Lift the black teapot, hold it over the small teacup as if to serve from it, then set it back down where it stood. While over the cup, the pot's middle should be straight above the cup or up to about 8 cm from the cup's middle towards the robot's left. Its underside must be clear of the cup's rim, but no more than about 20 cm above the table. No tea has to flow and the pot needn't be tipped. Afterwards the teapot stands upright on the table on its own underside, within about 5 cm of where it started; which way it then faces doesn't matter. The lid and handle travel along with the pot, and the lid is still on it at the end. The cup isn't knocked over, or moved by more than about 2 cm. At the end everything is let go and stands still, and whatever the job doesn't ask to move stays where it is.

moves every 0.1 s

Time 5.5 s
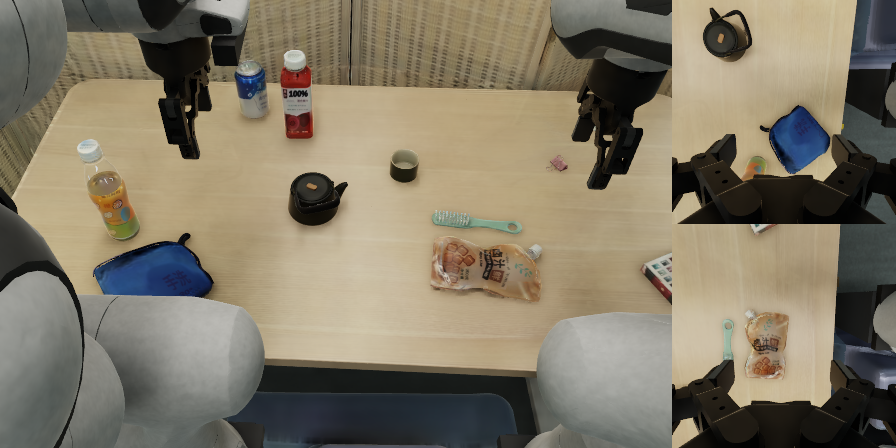C551 R579634381500600495492495400085e572546266 L453629392499600501497501400085e448547272

L510508505500498500460
L521516509500495500460
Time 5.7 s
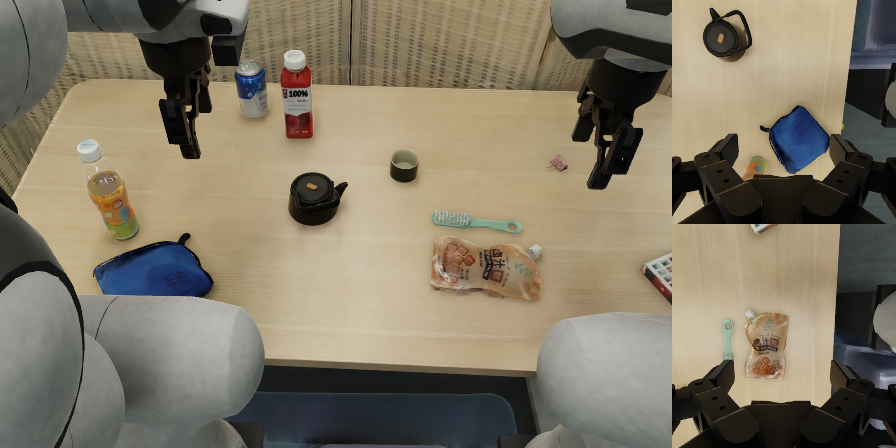C551 R579634381500600495492495400085e572546266 L453629392499600501497501400077e448546272

L530526514500493500460
L536536516499492500466
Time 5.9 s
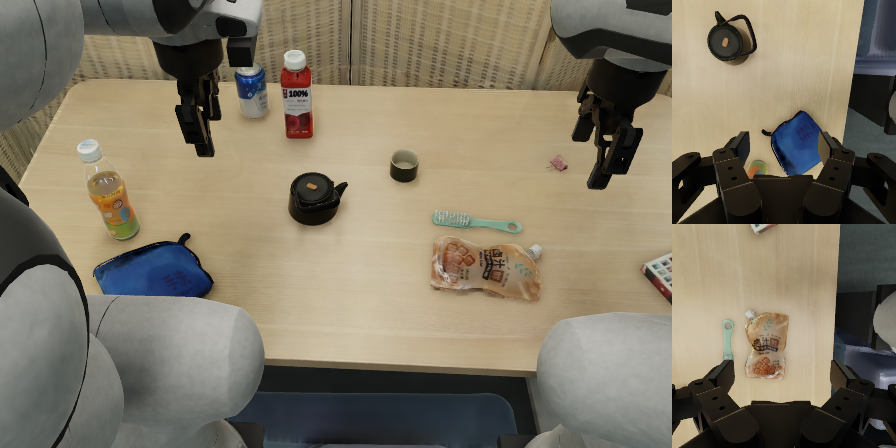C551 R579634381500600495492495400085e572546266 L457631393499600502500502400057e449546274

L537542517499491499476
L528535513498492499486
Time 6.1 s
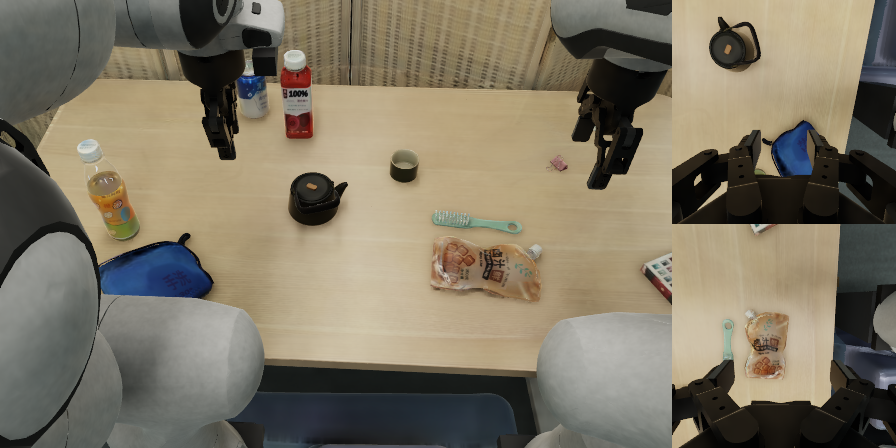C551 R579634381500600495492495400085e572546266 L463636395499600502504502400040e450544278

L525536512499492499495
L524537512499491499500
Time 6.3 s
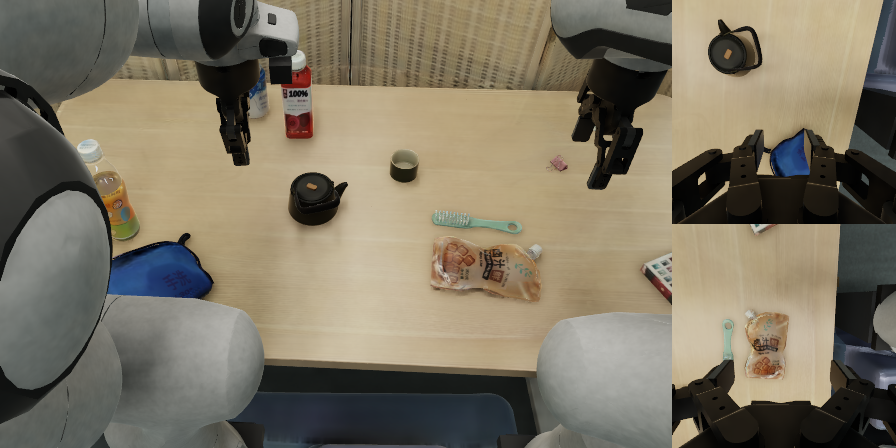C551 R579634381500600495492495400085e572546266 L466641397499600501507501400038e450542283

L527541513500491499500
L522535509499493499500
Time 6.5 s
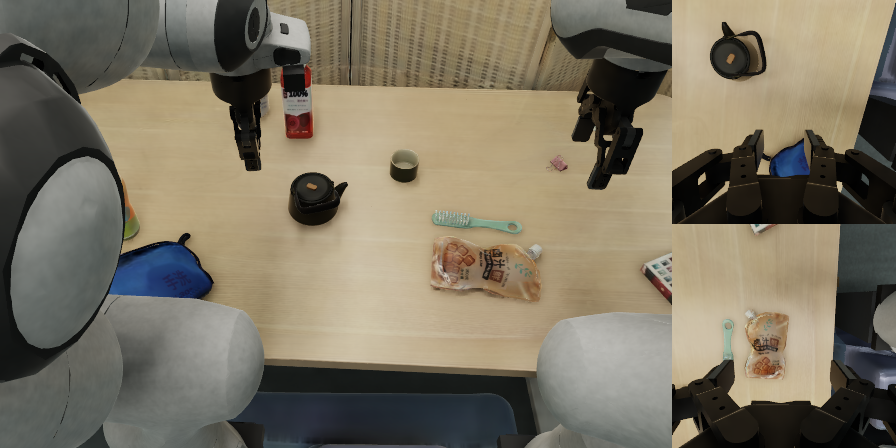C551 R579634381500600495492495400085e572546266 L469645398499600501510501401038e451541287

L522538509499492499500
L522541510499491499500
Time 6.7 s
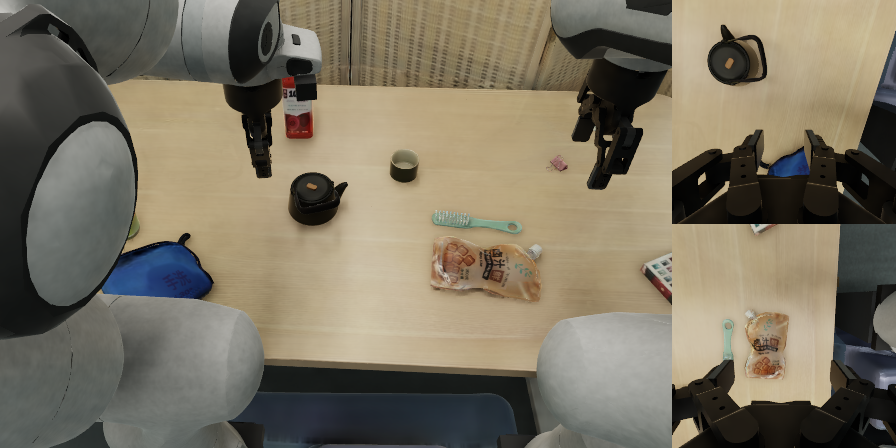C551 R579634381500600495492495400085e572546266 L472650399499600501513501401038e452540291

L523544510500491499500
L519538508499492499500
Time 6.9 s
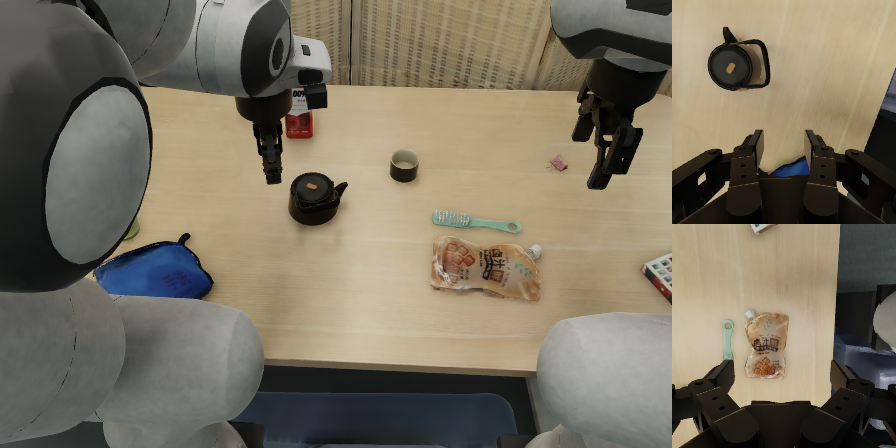C551 R579634381500600495492495400085e572546266 L475655401499600501517501401038e453539296

L517536506499493499500
L514531506499494499500
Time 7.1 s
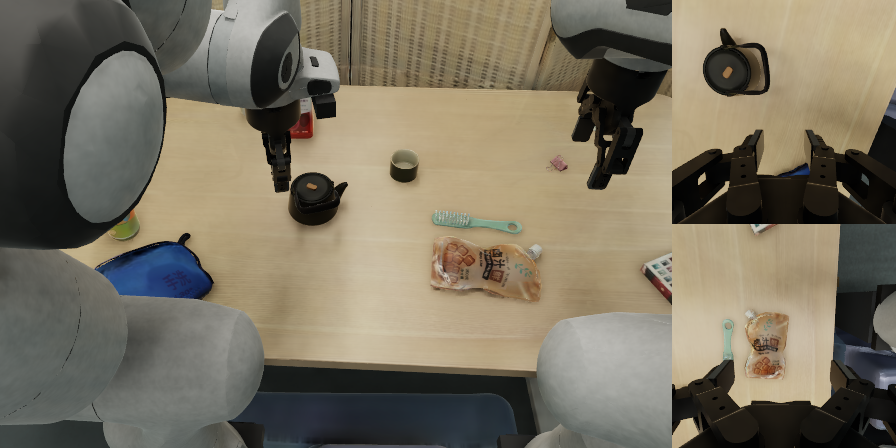C551 R579634381500600495492495400085e572546266 L477659401499600500519500402038e454539300

L513528506500494499500
L511525505500494499500
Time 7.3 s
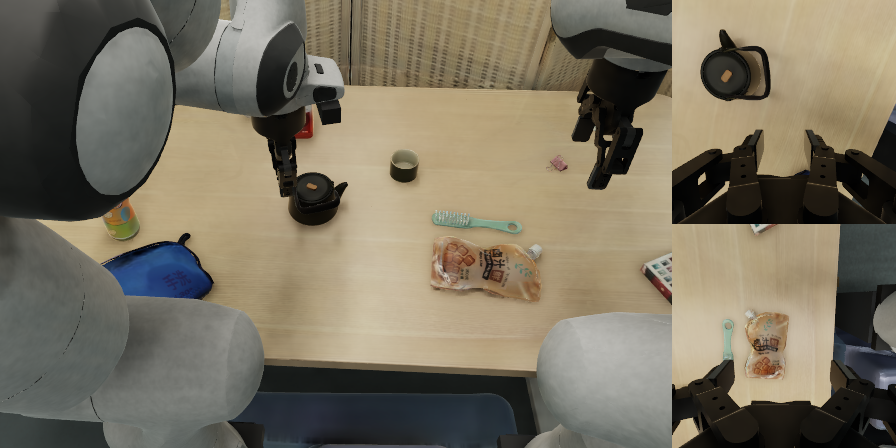C551 R579634381500600495492495400085e572546266 L478663402499600500521500402038e454538304

L510522504500495499500
L508519503500496499500
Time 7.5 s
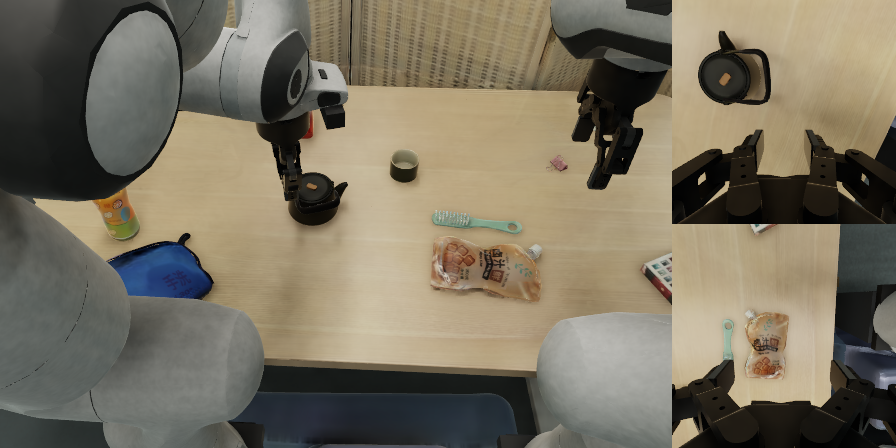C551 R579634381500600495492495400085e572546266 L480665402499600500523500403038e454538306

L507517503500496499500
L506516503500496499500
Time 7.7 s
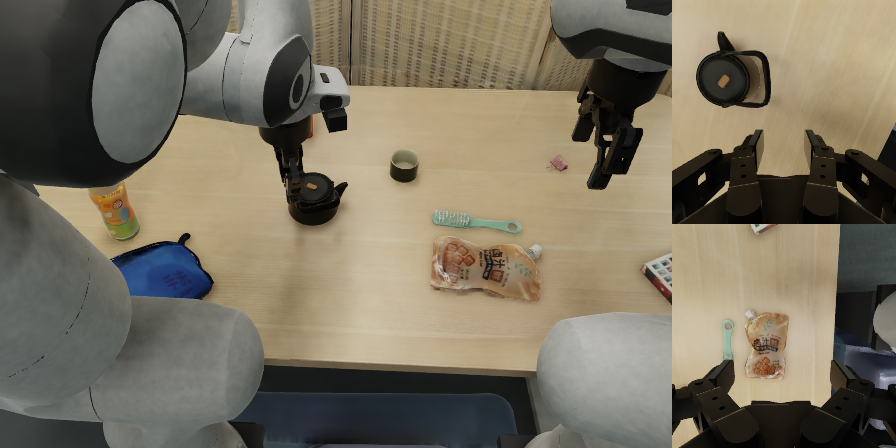C551 R579634381500600495492495400085e572546266 L480667403499600500524500403038e455538308

L506515503500496499500
L506515503500497499500
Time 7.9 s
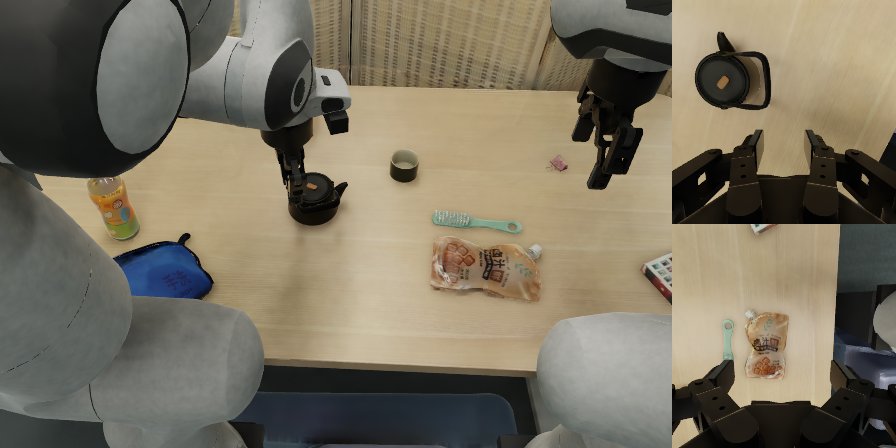C551 R579634381500600495492495400085e572546266 L481668403500600500525500403038e455538309

L505512503
L504510502
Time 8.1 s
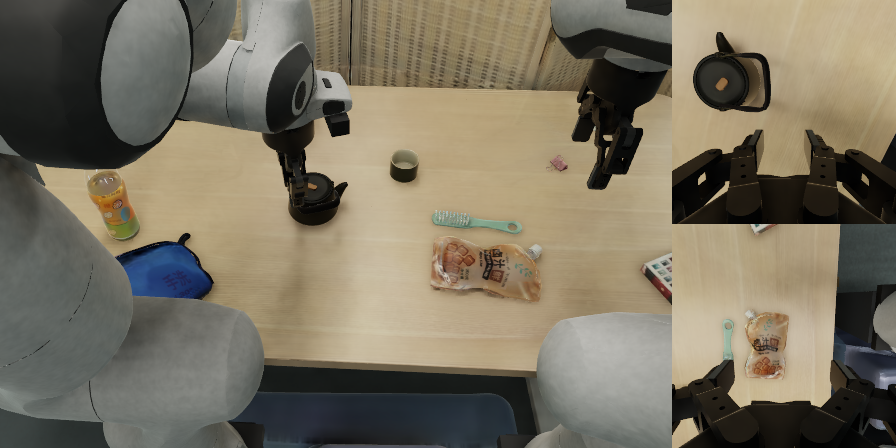C551 R579634381500600495492495400085e572546266 L481669403500600500525500403038e455538311

L503507502
L503506502
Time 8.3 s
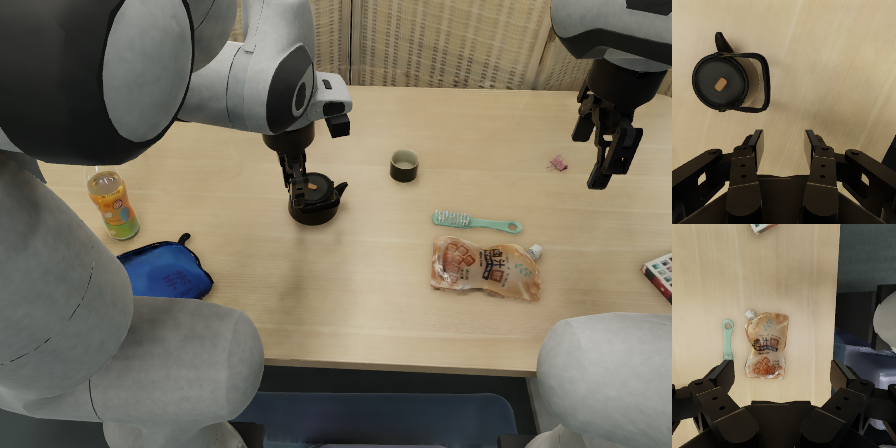C551 R579634381500600495492495400085e572546266 L481670403500600499525499403038e455538311

L503505502
L503505502
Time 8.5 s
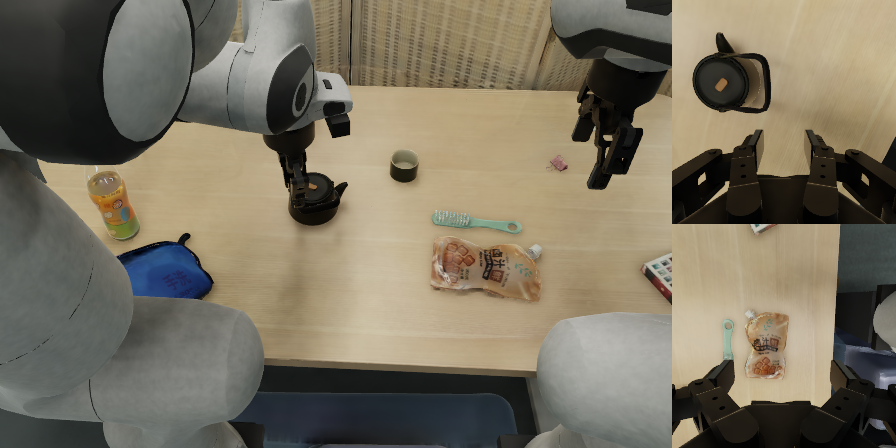C551 R579634381500600495492495400085e572546266 L481670403500600500526500403038e455538311

L502505502
L501504501
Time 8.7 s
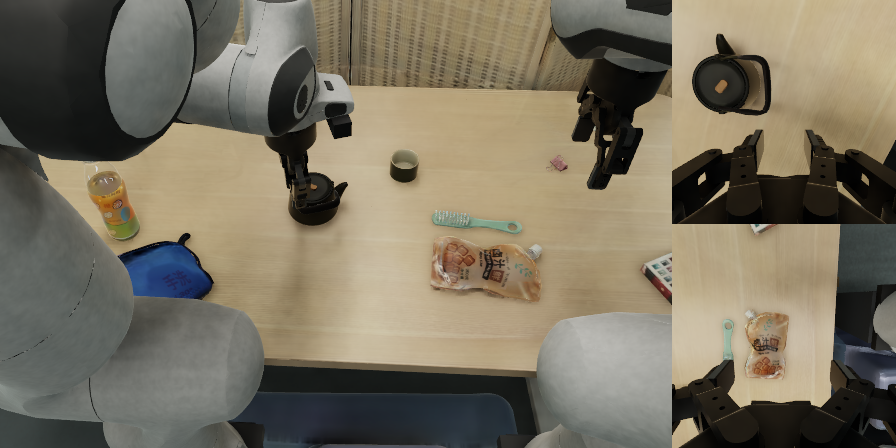C551 R579634381500600495492495400085e572546266 L482671403500600500526500404038e455538312

L500502501
hold
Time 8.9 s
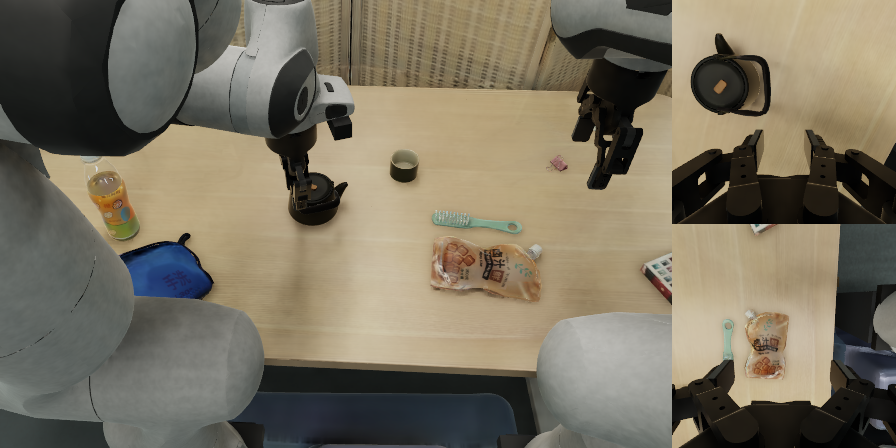C551 R579634381500600495492495400085e572546266 L482671403500600500527500404038e455538313

hold
hold
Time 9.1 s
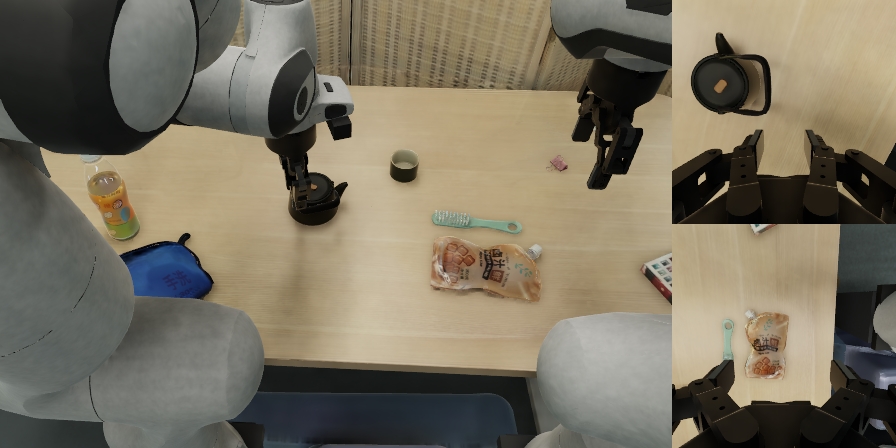C551 R579634381500600495492495400085e572546266 L482671403500600500527500404038e455538313

hold
hold
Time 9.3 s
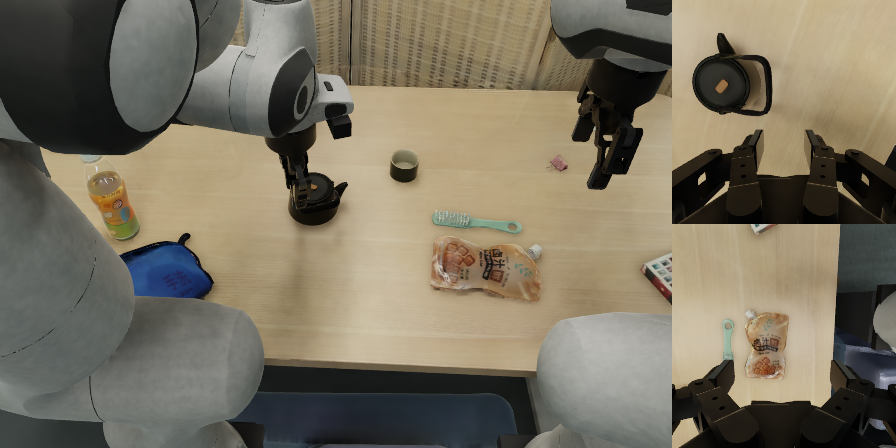C551 R579634381500600495492495400085e572546266 L482671404500600500527500404038e455539313

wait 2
L510506508
L520512517
L522514519
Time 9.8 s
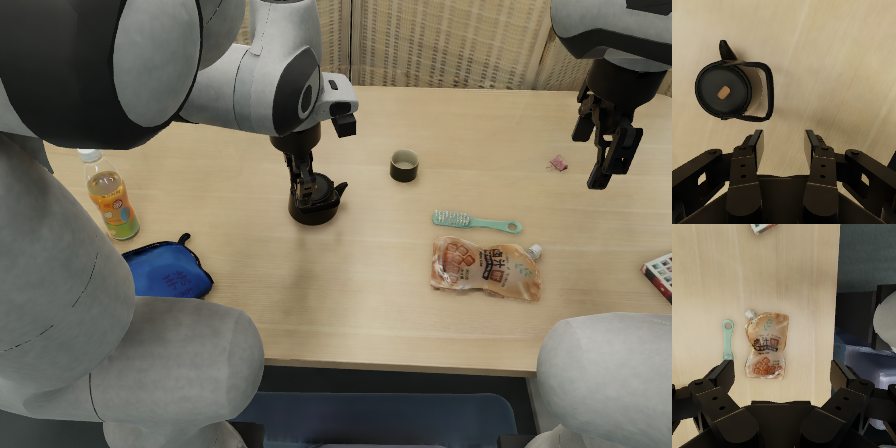C551 R579634381500600495492495400085e572546266 L485671405501600500527500404038e456539315

L522524520
L517531518499501501500
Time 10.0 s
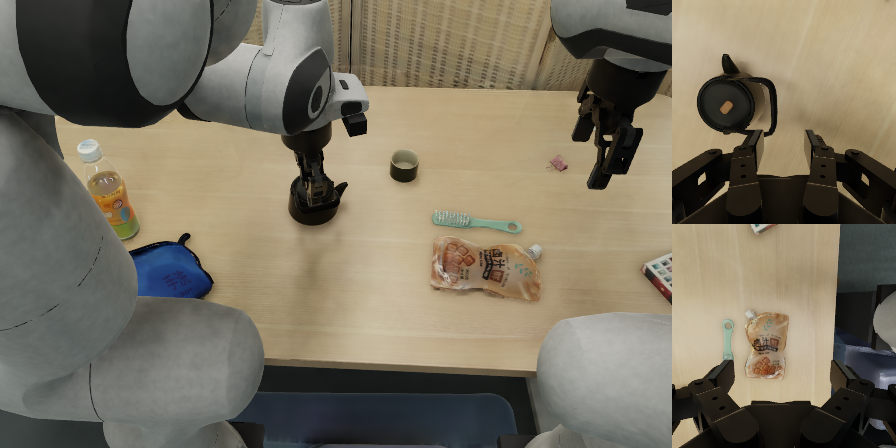C551 R579634381500600495492495400085e572546266 L488674407501600500527500404038e456539320

L513533516
L511531514
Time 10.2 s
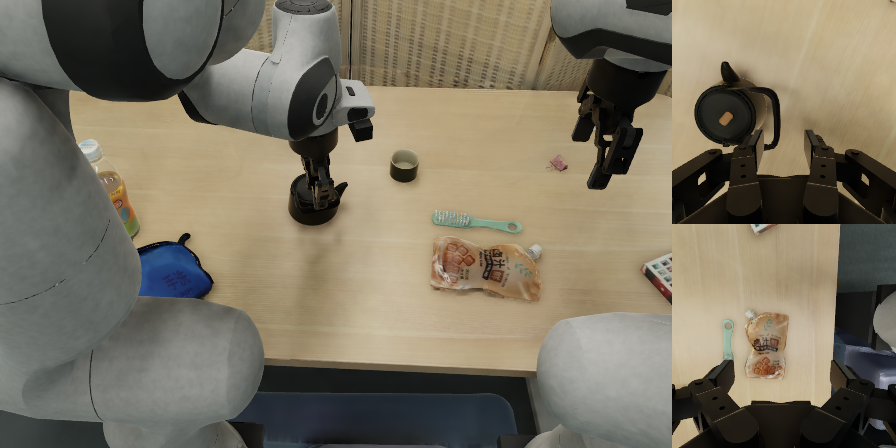C551 R579634381500600495492495400085e572546266 L490678409501600500527499404038e457540326

L508523511
L504519509
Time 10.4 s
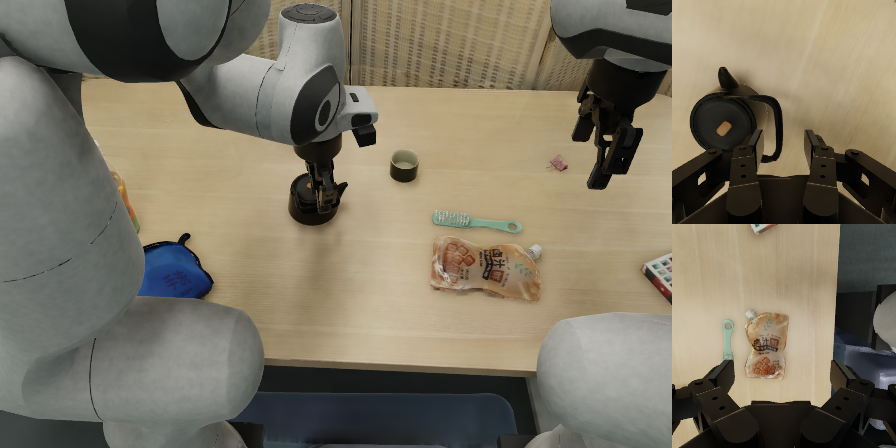C551 R579634381500600495492495400085e572546266 L492682410501600499527499404038e457542330

L502516506
L500514504
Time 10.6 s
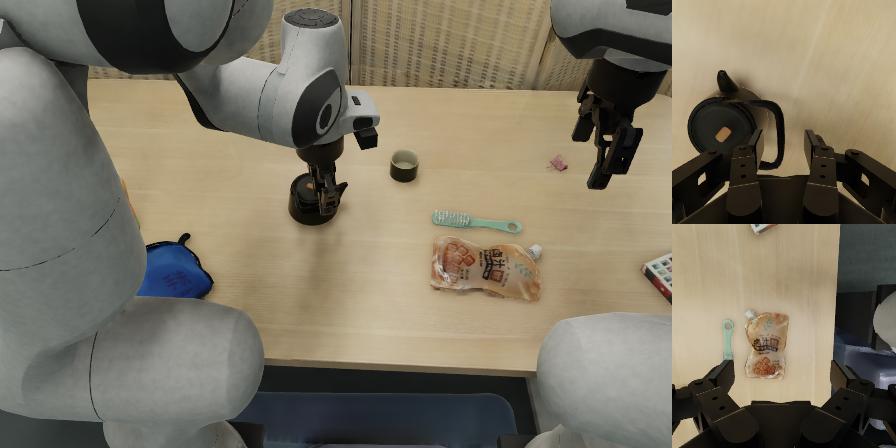C551 R579634381500600495492495400085e572546266 L492684411501600499527498404038e457542333

L499514503
L498513503
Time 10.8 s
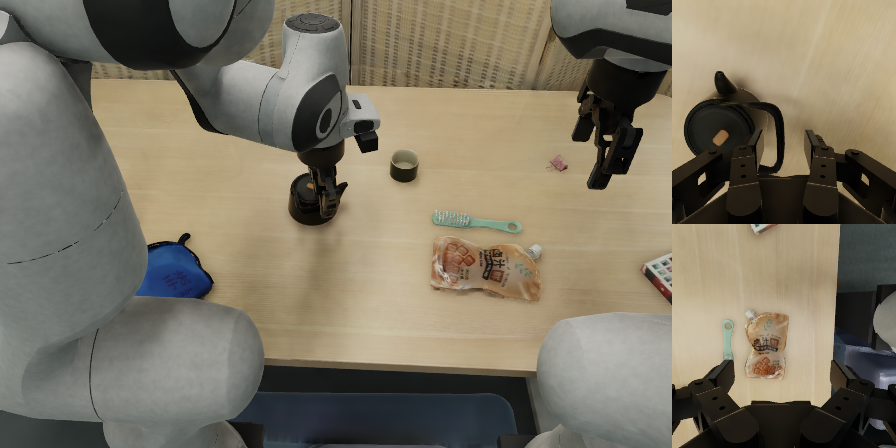C551 R579634381500600495492495400085e572546266 L492685411501600499527498404038e458543334

L498513503
L497513503
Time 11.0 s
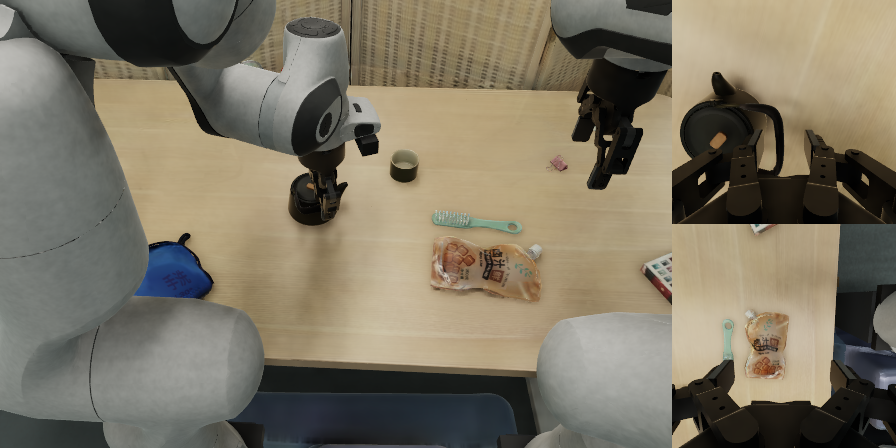C551 R579634381500600495492495400085e572546266 L493687410501600499527498404038e458543336

L497511503
L496508504
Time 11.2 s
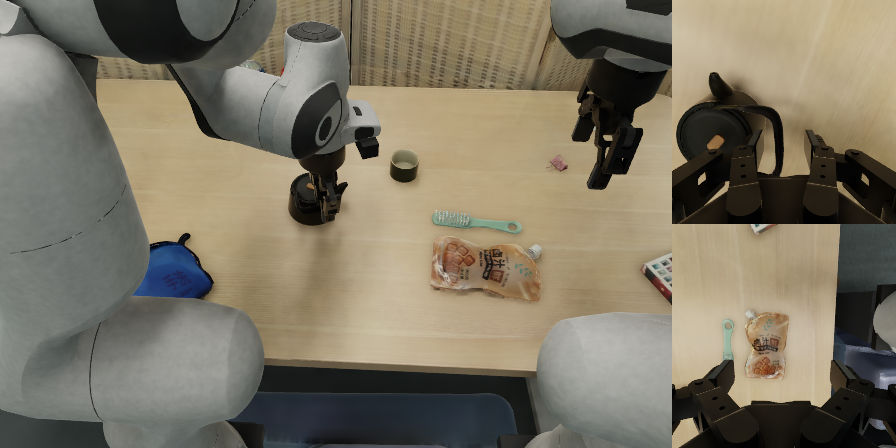C551 R579634381500600495492495400085e572546266 L493688410501600499527498404038e458544337

L496505504
L496503504
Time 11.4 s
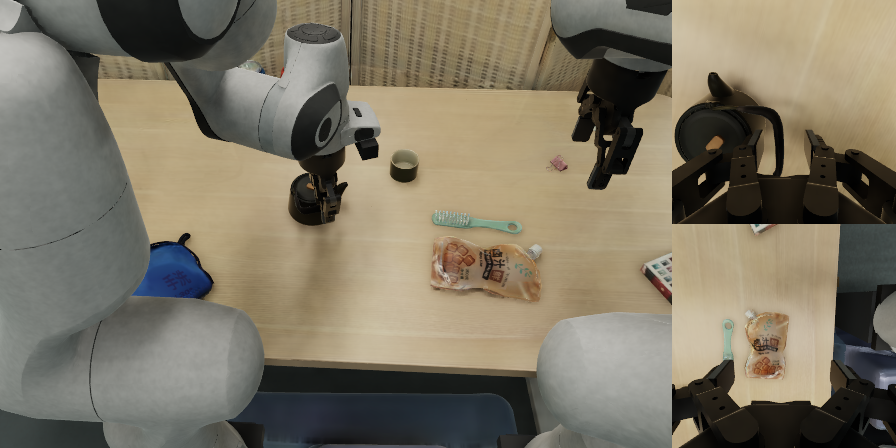C551 R579634381500600495492495400085e572546266 L493689411502600499527498404038e458544338

L496502503
L496502503
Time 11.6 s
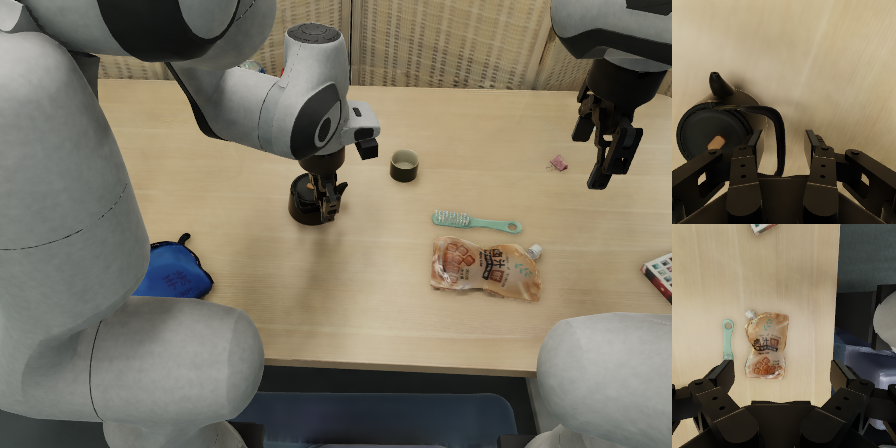C551 R579634381500600495492495400085e572546266 L492689411501600499527499404038e458544338

L497502502
L499502501
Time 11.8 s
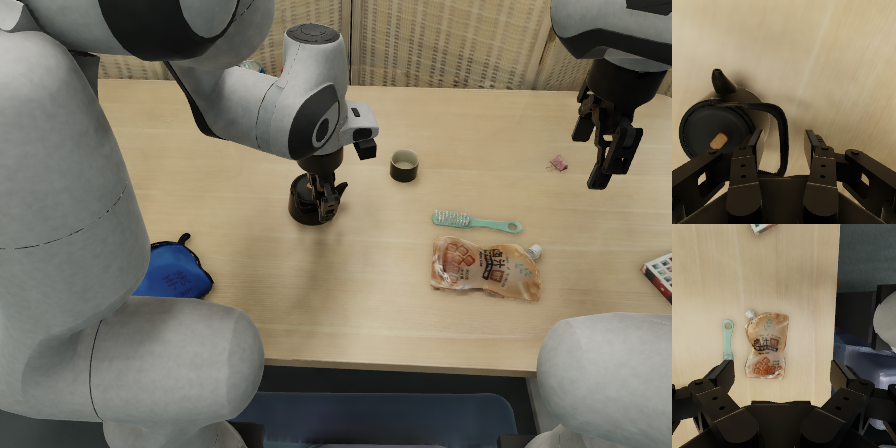C551 R579634381500600495492495400085e572546266 L491689411500600499526499404038e457544338

hold
L502501500
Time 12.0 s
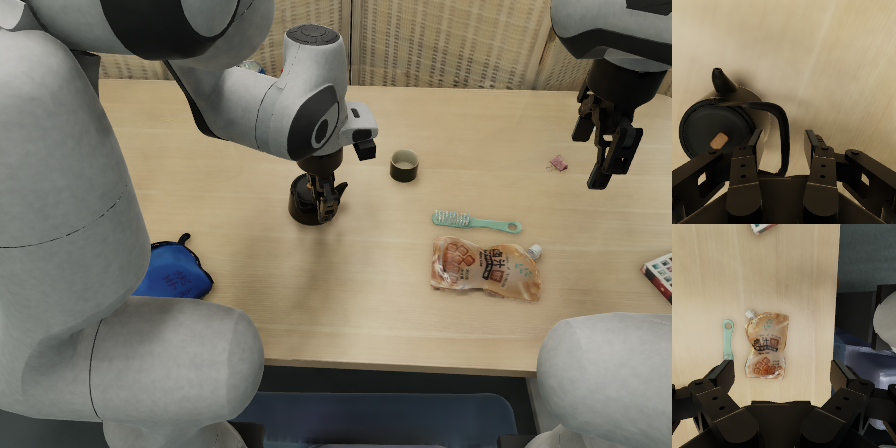C551 R579634381500600495492495400085e572546266 L491689411500600499526499404038e458544338

hold
hold
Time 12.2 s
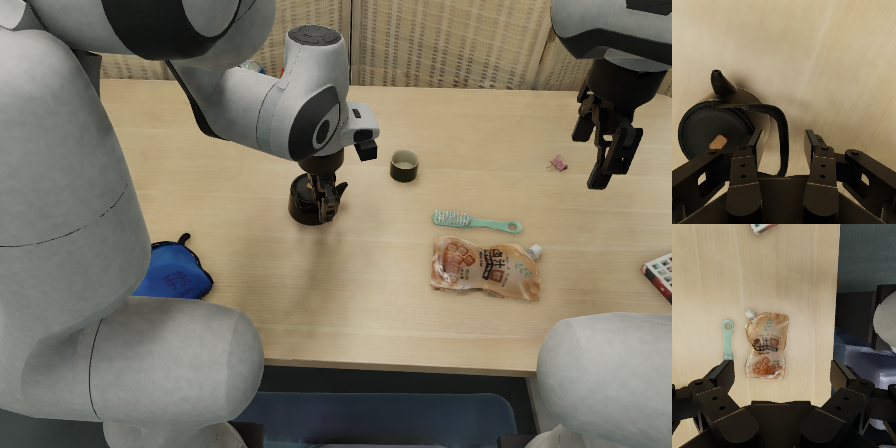C551 R579634381500600495492495400085e572546266 L492689411500600499526499403038e458544338

hold
hold
hold
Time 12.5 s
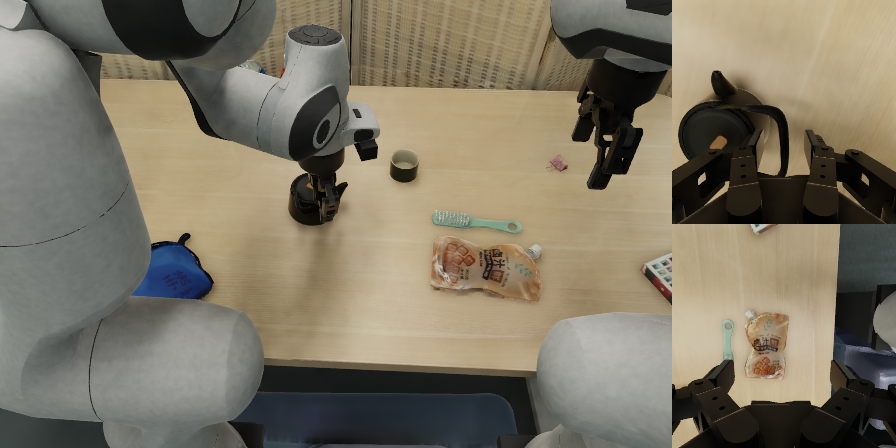C551 R579634381500600495492495400085e572546266 L492689411500600499526499404038e458544338

L499500500500501500462
L500500499500501500462
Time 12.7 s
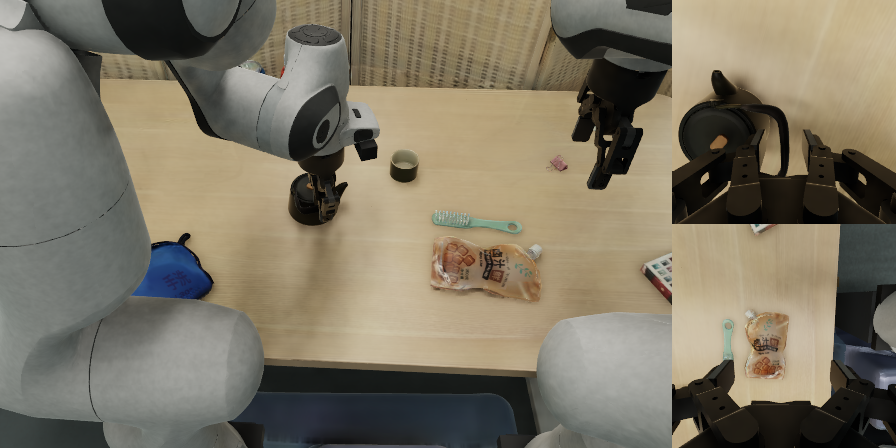C551 R579634381500600495492495400085e572546266 L492689411500600500526499404029e458544338

L500500499500501500466
L500500499500501500476
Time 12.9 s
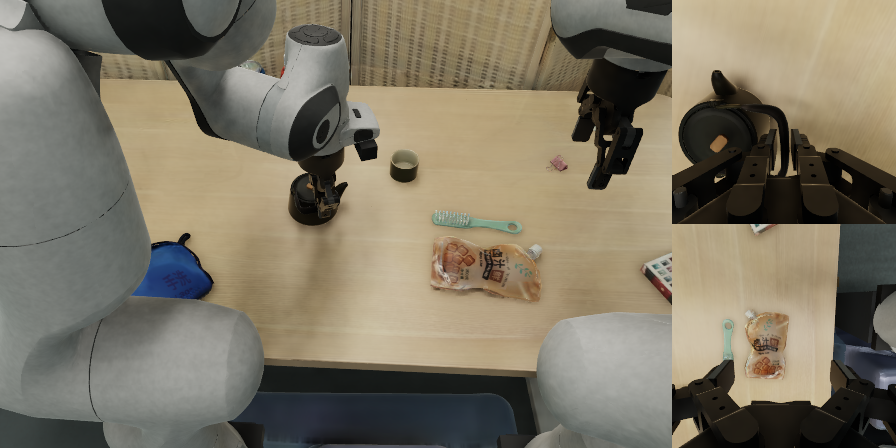C551 R579634381500600495492495400085e572546266 L492689411500600500526499403011e458544338

L500500499500501500485
L500499499500501500492
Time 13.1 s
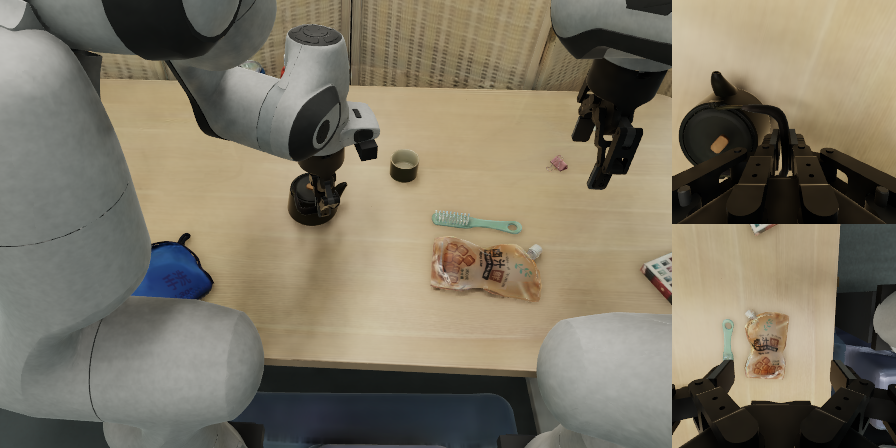C551 R579634381500600495492495400085e572546266 L492689411500600500526500403008e458544338

L500499499500501500492
L500499499500501500492
L499499499
L499499499
L499499499
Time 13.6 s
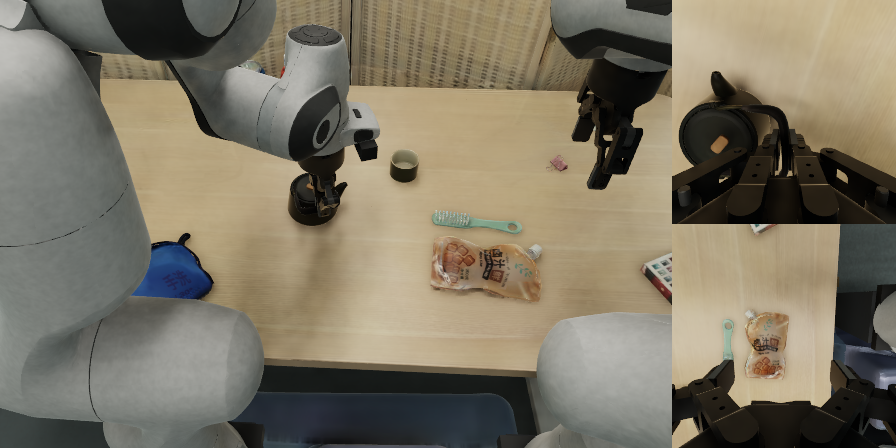C551 R579634381500600495492495400085e572546266 L492689411500600500526500403008e458544338

L499499499
L499492499
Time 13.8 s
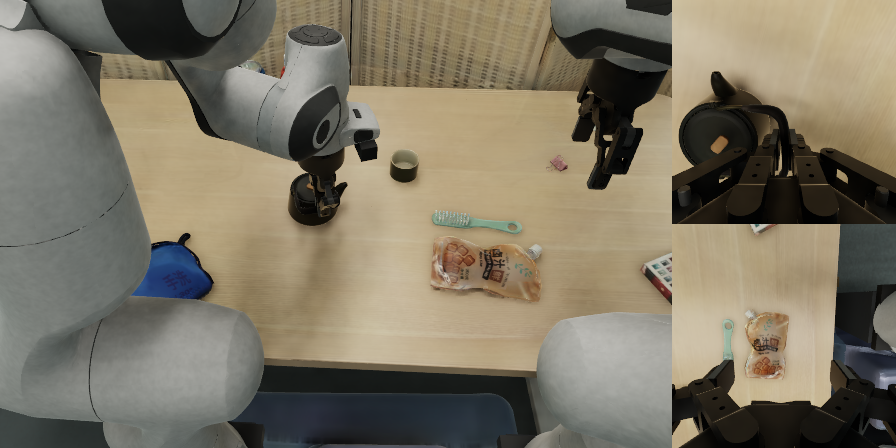C551 R579634381500600495492495400085e572546266 L492689411500600500525499403008e458544338

L500484500
L502469501
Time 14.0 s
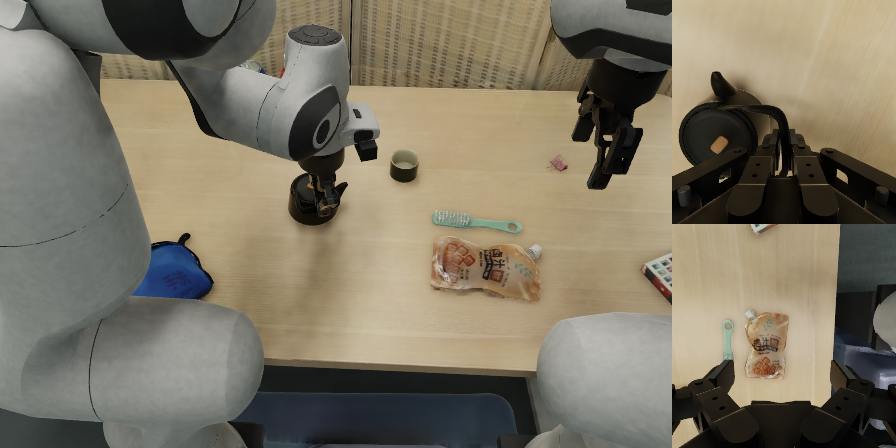C551 R579634381500600495492495400085e572546266 L492689412500600500525500403008e458544338

L504454502
L516442511
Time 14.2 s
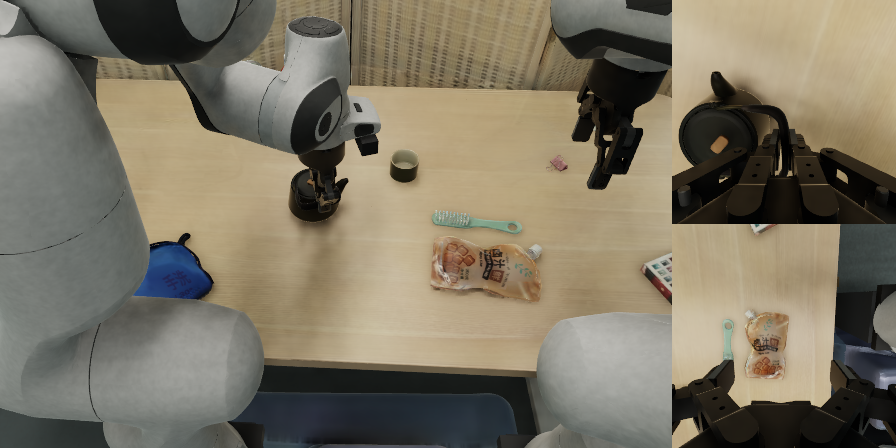C551 R579634381500600495492495400085e572546266 L493685412500600499525499403008e458543335

L528435519
L538447524
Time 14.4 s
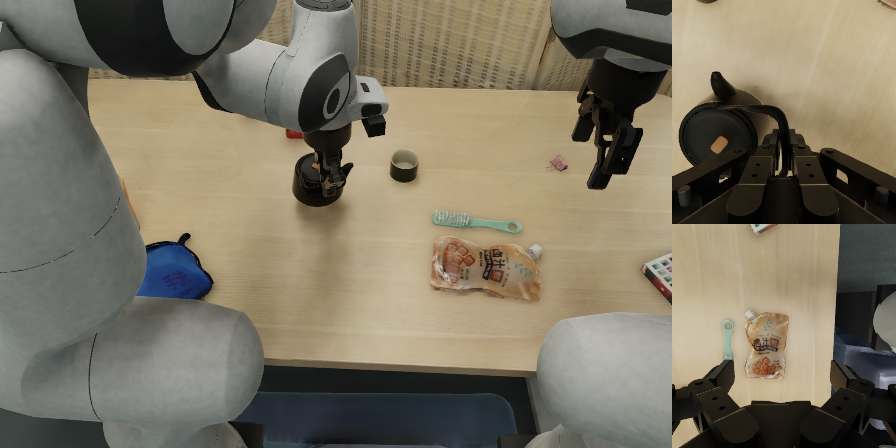C551 R579634381500600495492495400085e572546266 L496677415500600500524500403008e458542331

L544462526
L545477526499497500492
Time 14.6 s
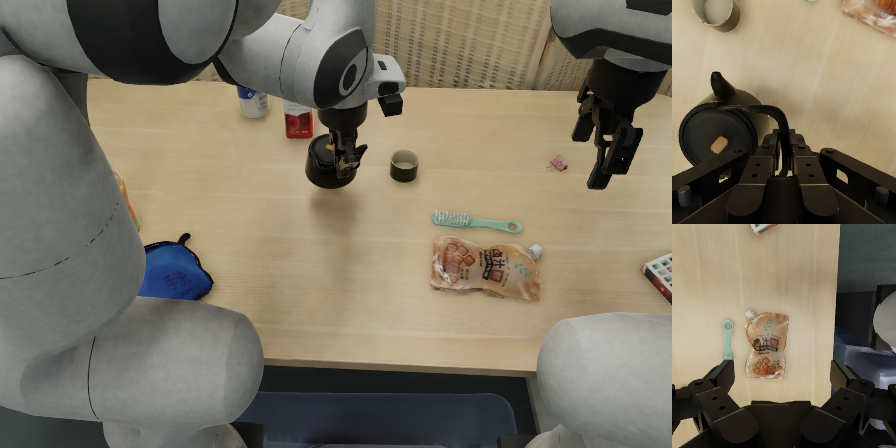C551 R579634381500600495492495400085e572546266 L502671418500600502523502403008e459542331

L545489527498496500492
L544496529498497500492
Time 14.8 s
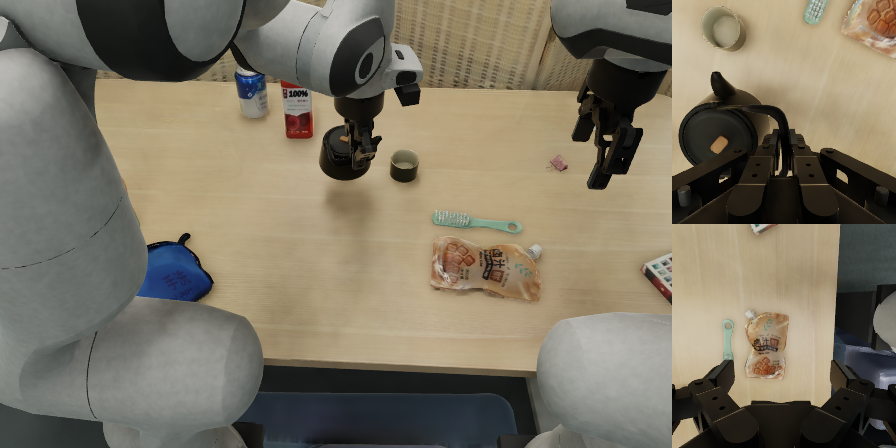C551 R579634381500600495492495400085e572546266 L508669421501600502523502403008e460543333

L541499530497497501492
L532500525497497501492
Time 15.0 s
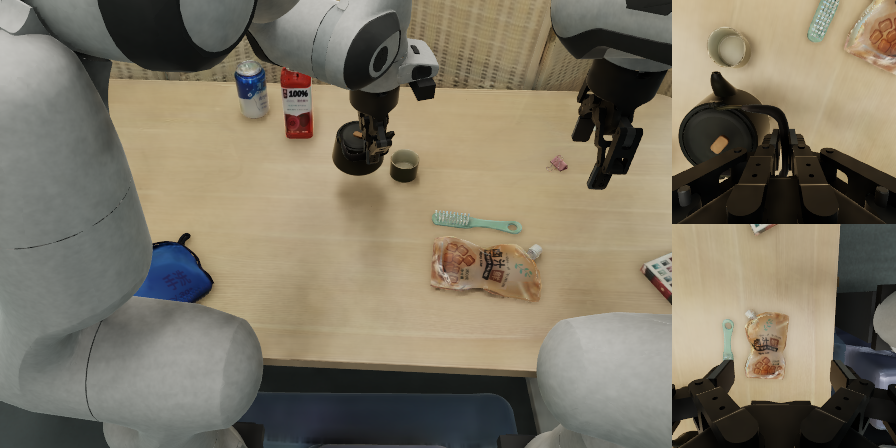C551 R579634381500600495492495400085e572546266 L514670424501600502523501403008e461545338

L528498523498497501492
L524497520498497501492
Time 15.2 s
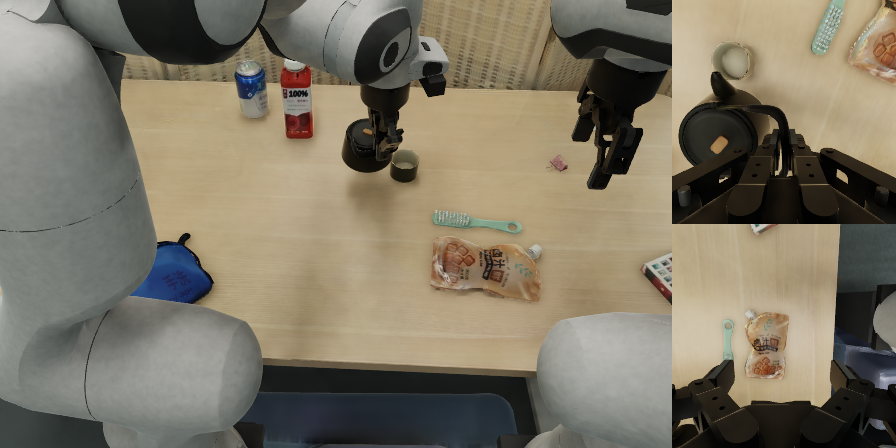C551 R579634381500600495492495400085e572546266 L518671427501600501523501403008e462546342

L521495518499497501492
L519494516499497501492
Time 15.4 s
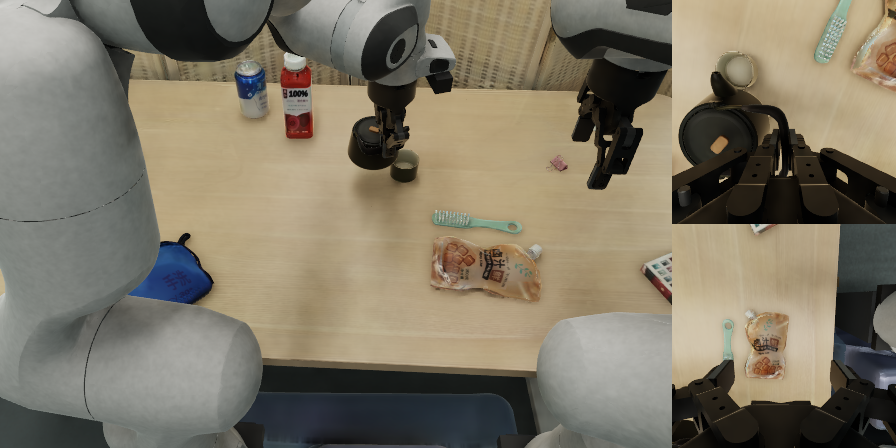C551 R579634381500600495492495400085e572546266 L521671429501600501523501403008e463548344

L517493514499497501492
L514493512499497502492
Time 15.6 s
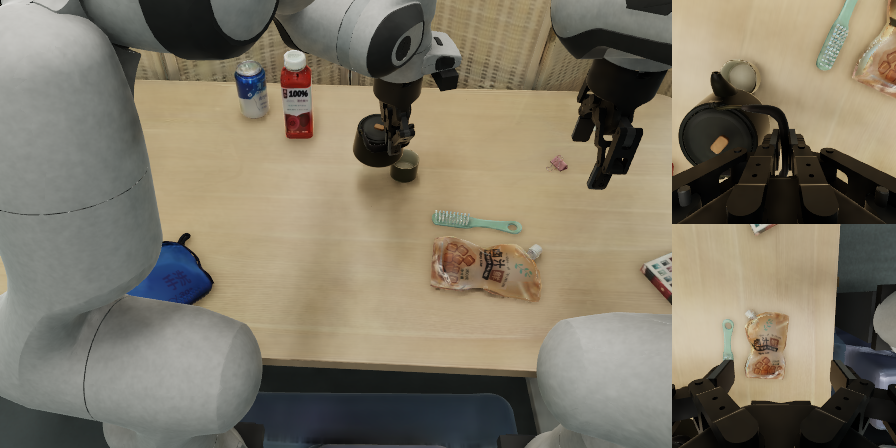C551 R579634381500600495492495400085e572546266 L523671431502600501523501403008e464549346

L512493510499497502492
L511493510499497502492
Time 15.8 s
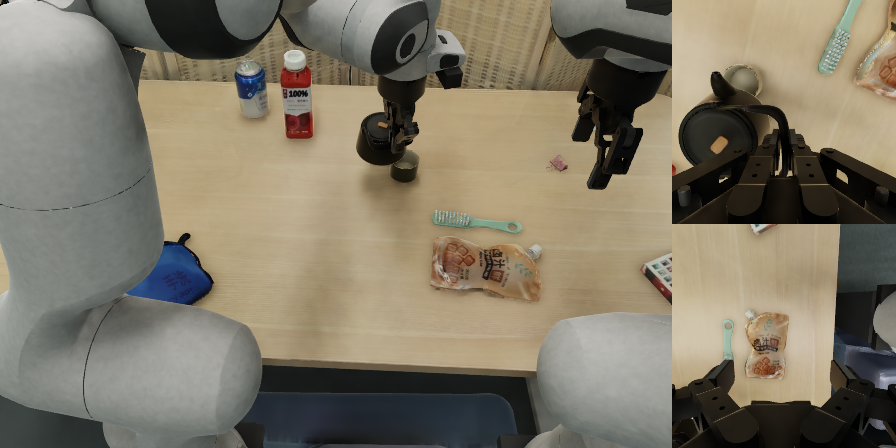C551 R579634381500600495492495400085e572546266 L524671432501600501523501403008e464549347

L511494509499497502492
L510494509499497501492
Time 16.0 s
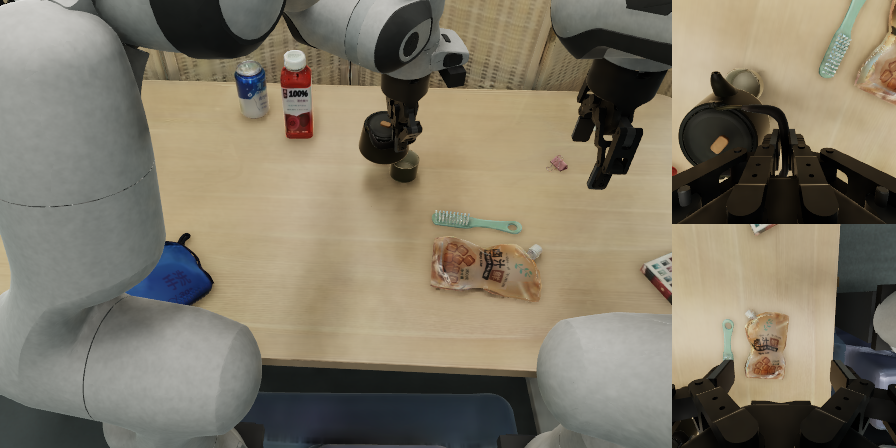C551 R579634381500600495492495400085e572546266 L526671432501600501523501403008e465550348

L508494507499497501492
L505493506499497501492
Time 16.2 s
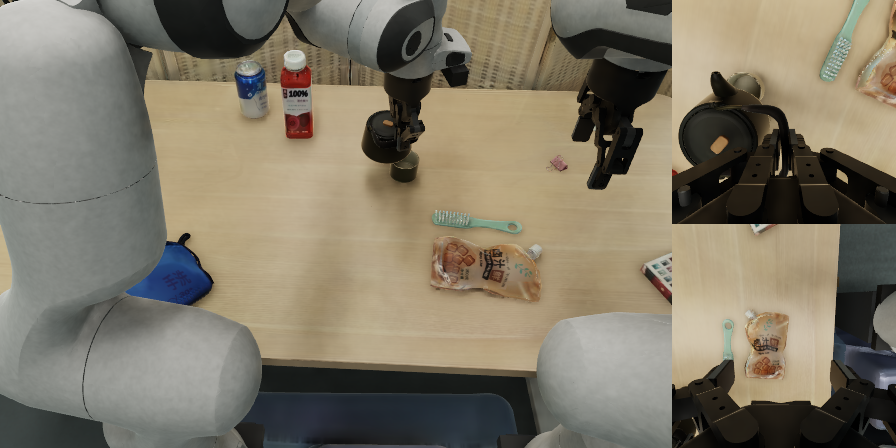C551 R579634381500600495492495400085e572546266 L527671433502600501523500403008e465550348

L503493504499496502492
L502492503499496502492
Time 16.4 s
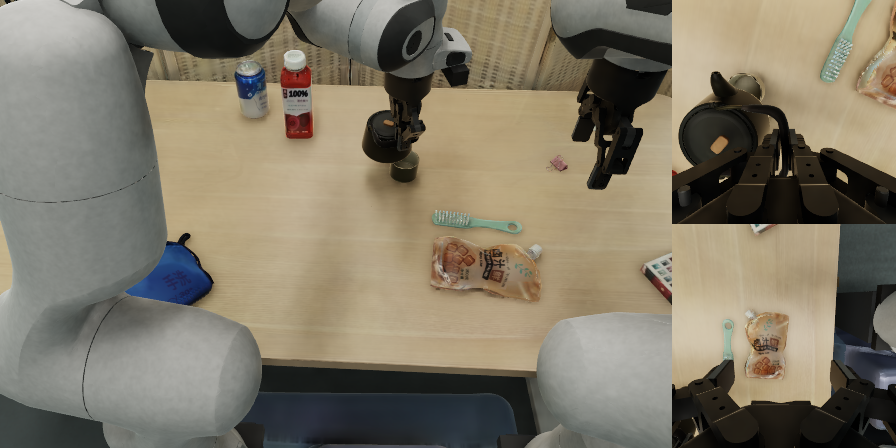C551 R579634381500600495492495400085e572546266 L527671433502600501523500403008e465551349

L502492503499497502492
L502492503499497502492
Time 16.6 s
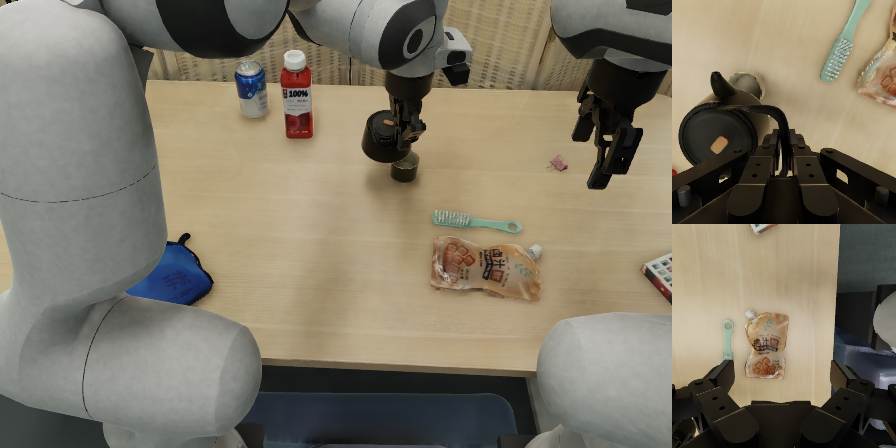C551 R579634381500600495492495400085e572546266 L527671433501600500524500403008e465551349

L502493503
L502496502
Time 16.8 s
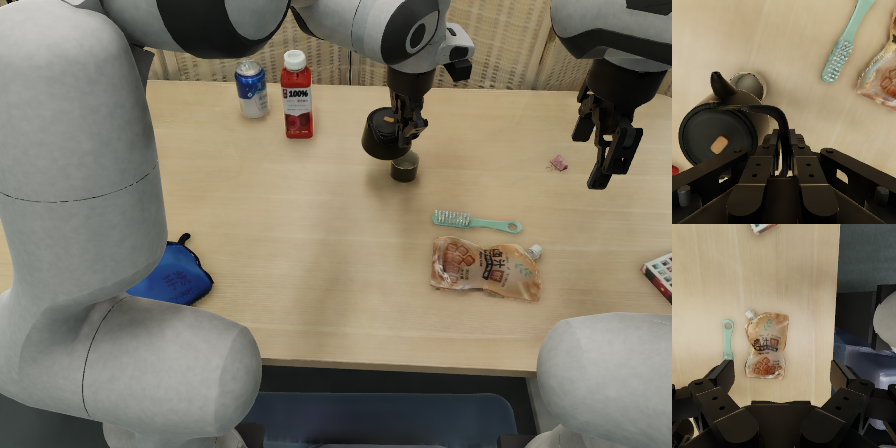C551 R579634381500600495492495400085e572546266 L527669434500600500525500403008e465551349

hold
hold
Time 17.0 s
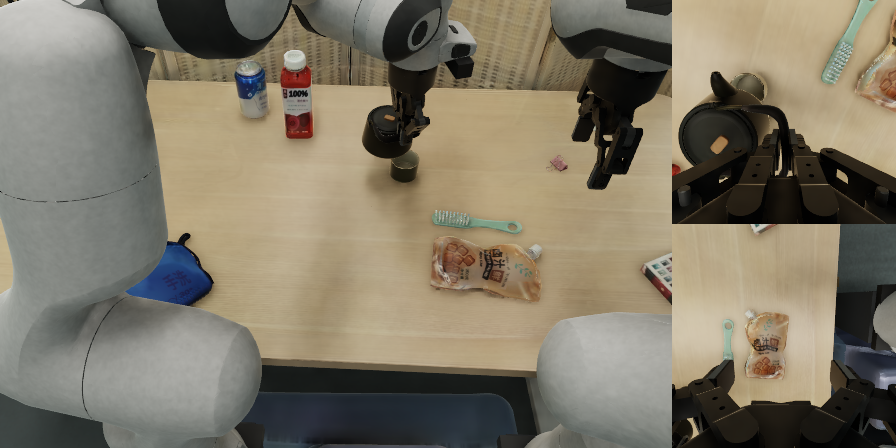C551 R579634381500600495492495400085e572546266 L527669434500600500526500403008e466551349

L499502500
hold
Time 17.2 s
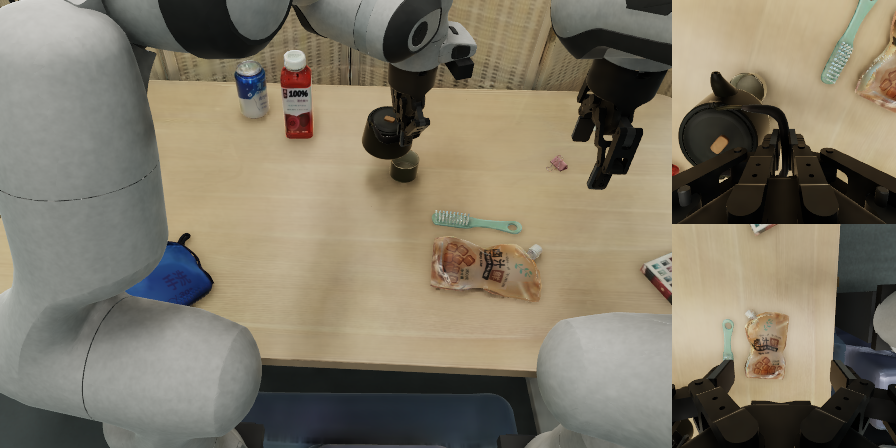C551 R579634381500600495492495400085e572546266 L527669434500600500526500403008e466551349

hold
hold
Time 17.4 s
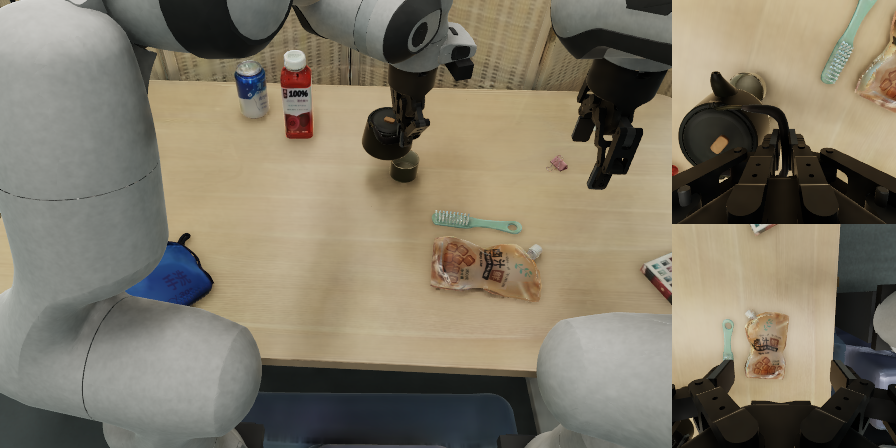C551 R579634381500600495492495400085e572546266 L527670434500600500526500403008e466551349

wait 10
L489499492
L477499484
L465499476
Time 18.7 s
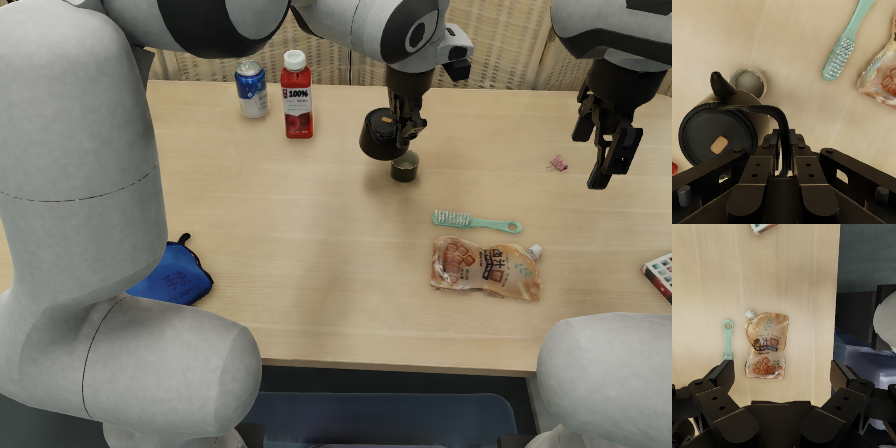C551 R579634381500600495492495400085e572546266 L525670433499600499526499403008e465550348

L457498469
L455497466
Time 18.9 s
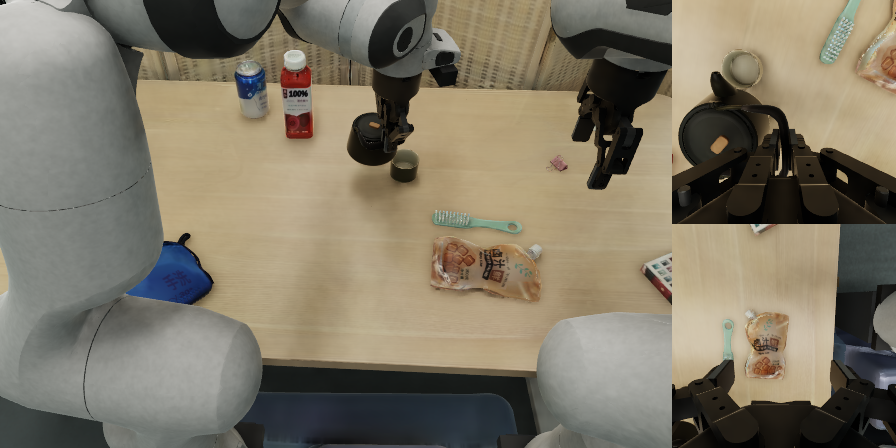C551 R579634381500600495492495400085e572546266 L519670430498600498526499403008e463548345

L455497464502500497492
L455497463502500497492
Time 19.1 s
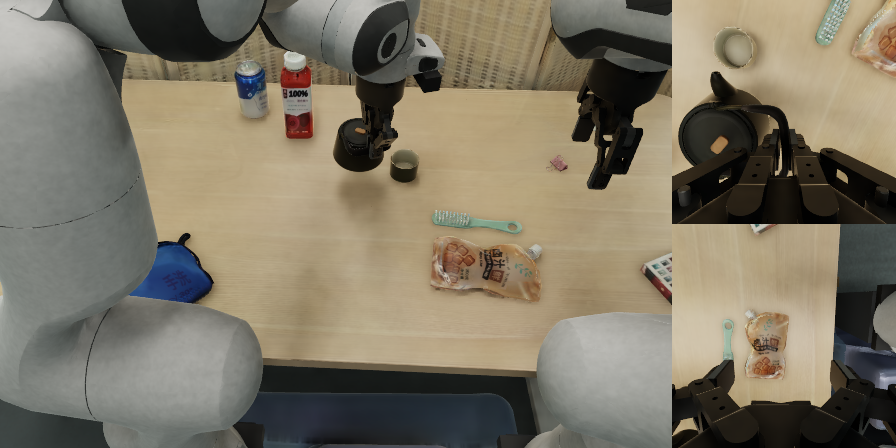C551 R579634381500600495492495400085e572546266 L513670426498600498526498403008e461546341

L456498463502500497492
L457505464503501498492
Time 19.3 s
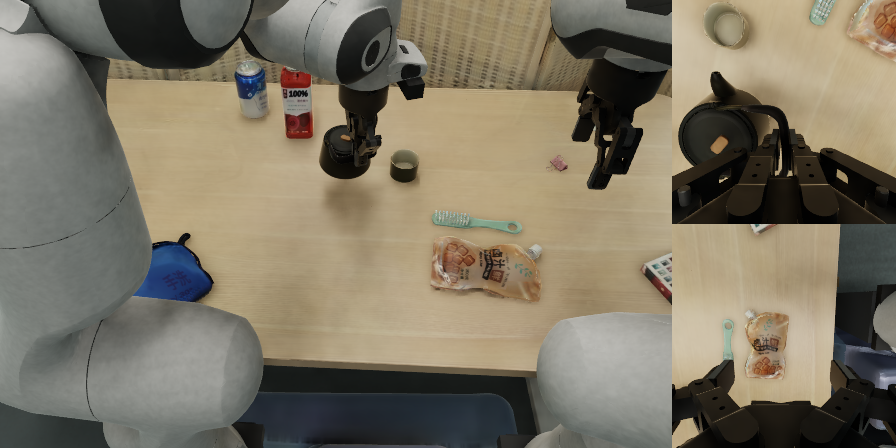C551 R579634381500600495492495400085e572546266 L506670422498600497526498403008e460544336

L459511466503501498492
L461516467503500498492
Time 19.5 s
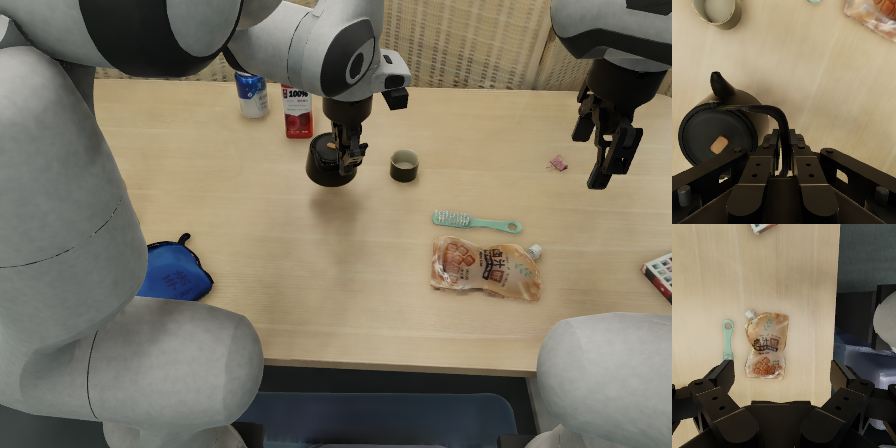C551 R579634381500600495492495400085e572546266 L500672418498600498525499403008e459542332

L470524474502500497492
L479528481502500497492
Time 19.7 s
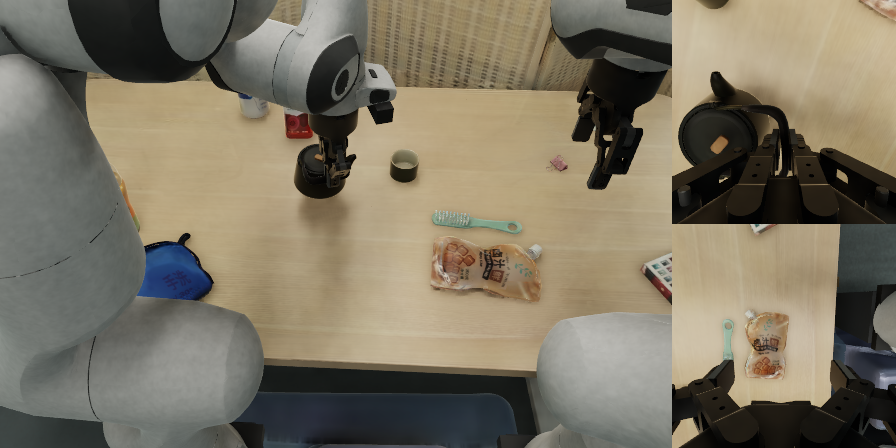C551 R579634381500600495492495400085e572546266 L495676414498600498526498403008e458542331

L487529487502500497492
L492527492502500497492
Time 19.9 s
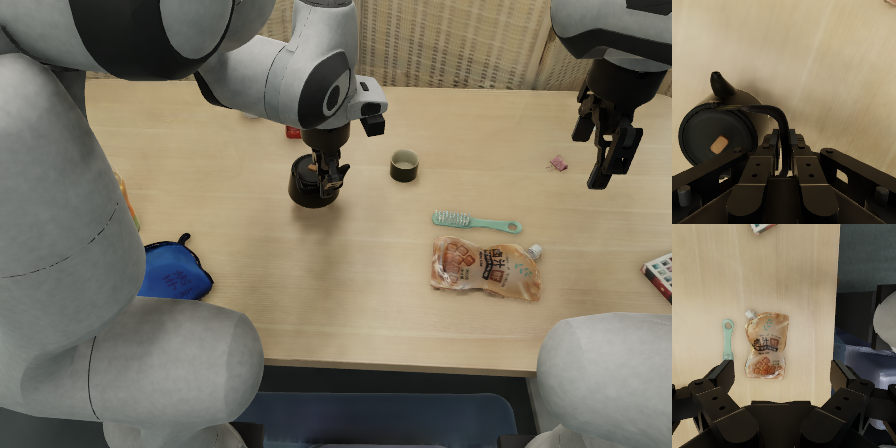C551 R579634381500600495492495400085e572546266 L493679412498600498526499403008e458542331

L495524495502500498492
L496520498
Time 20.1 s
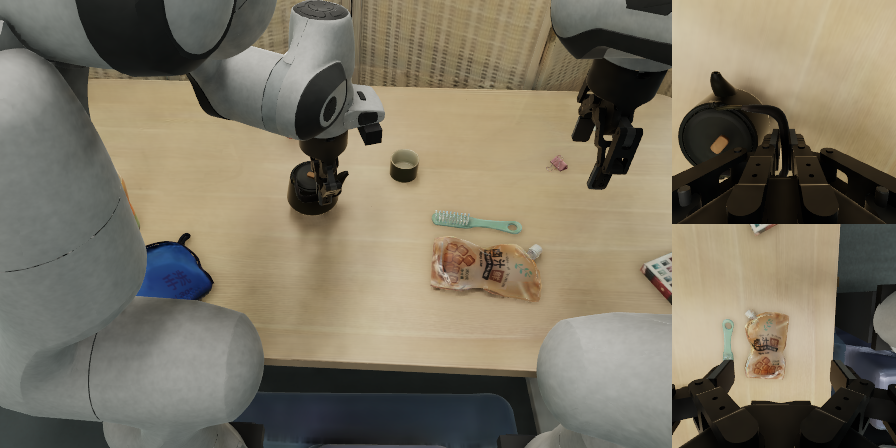C551 R579634381500600495492495400085e572546266 L492682411499600498526498403008e458542332

L497517500
L498516501
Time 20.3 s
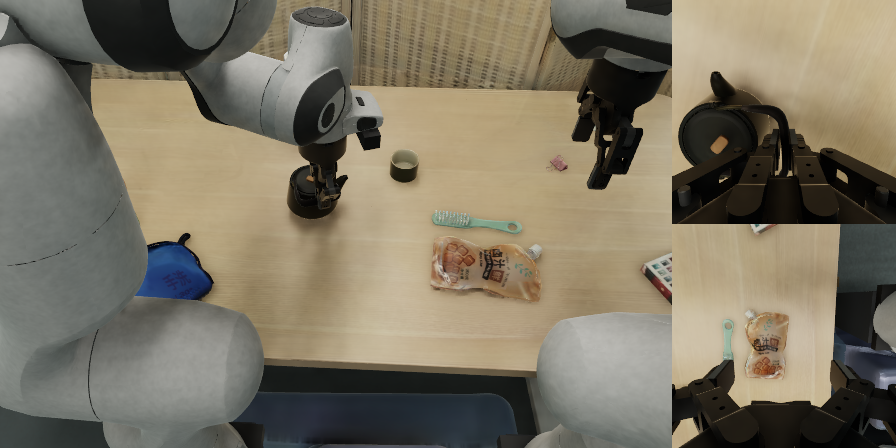C551 R579634381500600495492495400085e572546266 L492684411499600498525498403008e458543334

L498515502
L499515502
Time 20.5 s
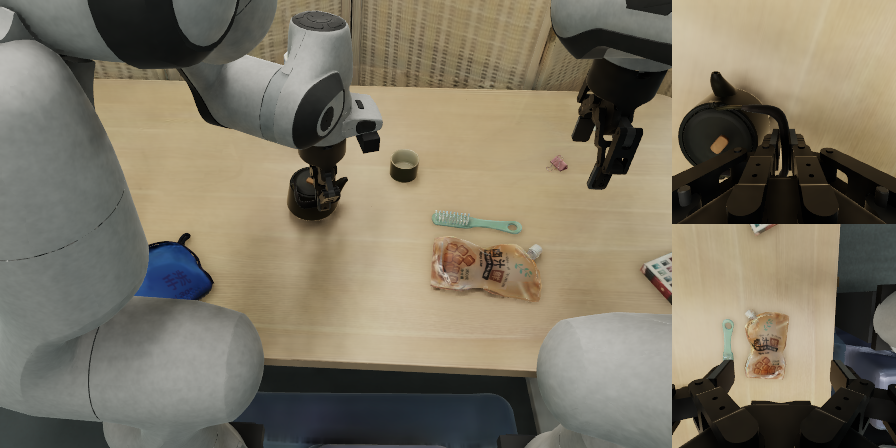C551 R579634381500600495492495400085e572546266 L492685411499600498525498403008e458543335

L499515501
L500515501
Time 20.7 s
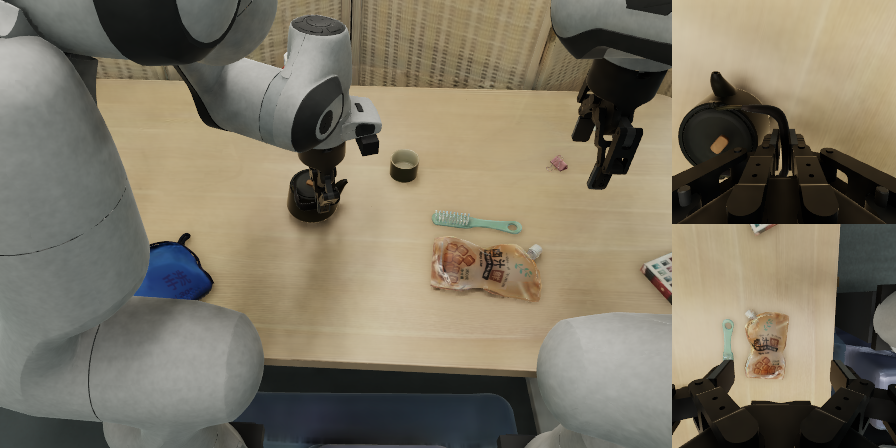C551 R579634381500600495492495400085e572546266 L492687411499600498524498403008e458544336

L500512501
L500509501
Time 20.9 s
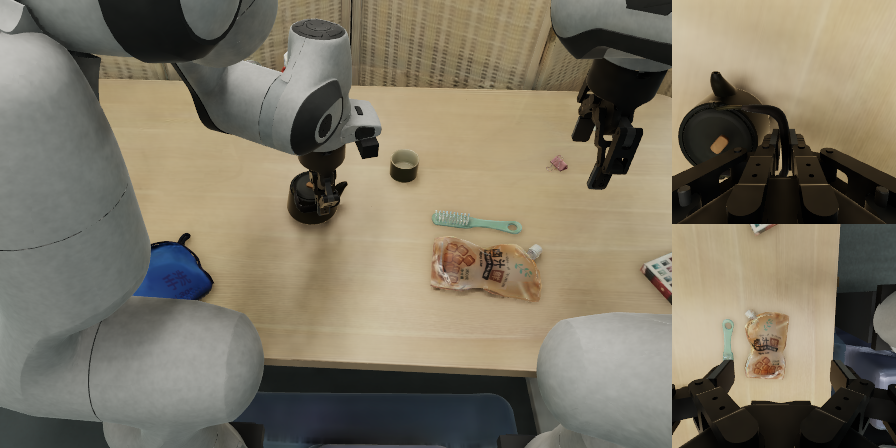C551 R579634381500600495492495400085e572546266 L492688411499600498524498403008e458544338

L500506501502498499492
L500504501502498499492
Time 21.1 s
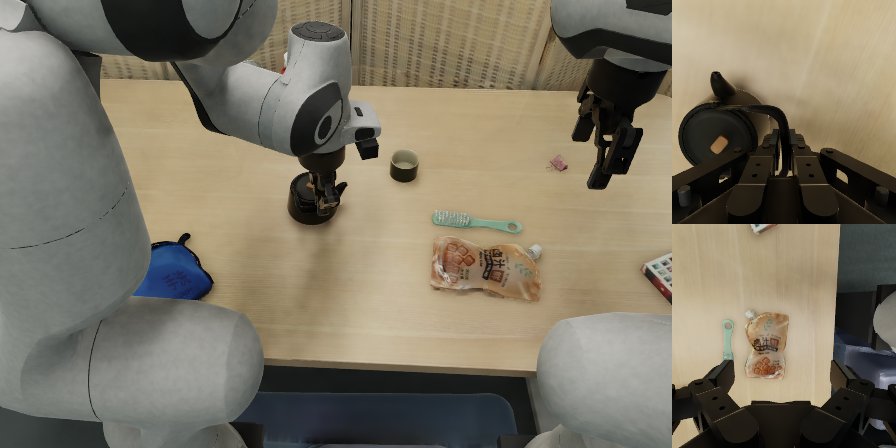C551 R579634381500600495492495400085e572546266 L492689411499600498525499403008e458544338

L500503500
L500503499
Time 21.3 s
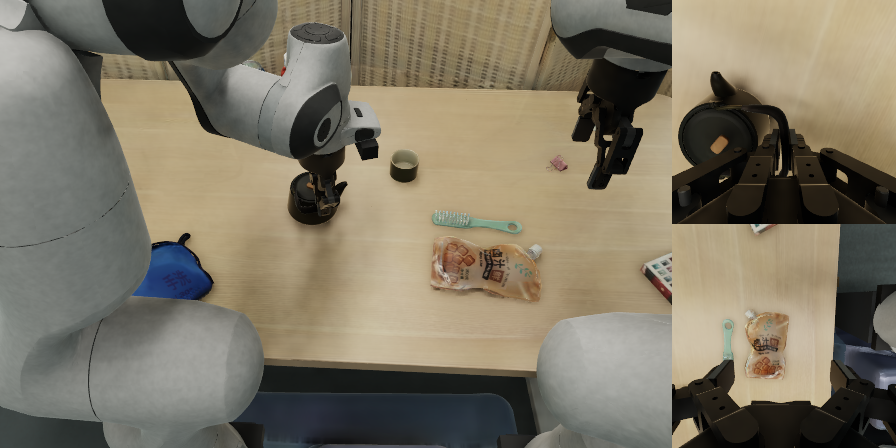C551 R579634381500600495492495400085e572546266 L492689412500600499526499403008e458544338

L499502499
hold
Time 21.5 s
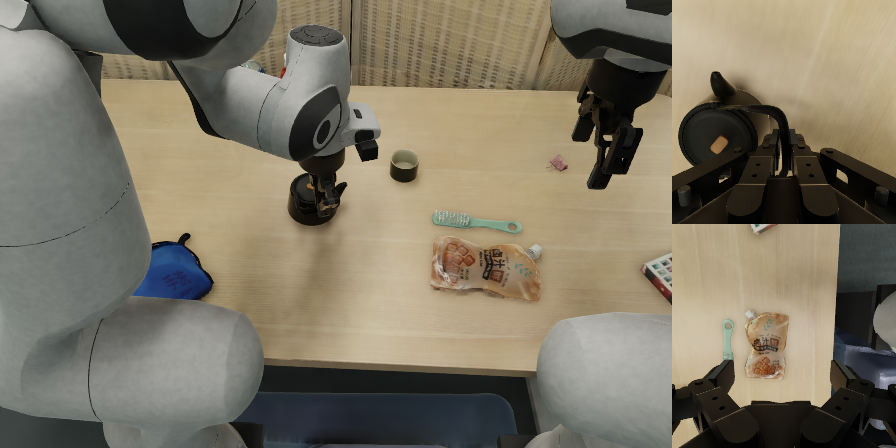C551 R579634381500600495492495400085e572546266 L492689411500600499526500403008e458544338

hold
hold
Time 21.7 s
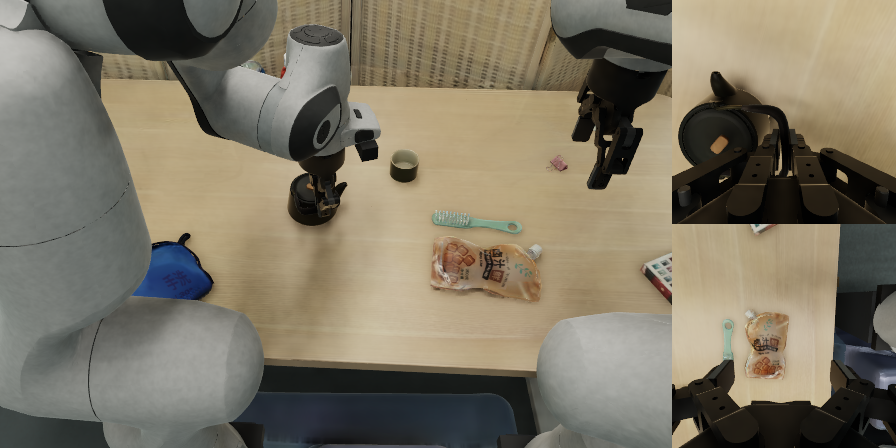C551 R579634381500600495492495400085e572546266 L492689411500600499526500403008e458544338

L499500500500500500540
L499499500500500500540
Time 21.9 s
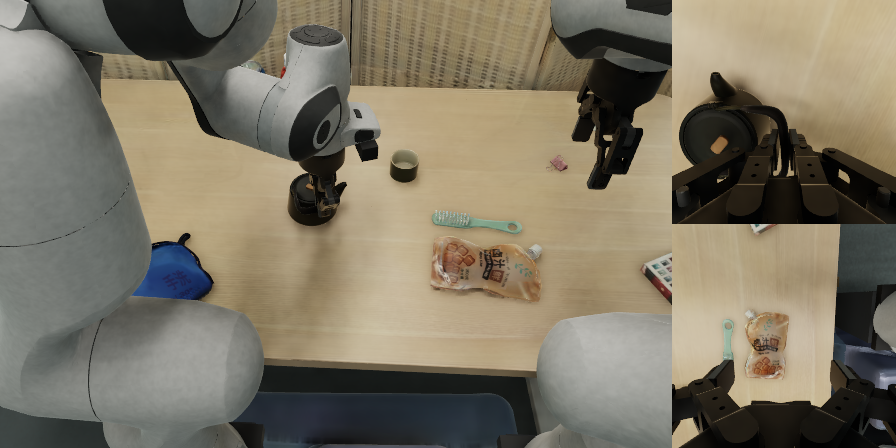C551 R579634381500600495492495400085e572546266 L492689412500600500526500403015e458544338

L499492499500500500540
L499486498500501500540
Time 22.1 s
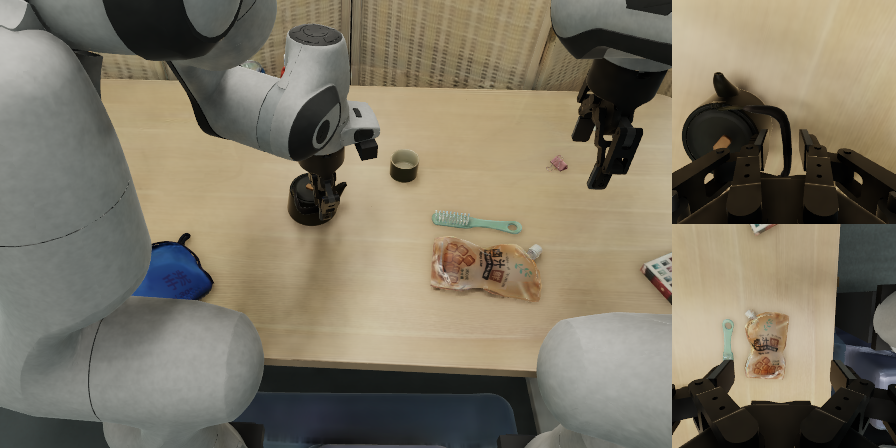C551 R579634381500600495492495400085e572546266 L492689412500600501526500403033e458544338

L498470497499501500540
L497456495499501500540
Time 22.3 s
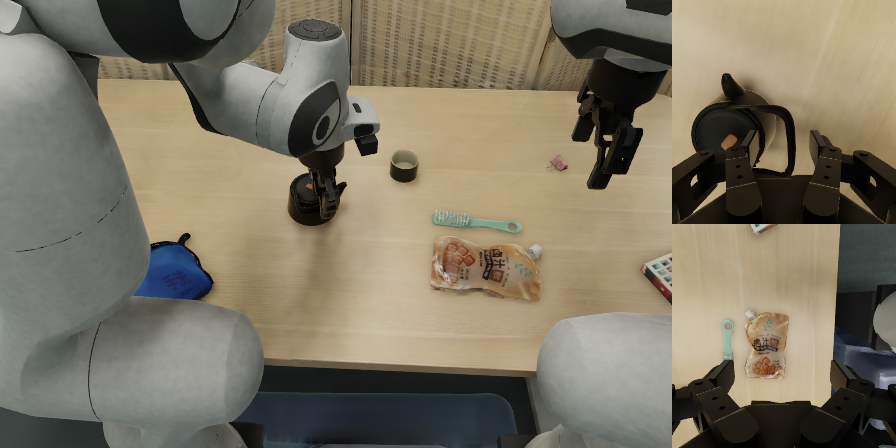C551 R579634381500600495492495400085e572546266 L492686413500600502527502404051e458543336

L489440490498501500538
L482428486498501500529
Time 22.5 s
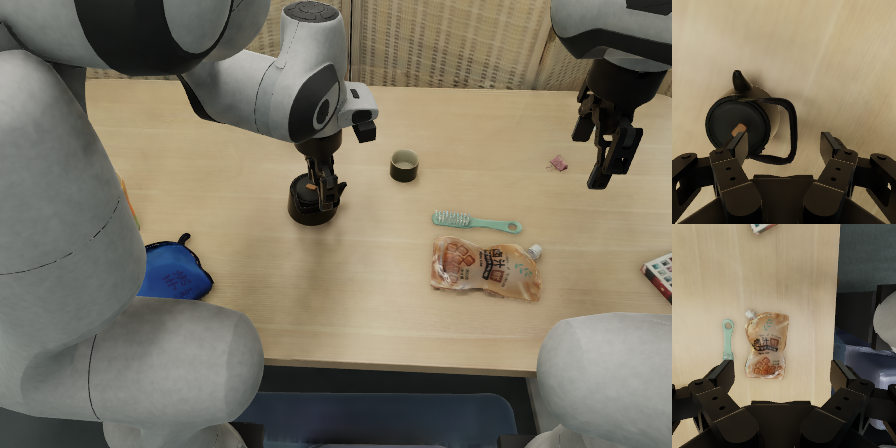C551 R579634381500600495492495400085e572546266 L490679414500600502527502404070e457541329

L484443485497502500520
L490463485497502500511
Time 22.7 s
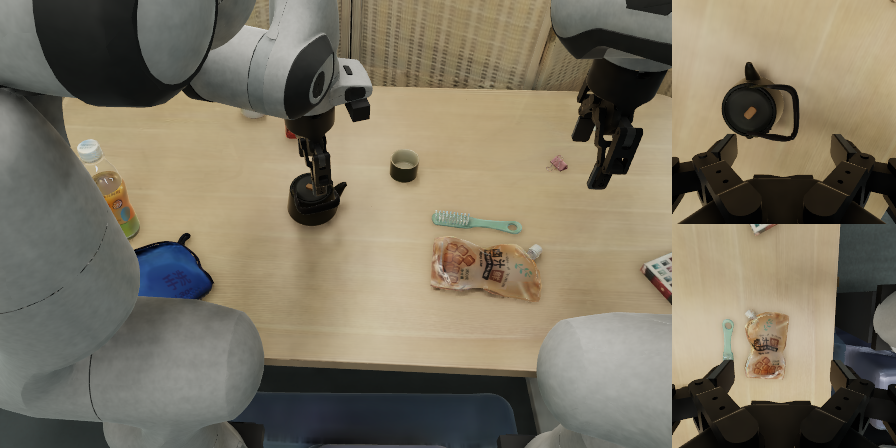C551 R579634381500600495492495400085e572546266 L488669414499600503528503404084e456539321

L496484485497502499500
L500498486496502499500
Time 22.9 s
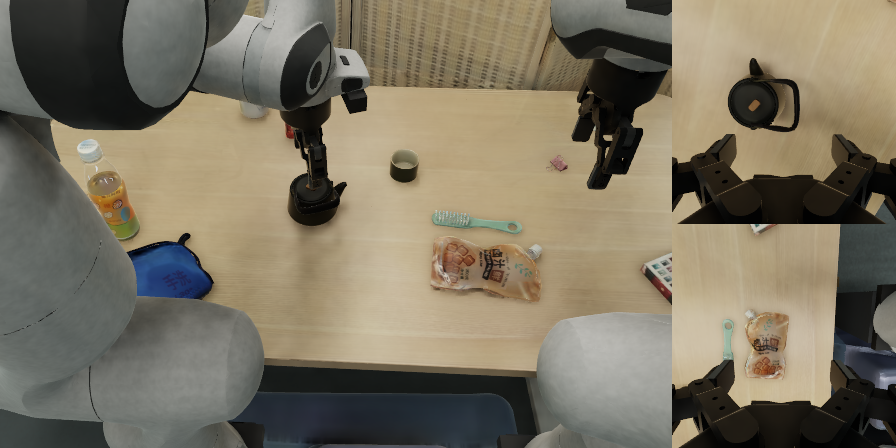C551 R579634381500600495492495400085e572546266 L487666413499600504528504404085e456539317

L502503487495502499500
L503502489495503499500
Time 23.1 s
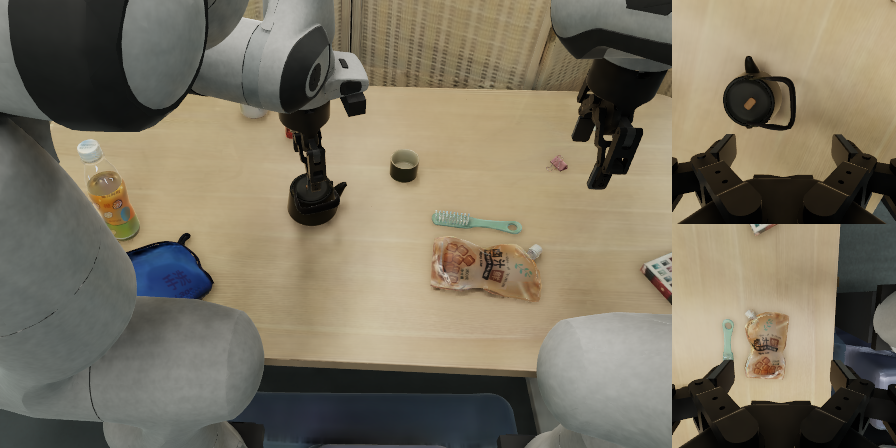C551 R579634381500600495492495400085e572546266 L486667412499600502527503404085e456539317

L503500492496502499500
L503499496
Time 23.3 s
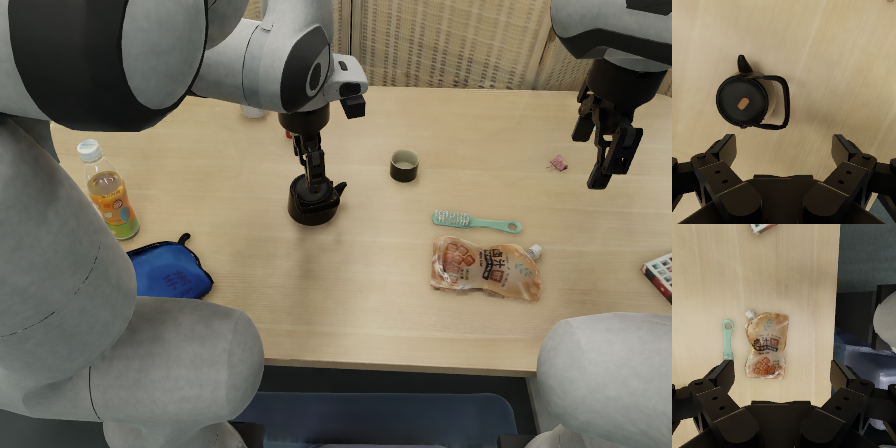C551 R579634381500600495492495400085e572546266 L486668410499600500526500403085e456539317

L503498499
L502497500
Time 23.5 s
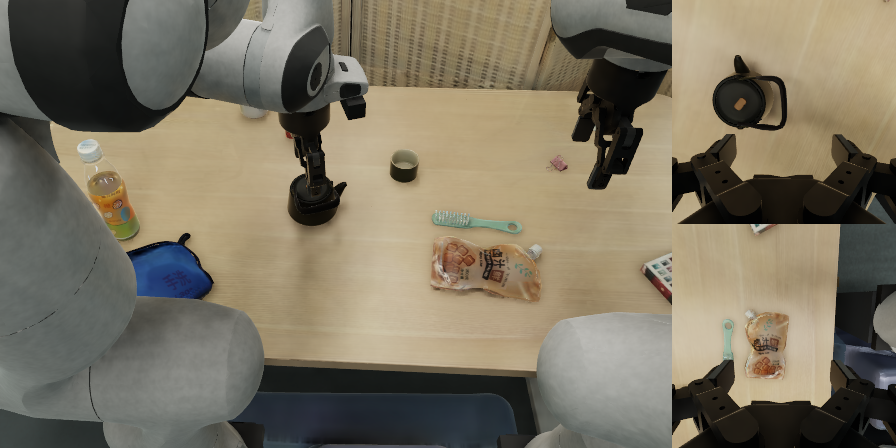C551 R579634381500600495492495400085e572546266 L487668410500600500526500403085e456539317

L502497502
L501497502
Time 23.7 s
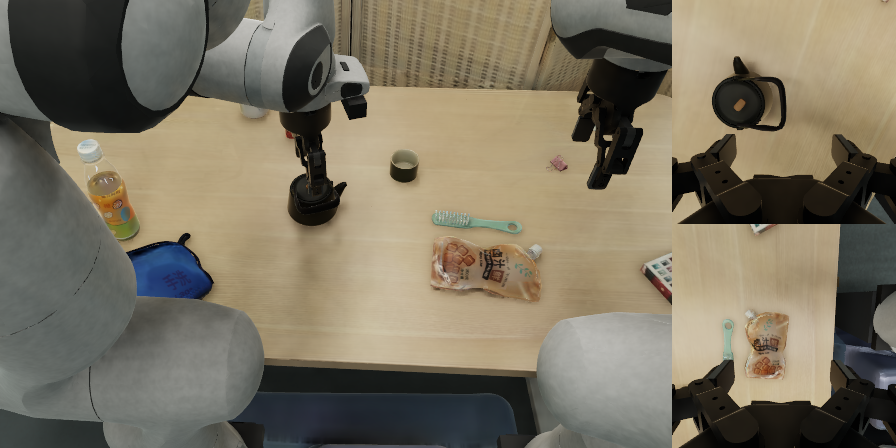C551 R579634381500600495492495400085e572546266 L487667410500600499525500403085e456539317

L500498502
hold
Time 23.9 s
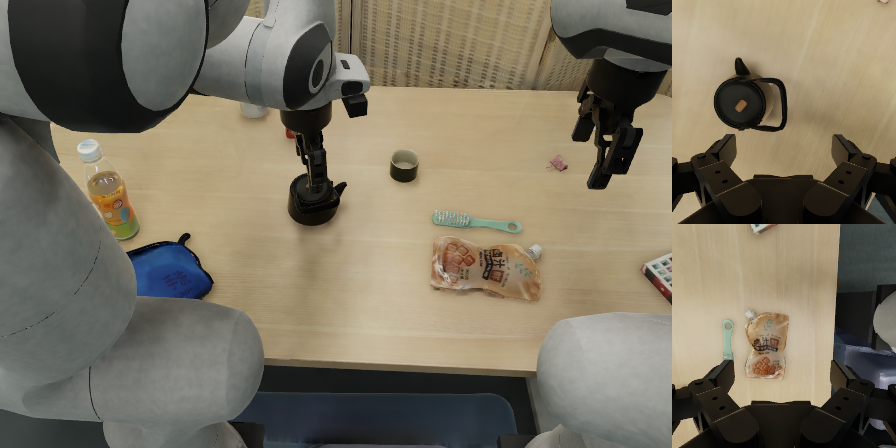C551 R579634381500600495492495400085e572546266 L487667410500600500525500403085e456539317

hold
hold
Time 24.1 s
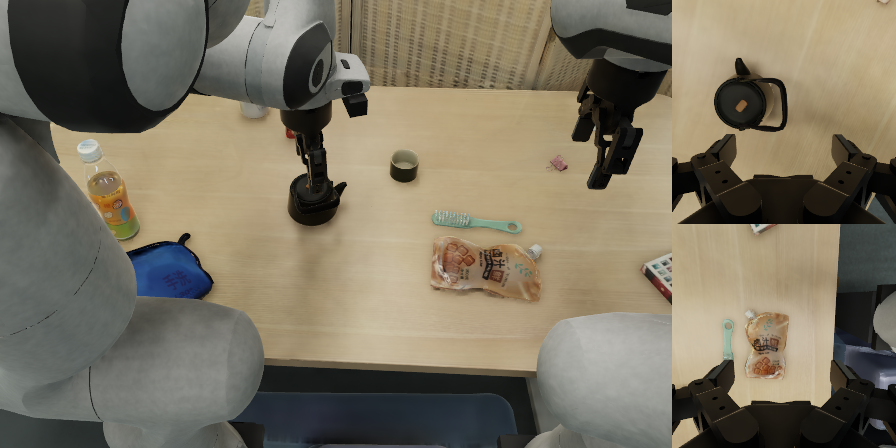C551 R579634381500600495492495400085e572546266 L487667410500600500525500403085e456539317

hold
hold
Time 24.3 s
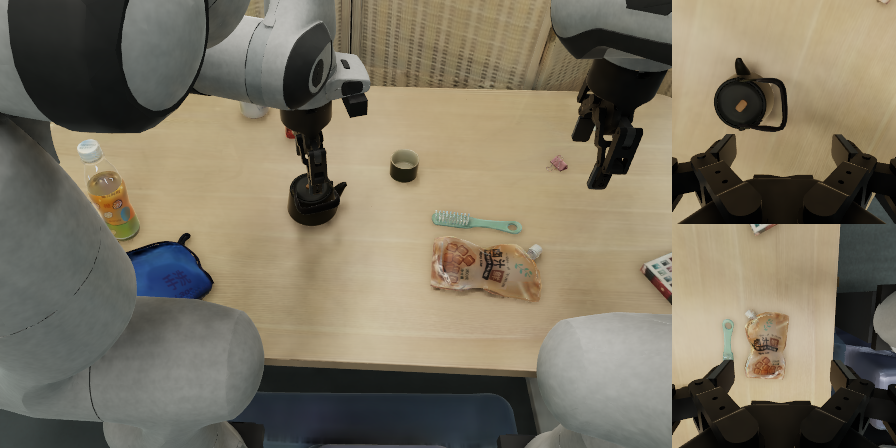C551 R579634381500600495492495400085e572546266 L487667410500600500525500403085e456539317

hold
hold
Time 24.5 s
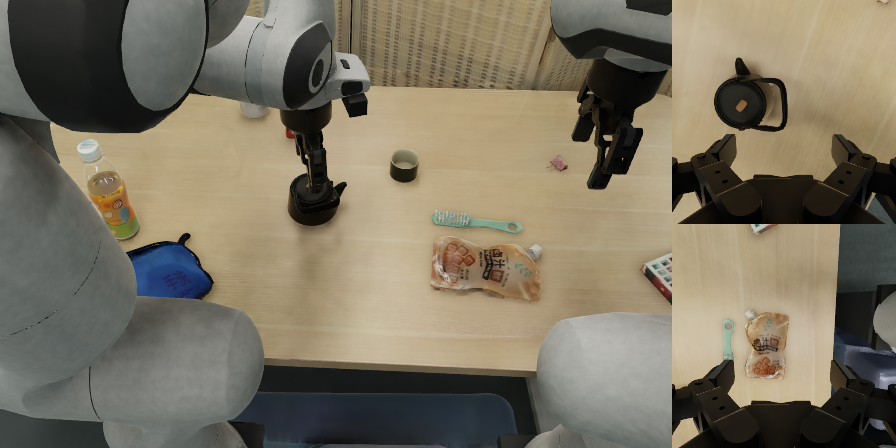C551 R579634381500600495492495400085e572546266 L487667410500600500526500403085e456539317

hold
hold
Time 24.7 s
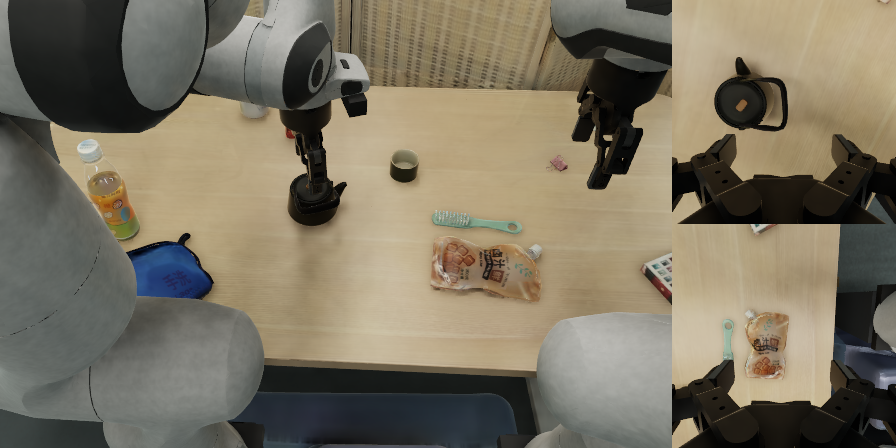C551 R579634381500600495492495400085e572546266 L487667410500600500526500403085e456539317

hold
hold
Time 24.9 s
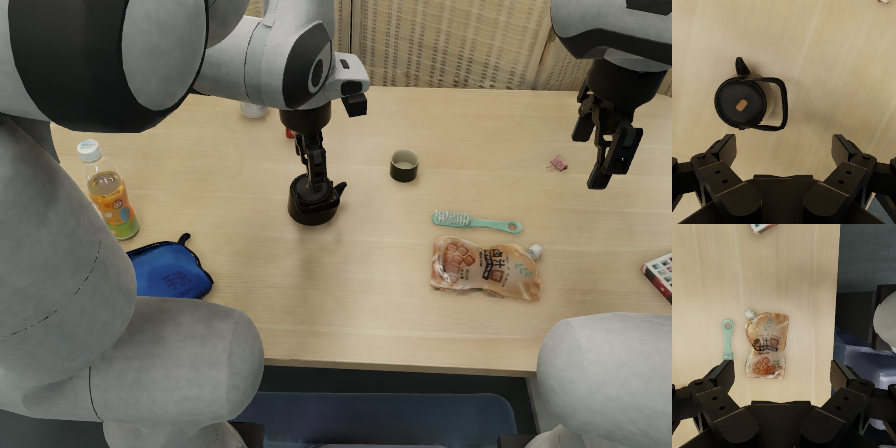C551 R579634381500600495492495400085e572546266 L487667410500600500526500403085e456539317

hold
hold
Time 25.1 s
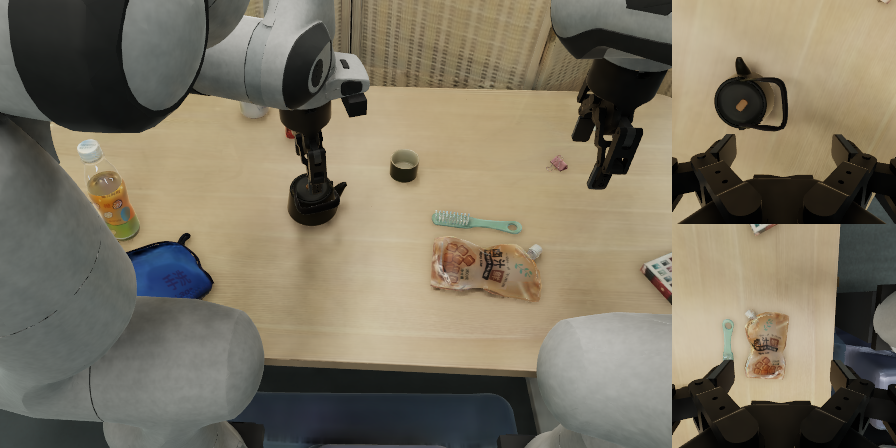C551 R579634381500600495492495400085e572546266 L487667410500600500526500403085e456539317

done
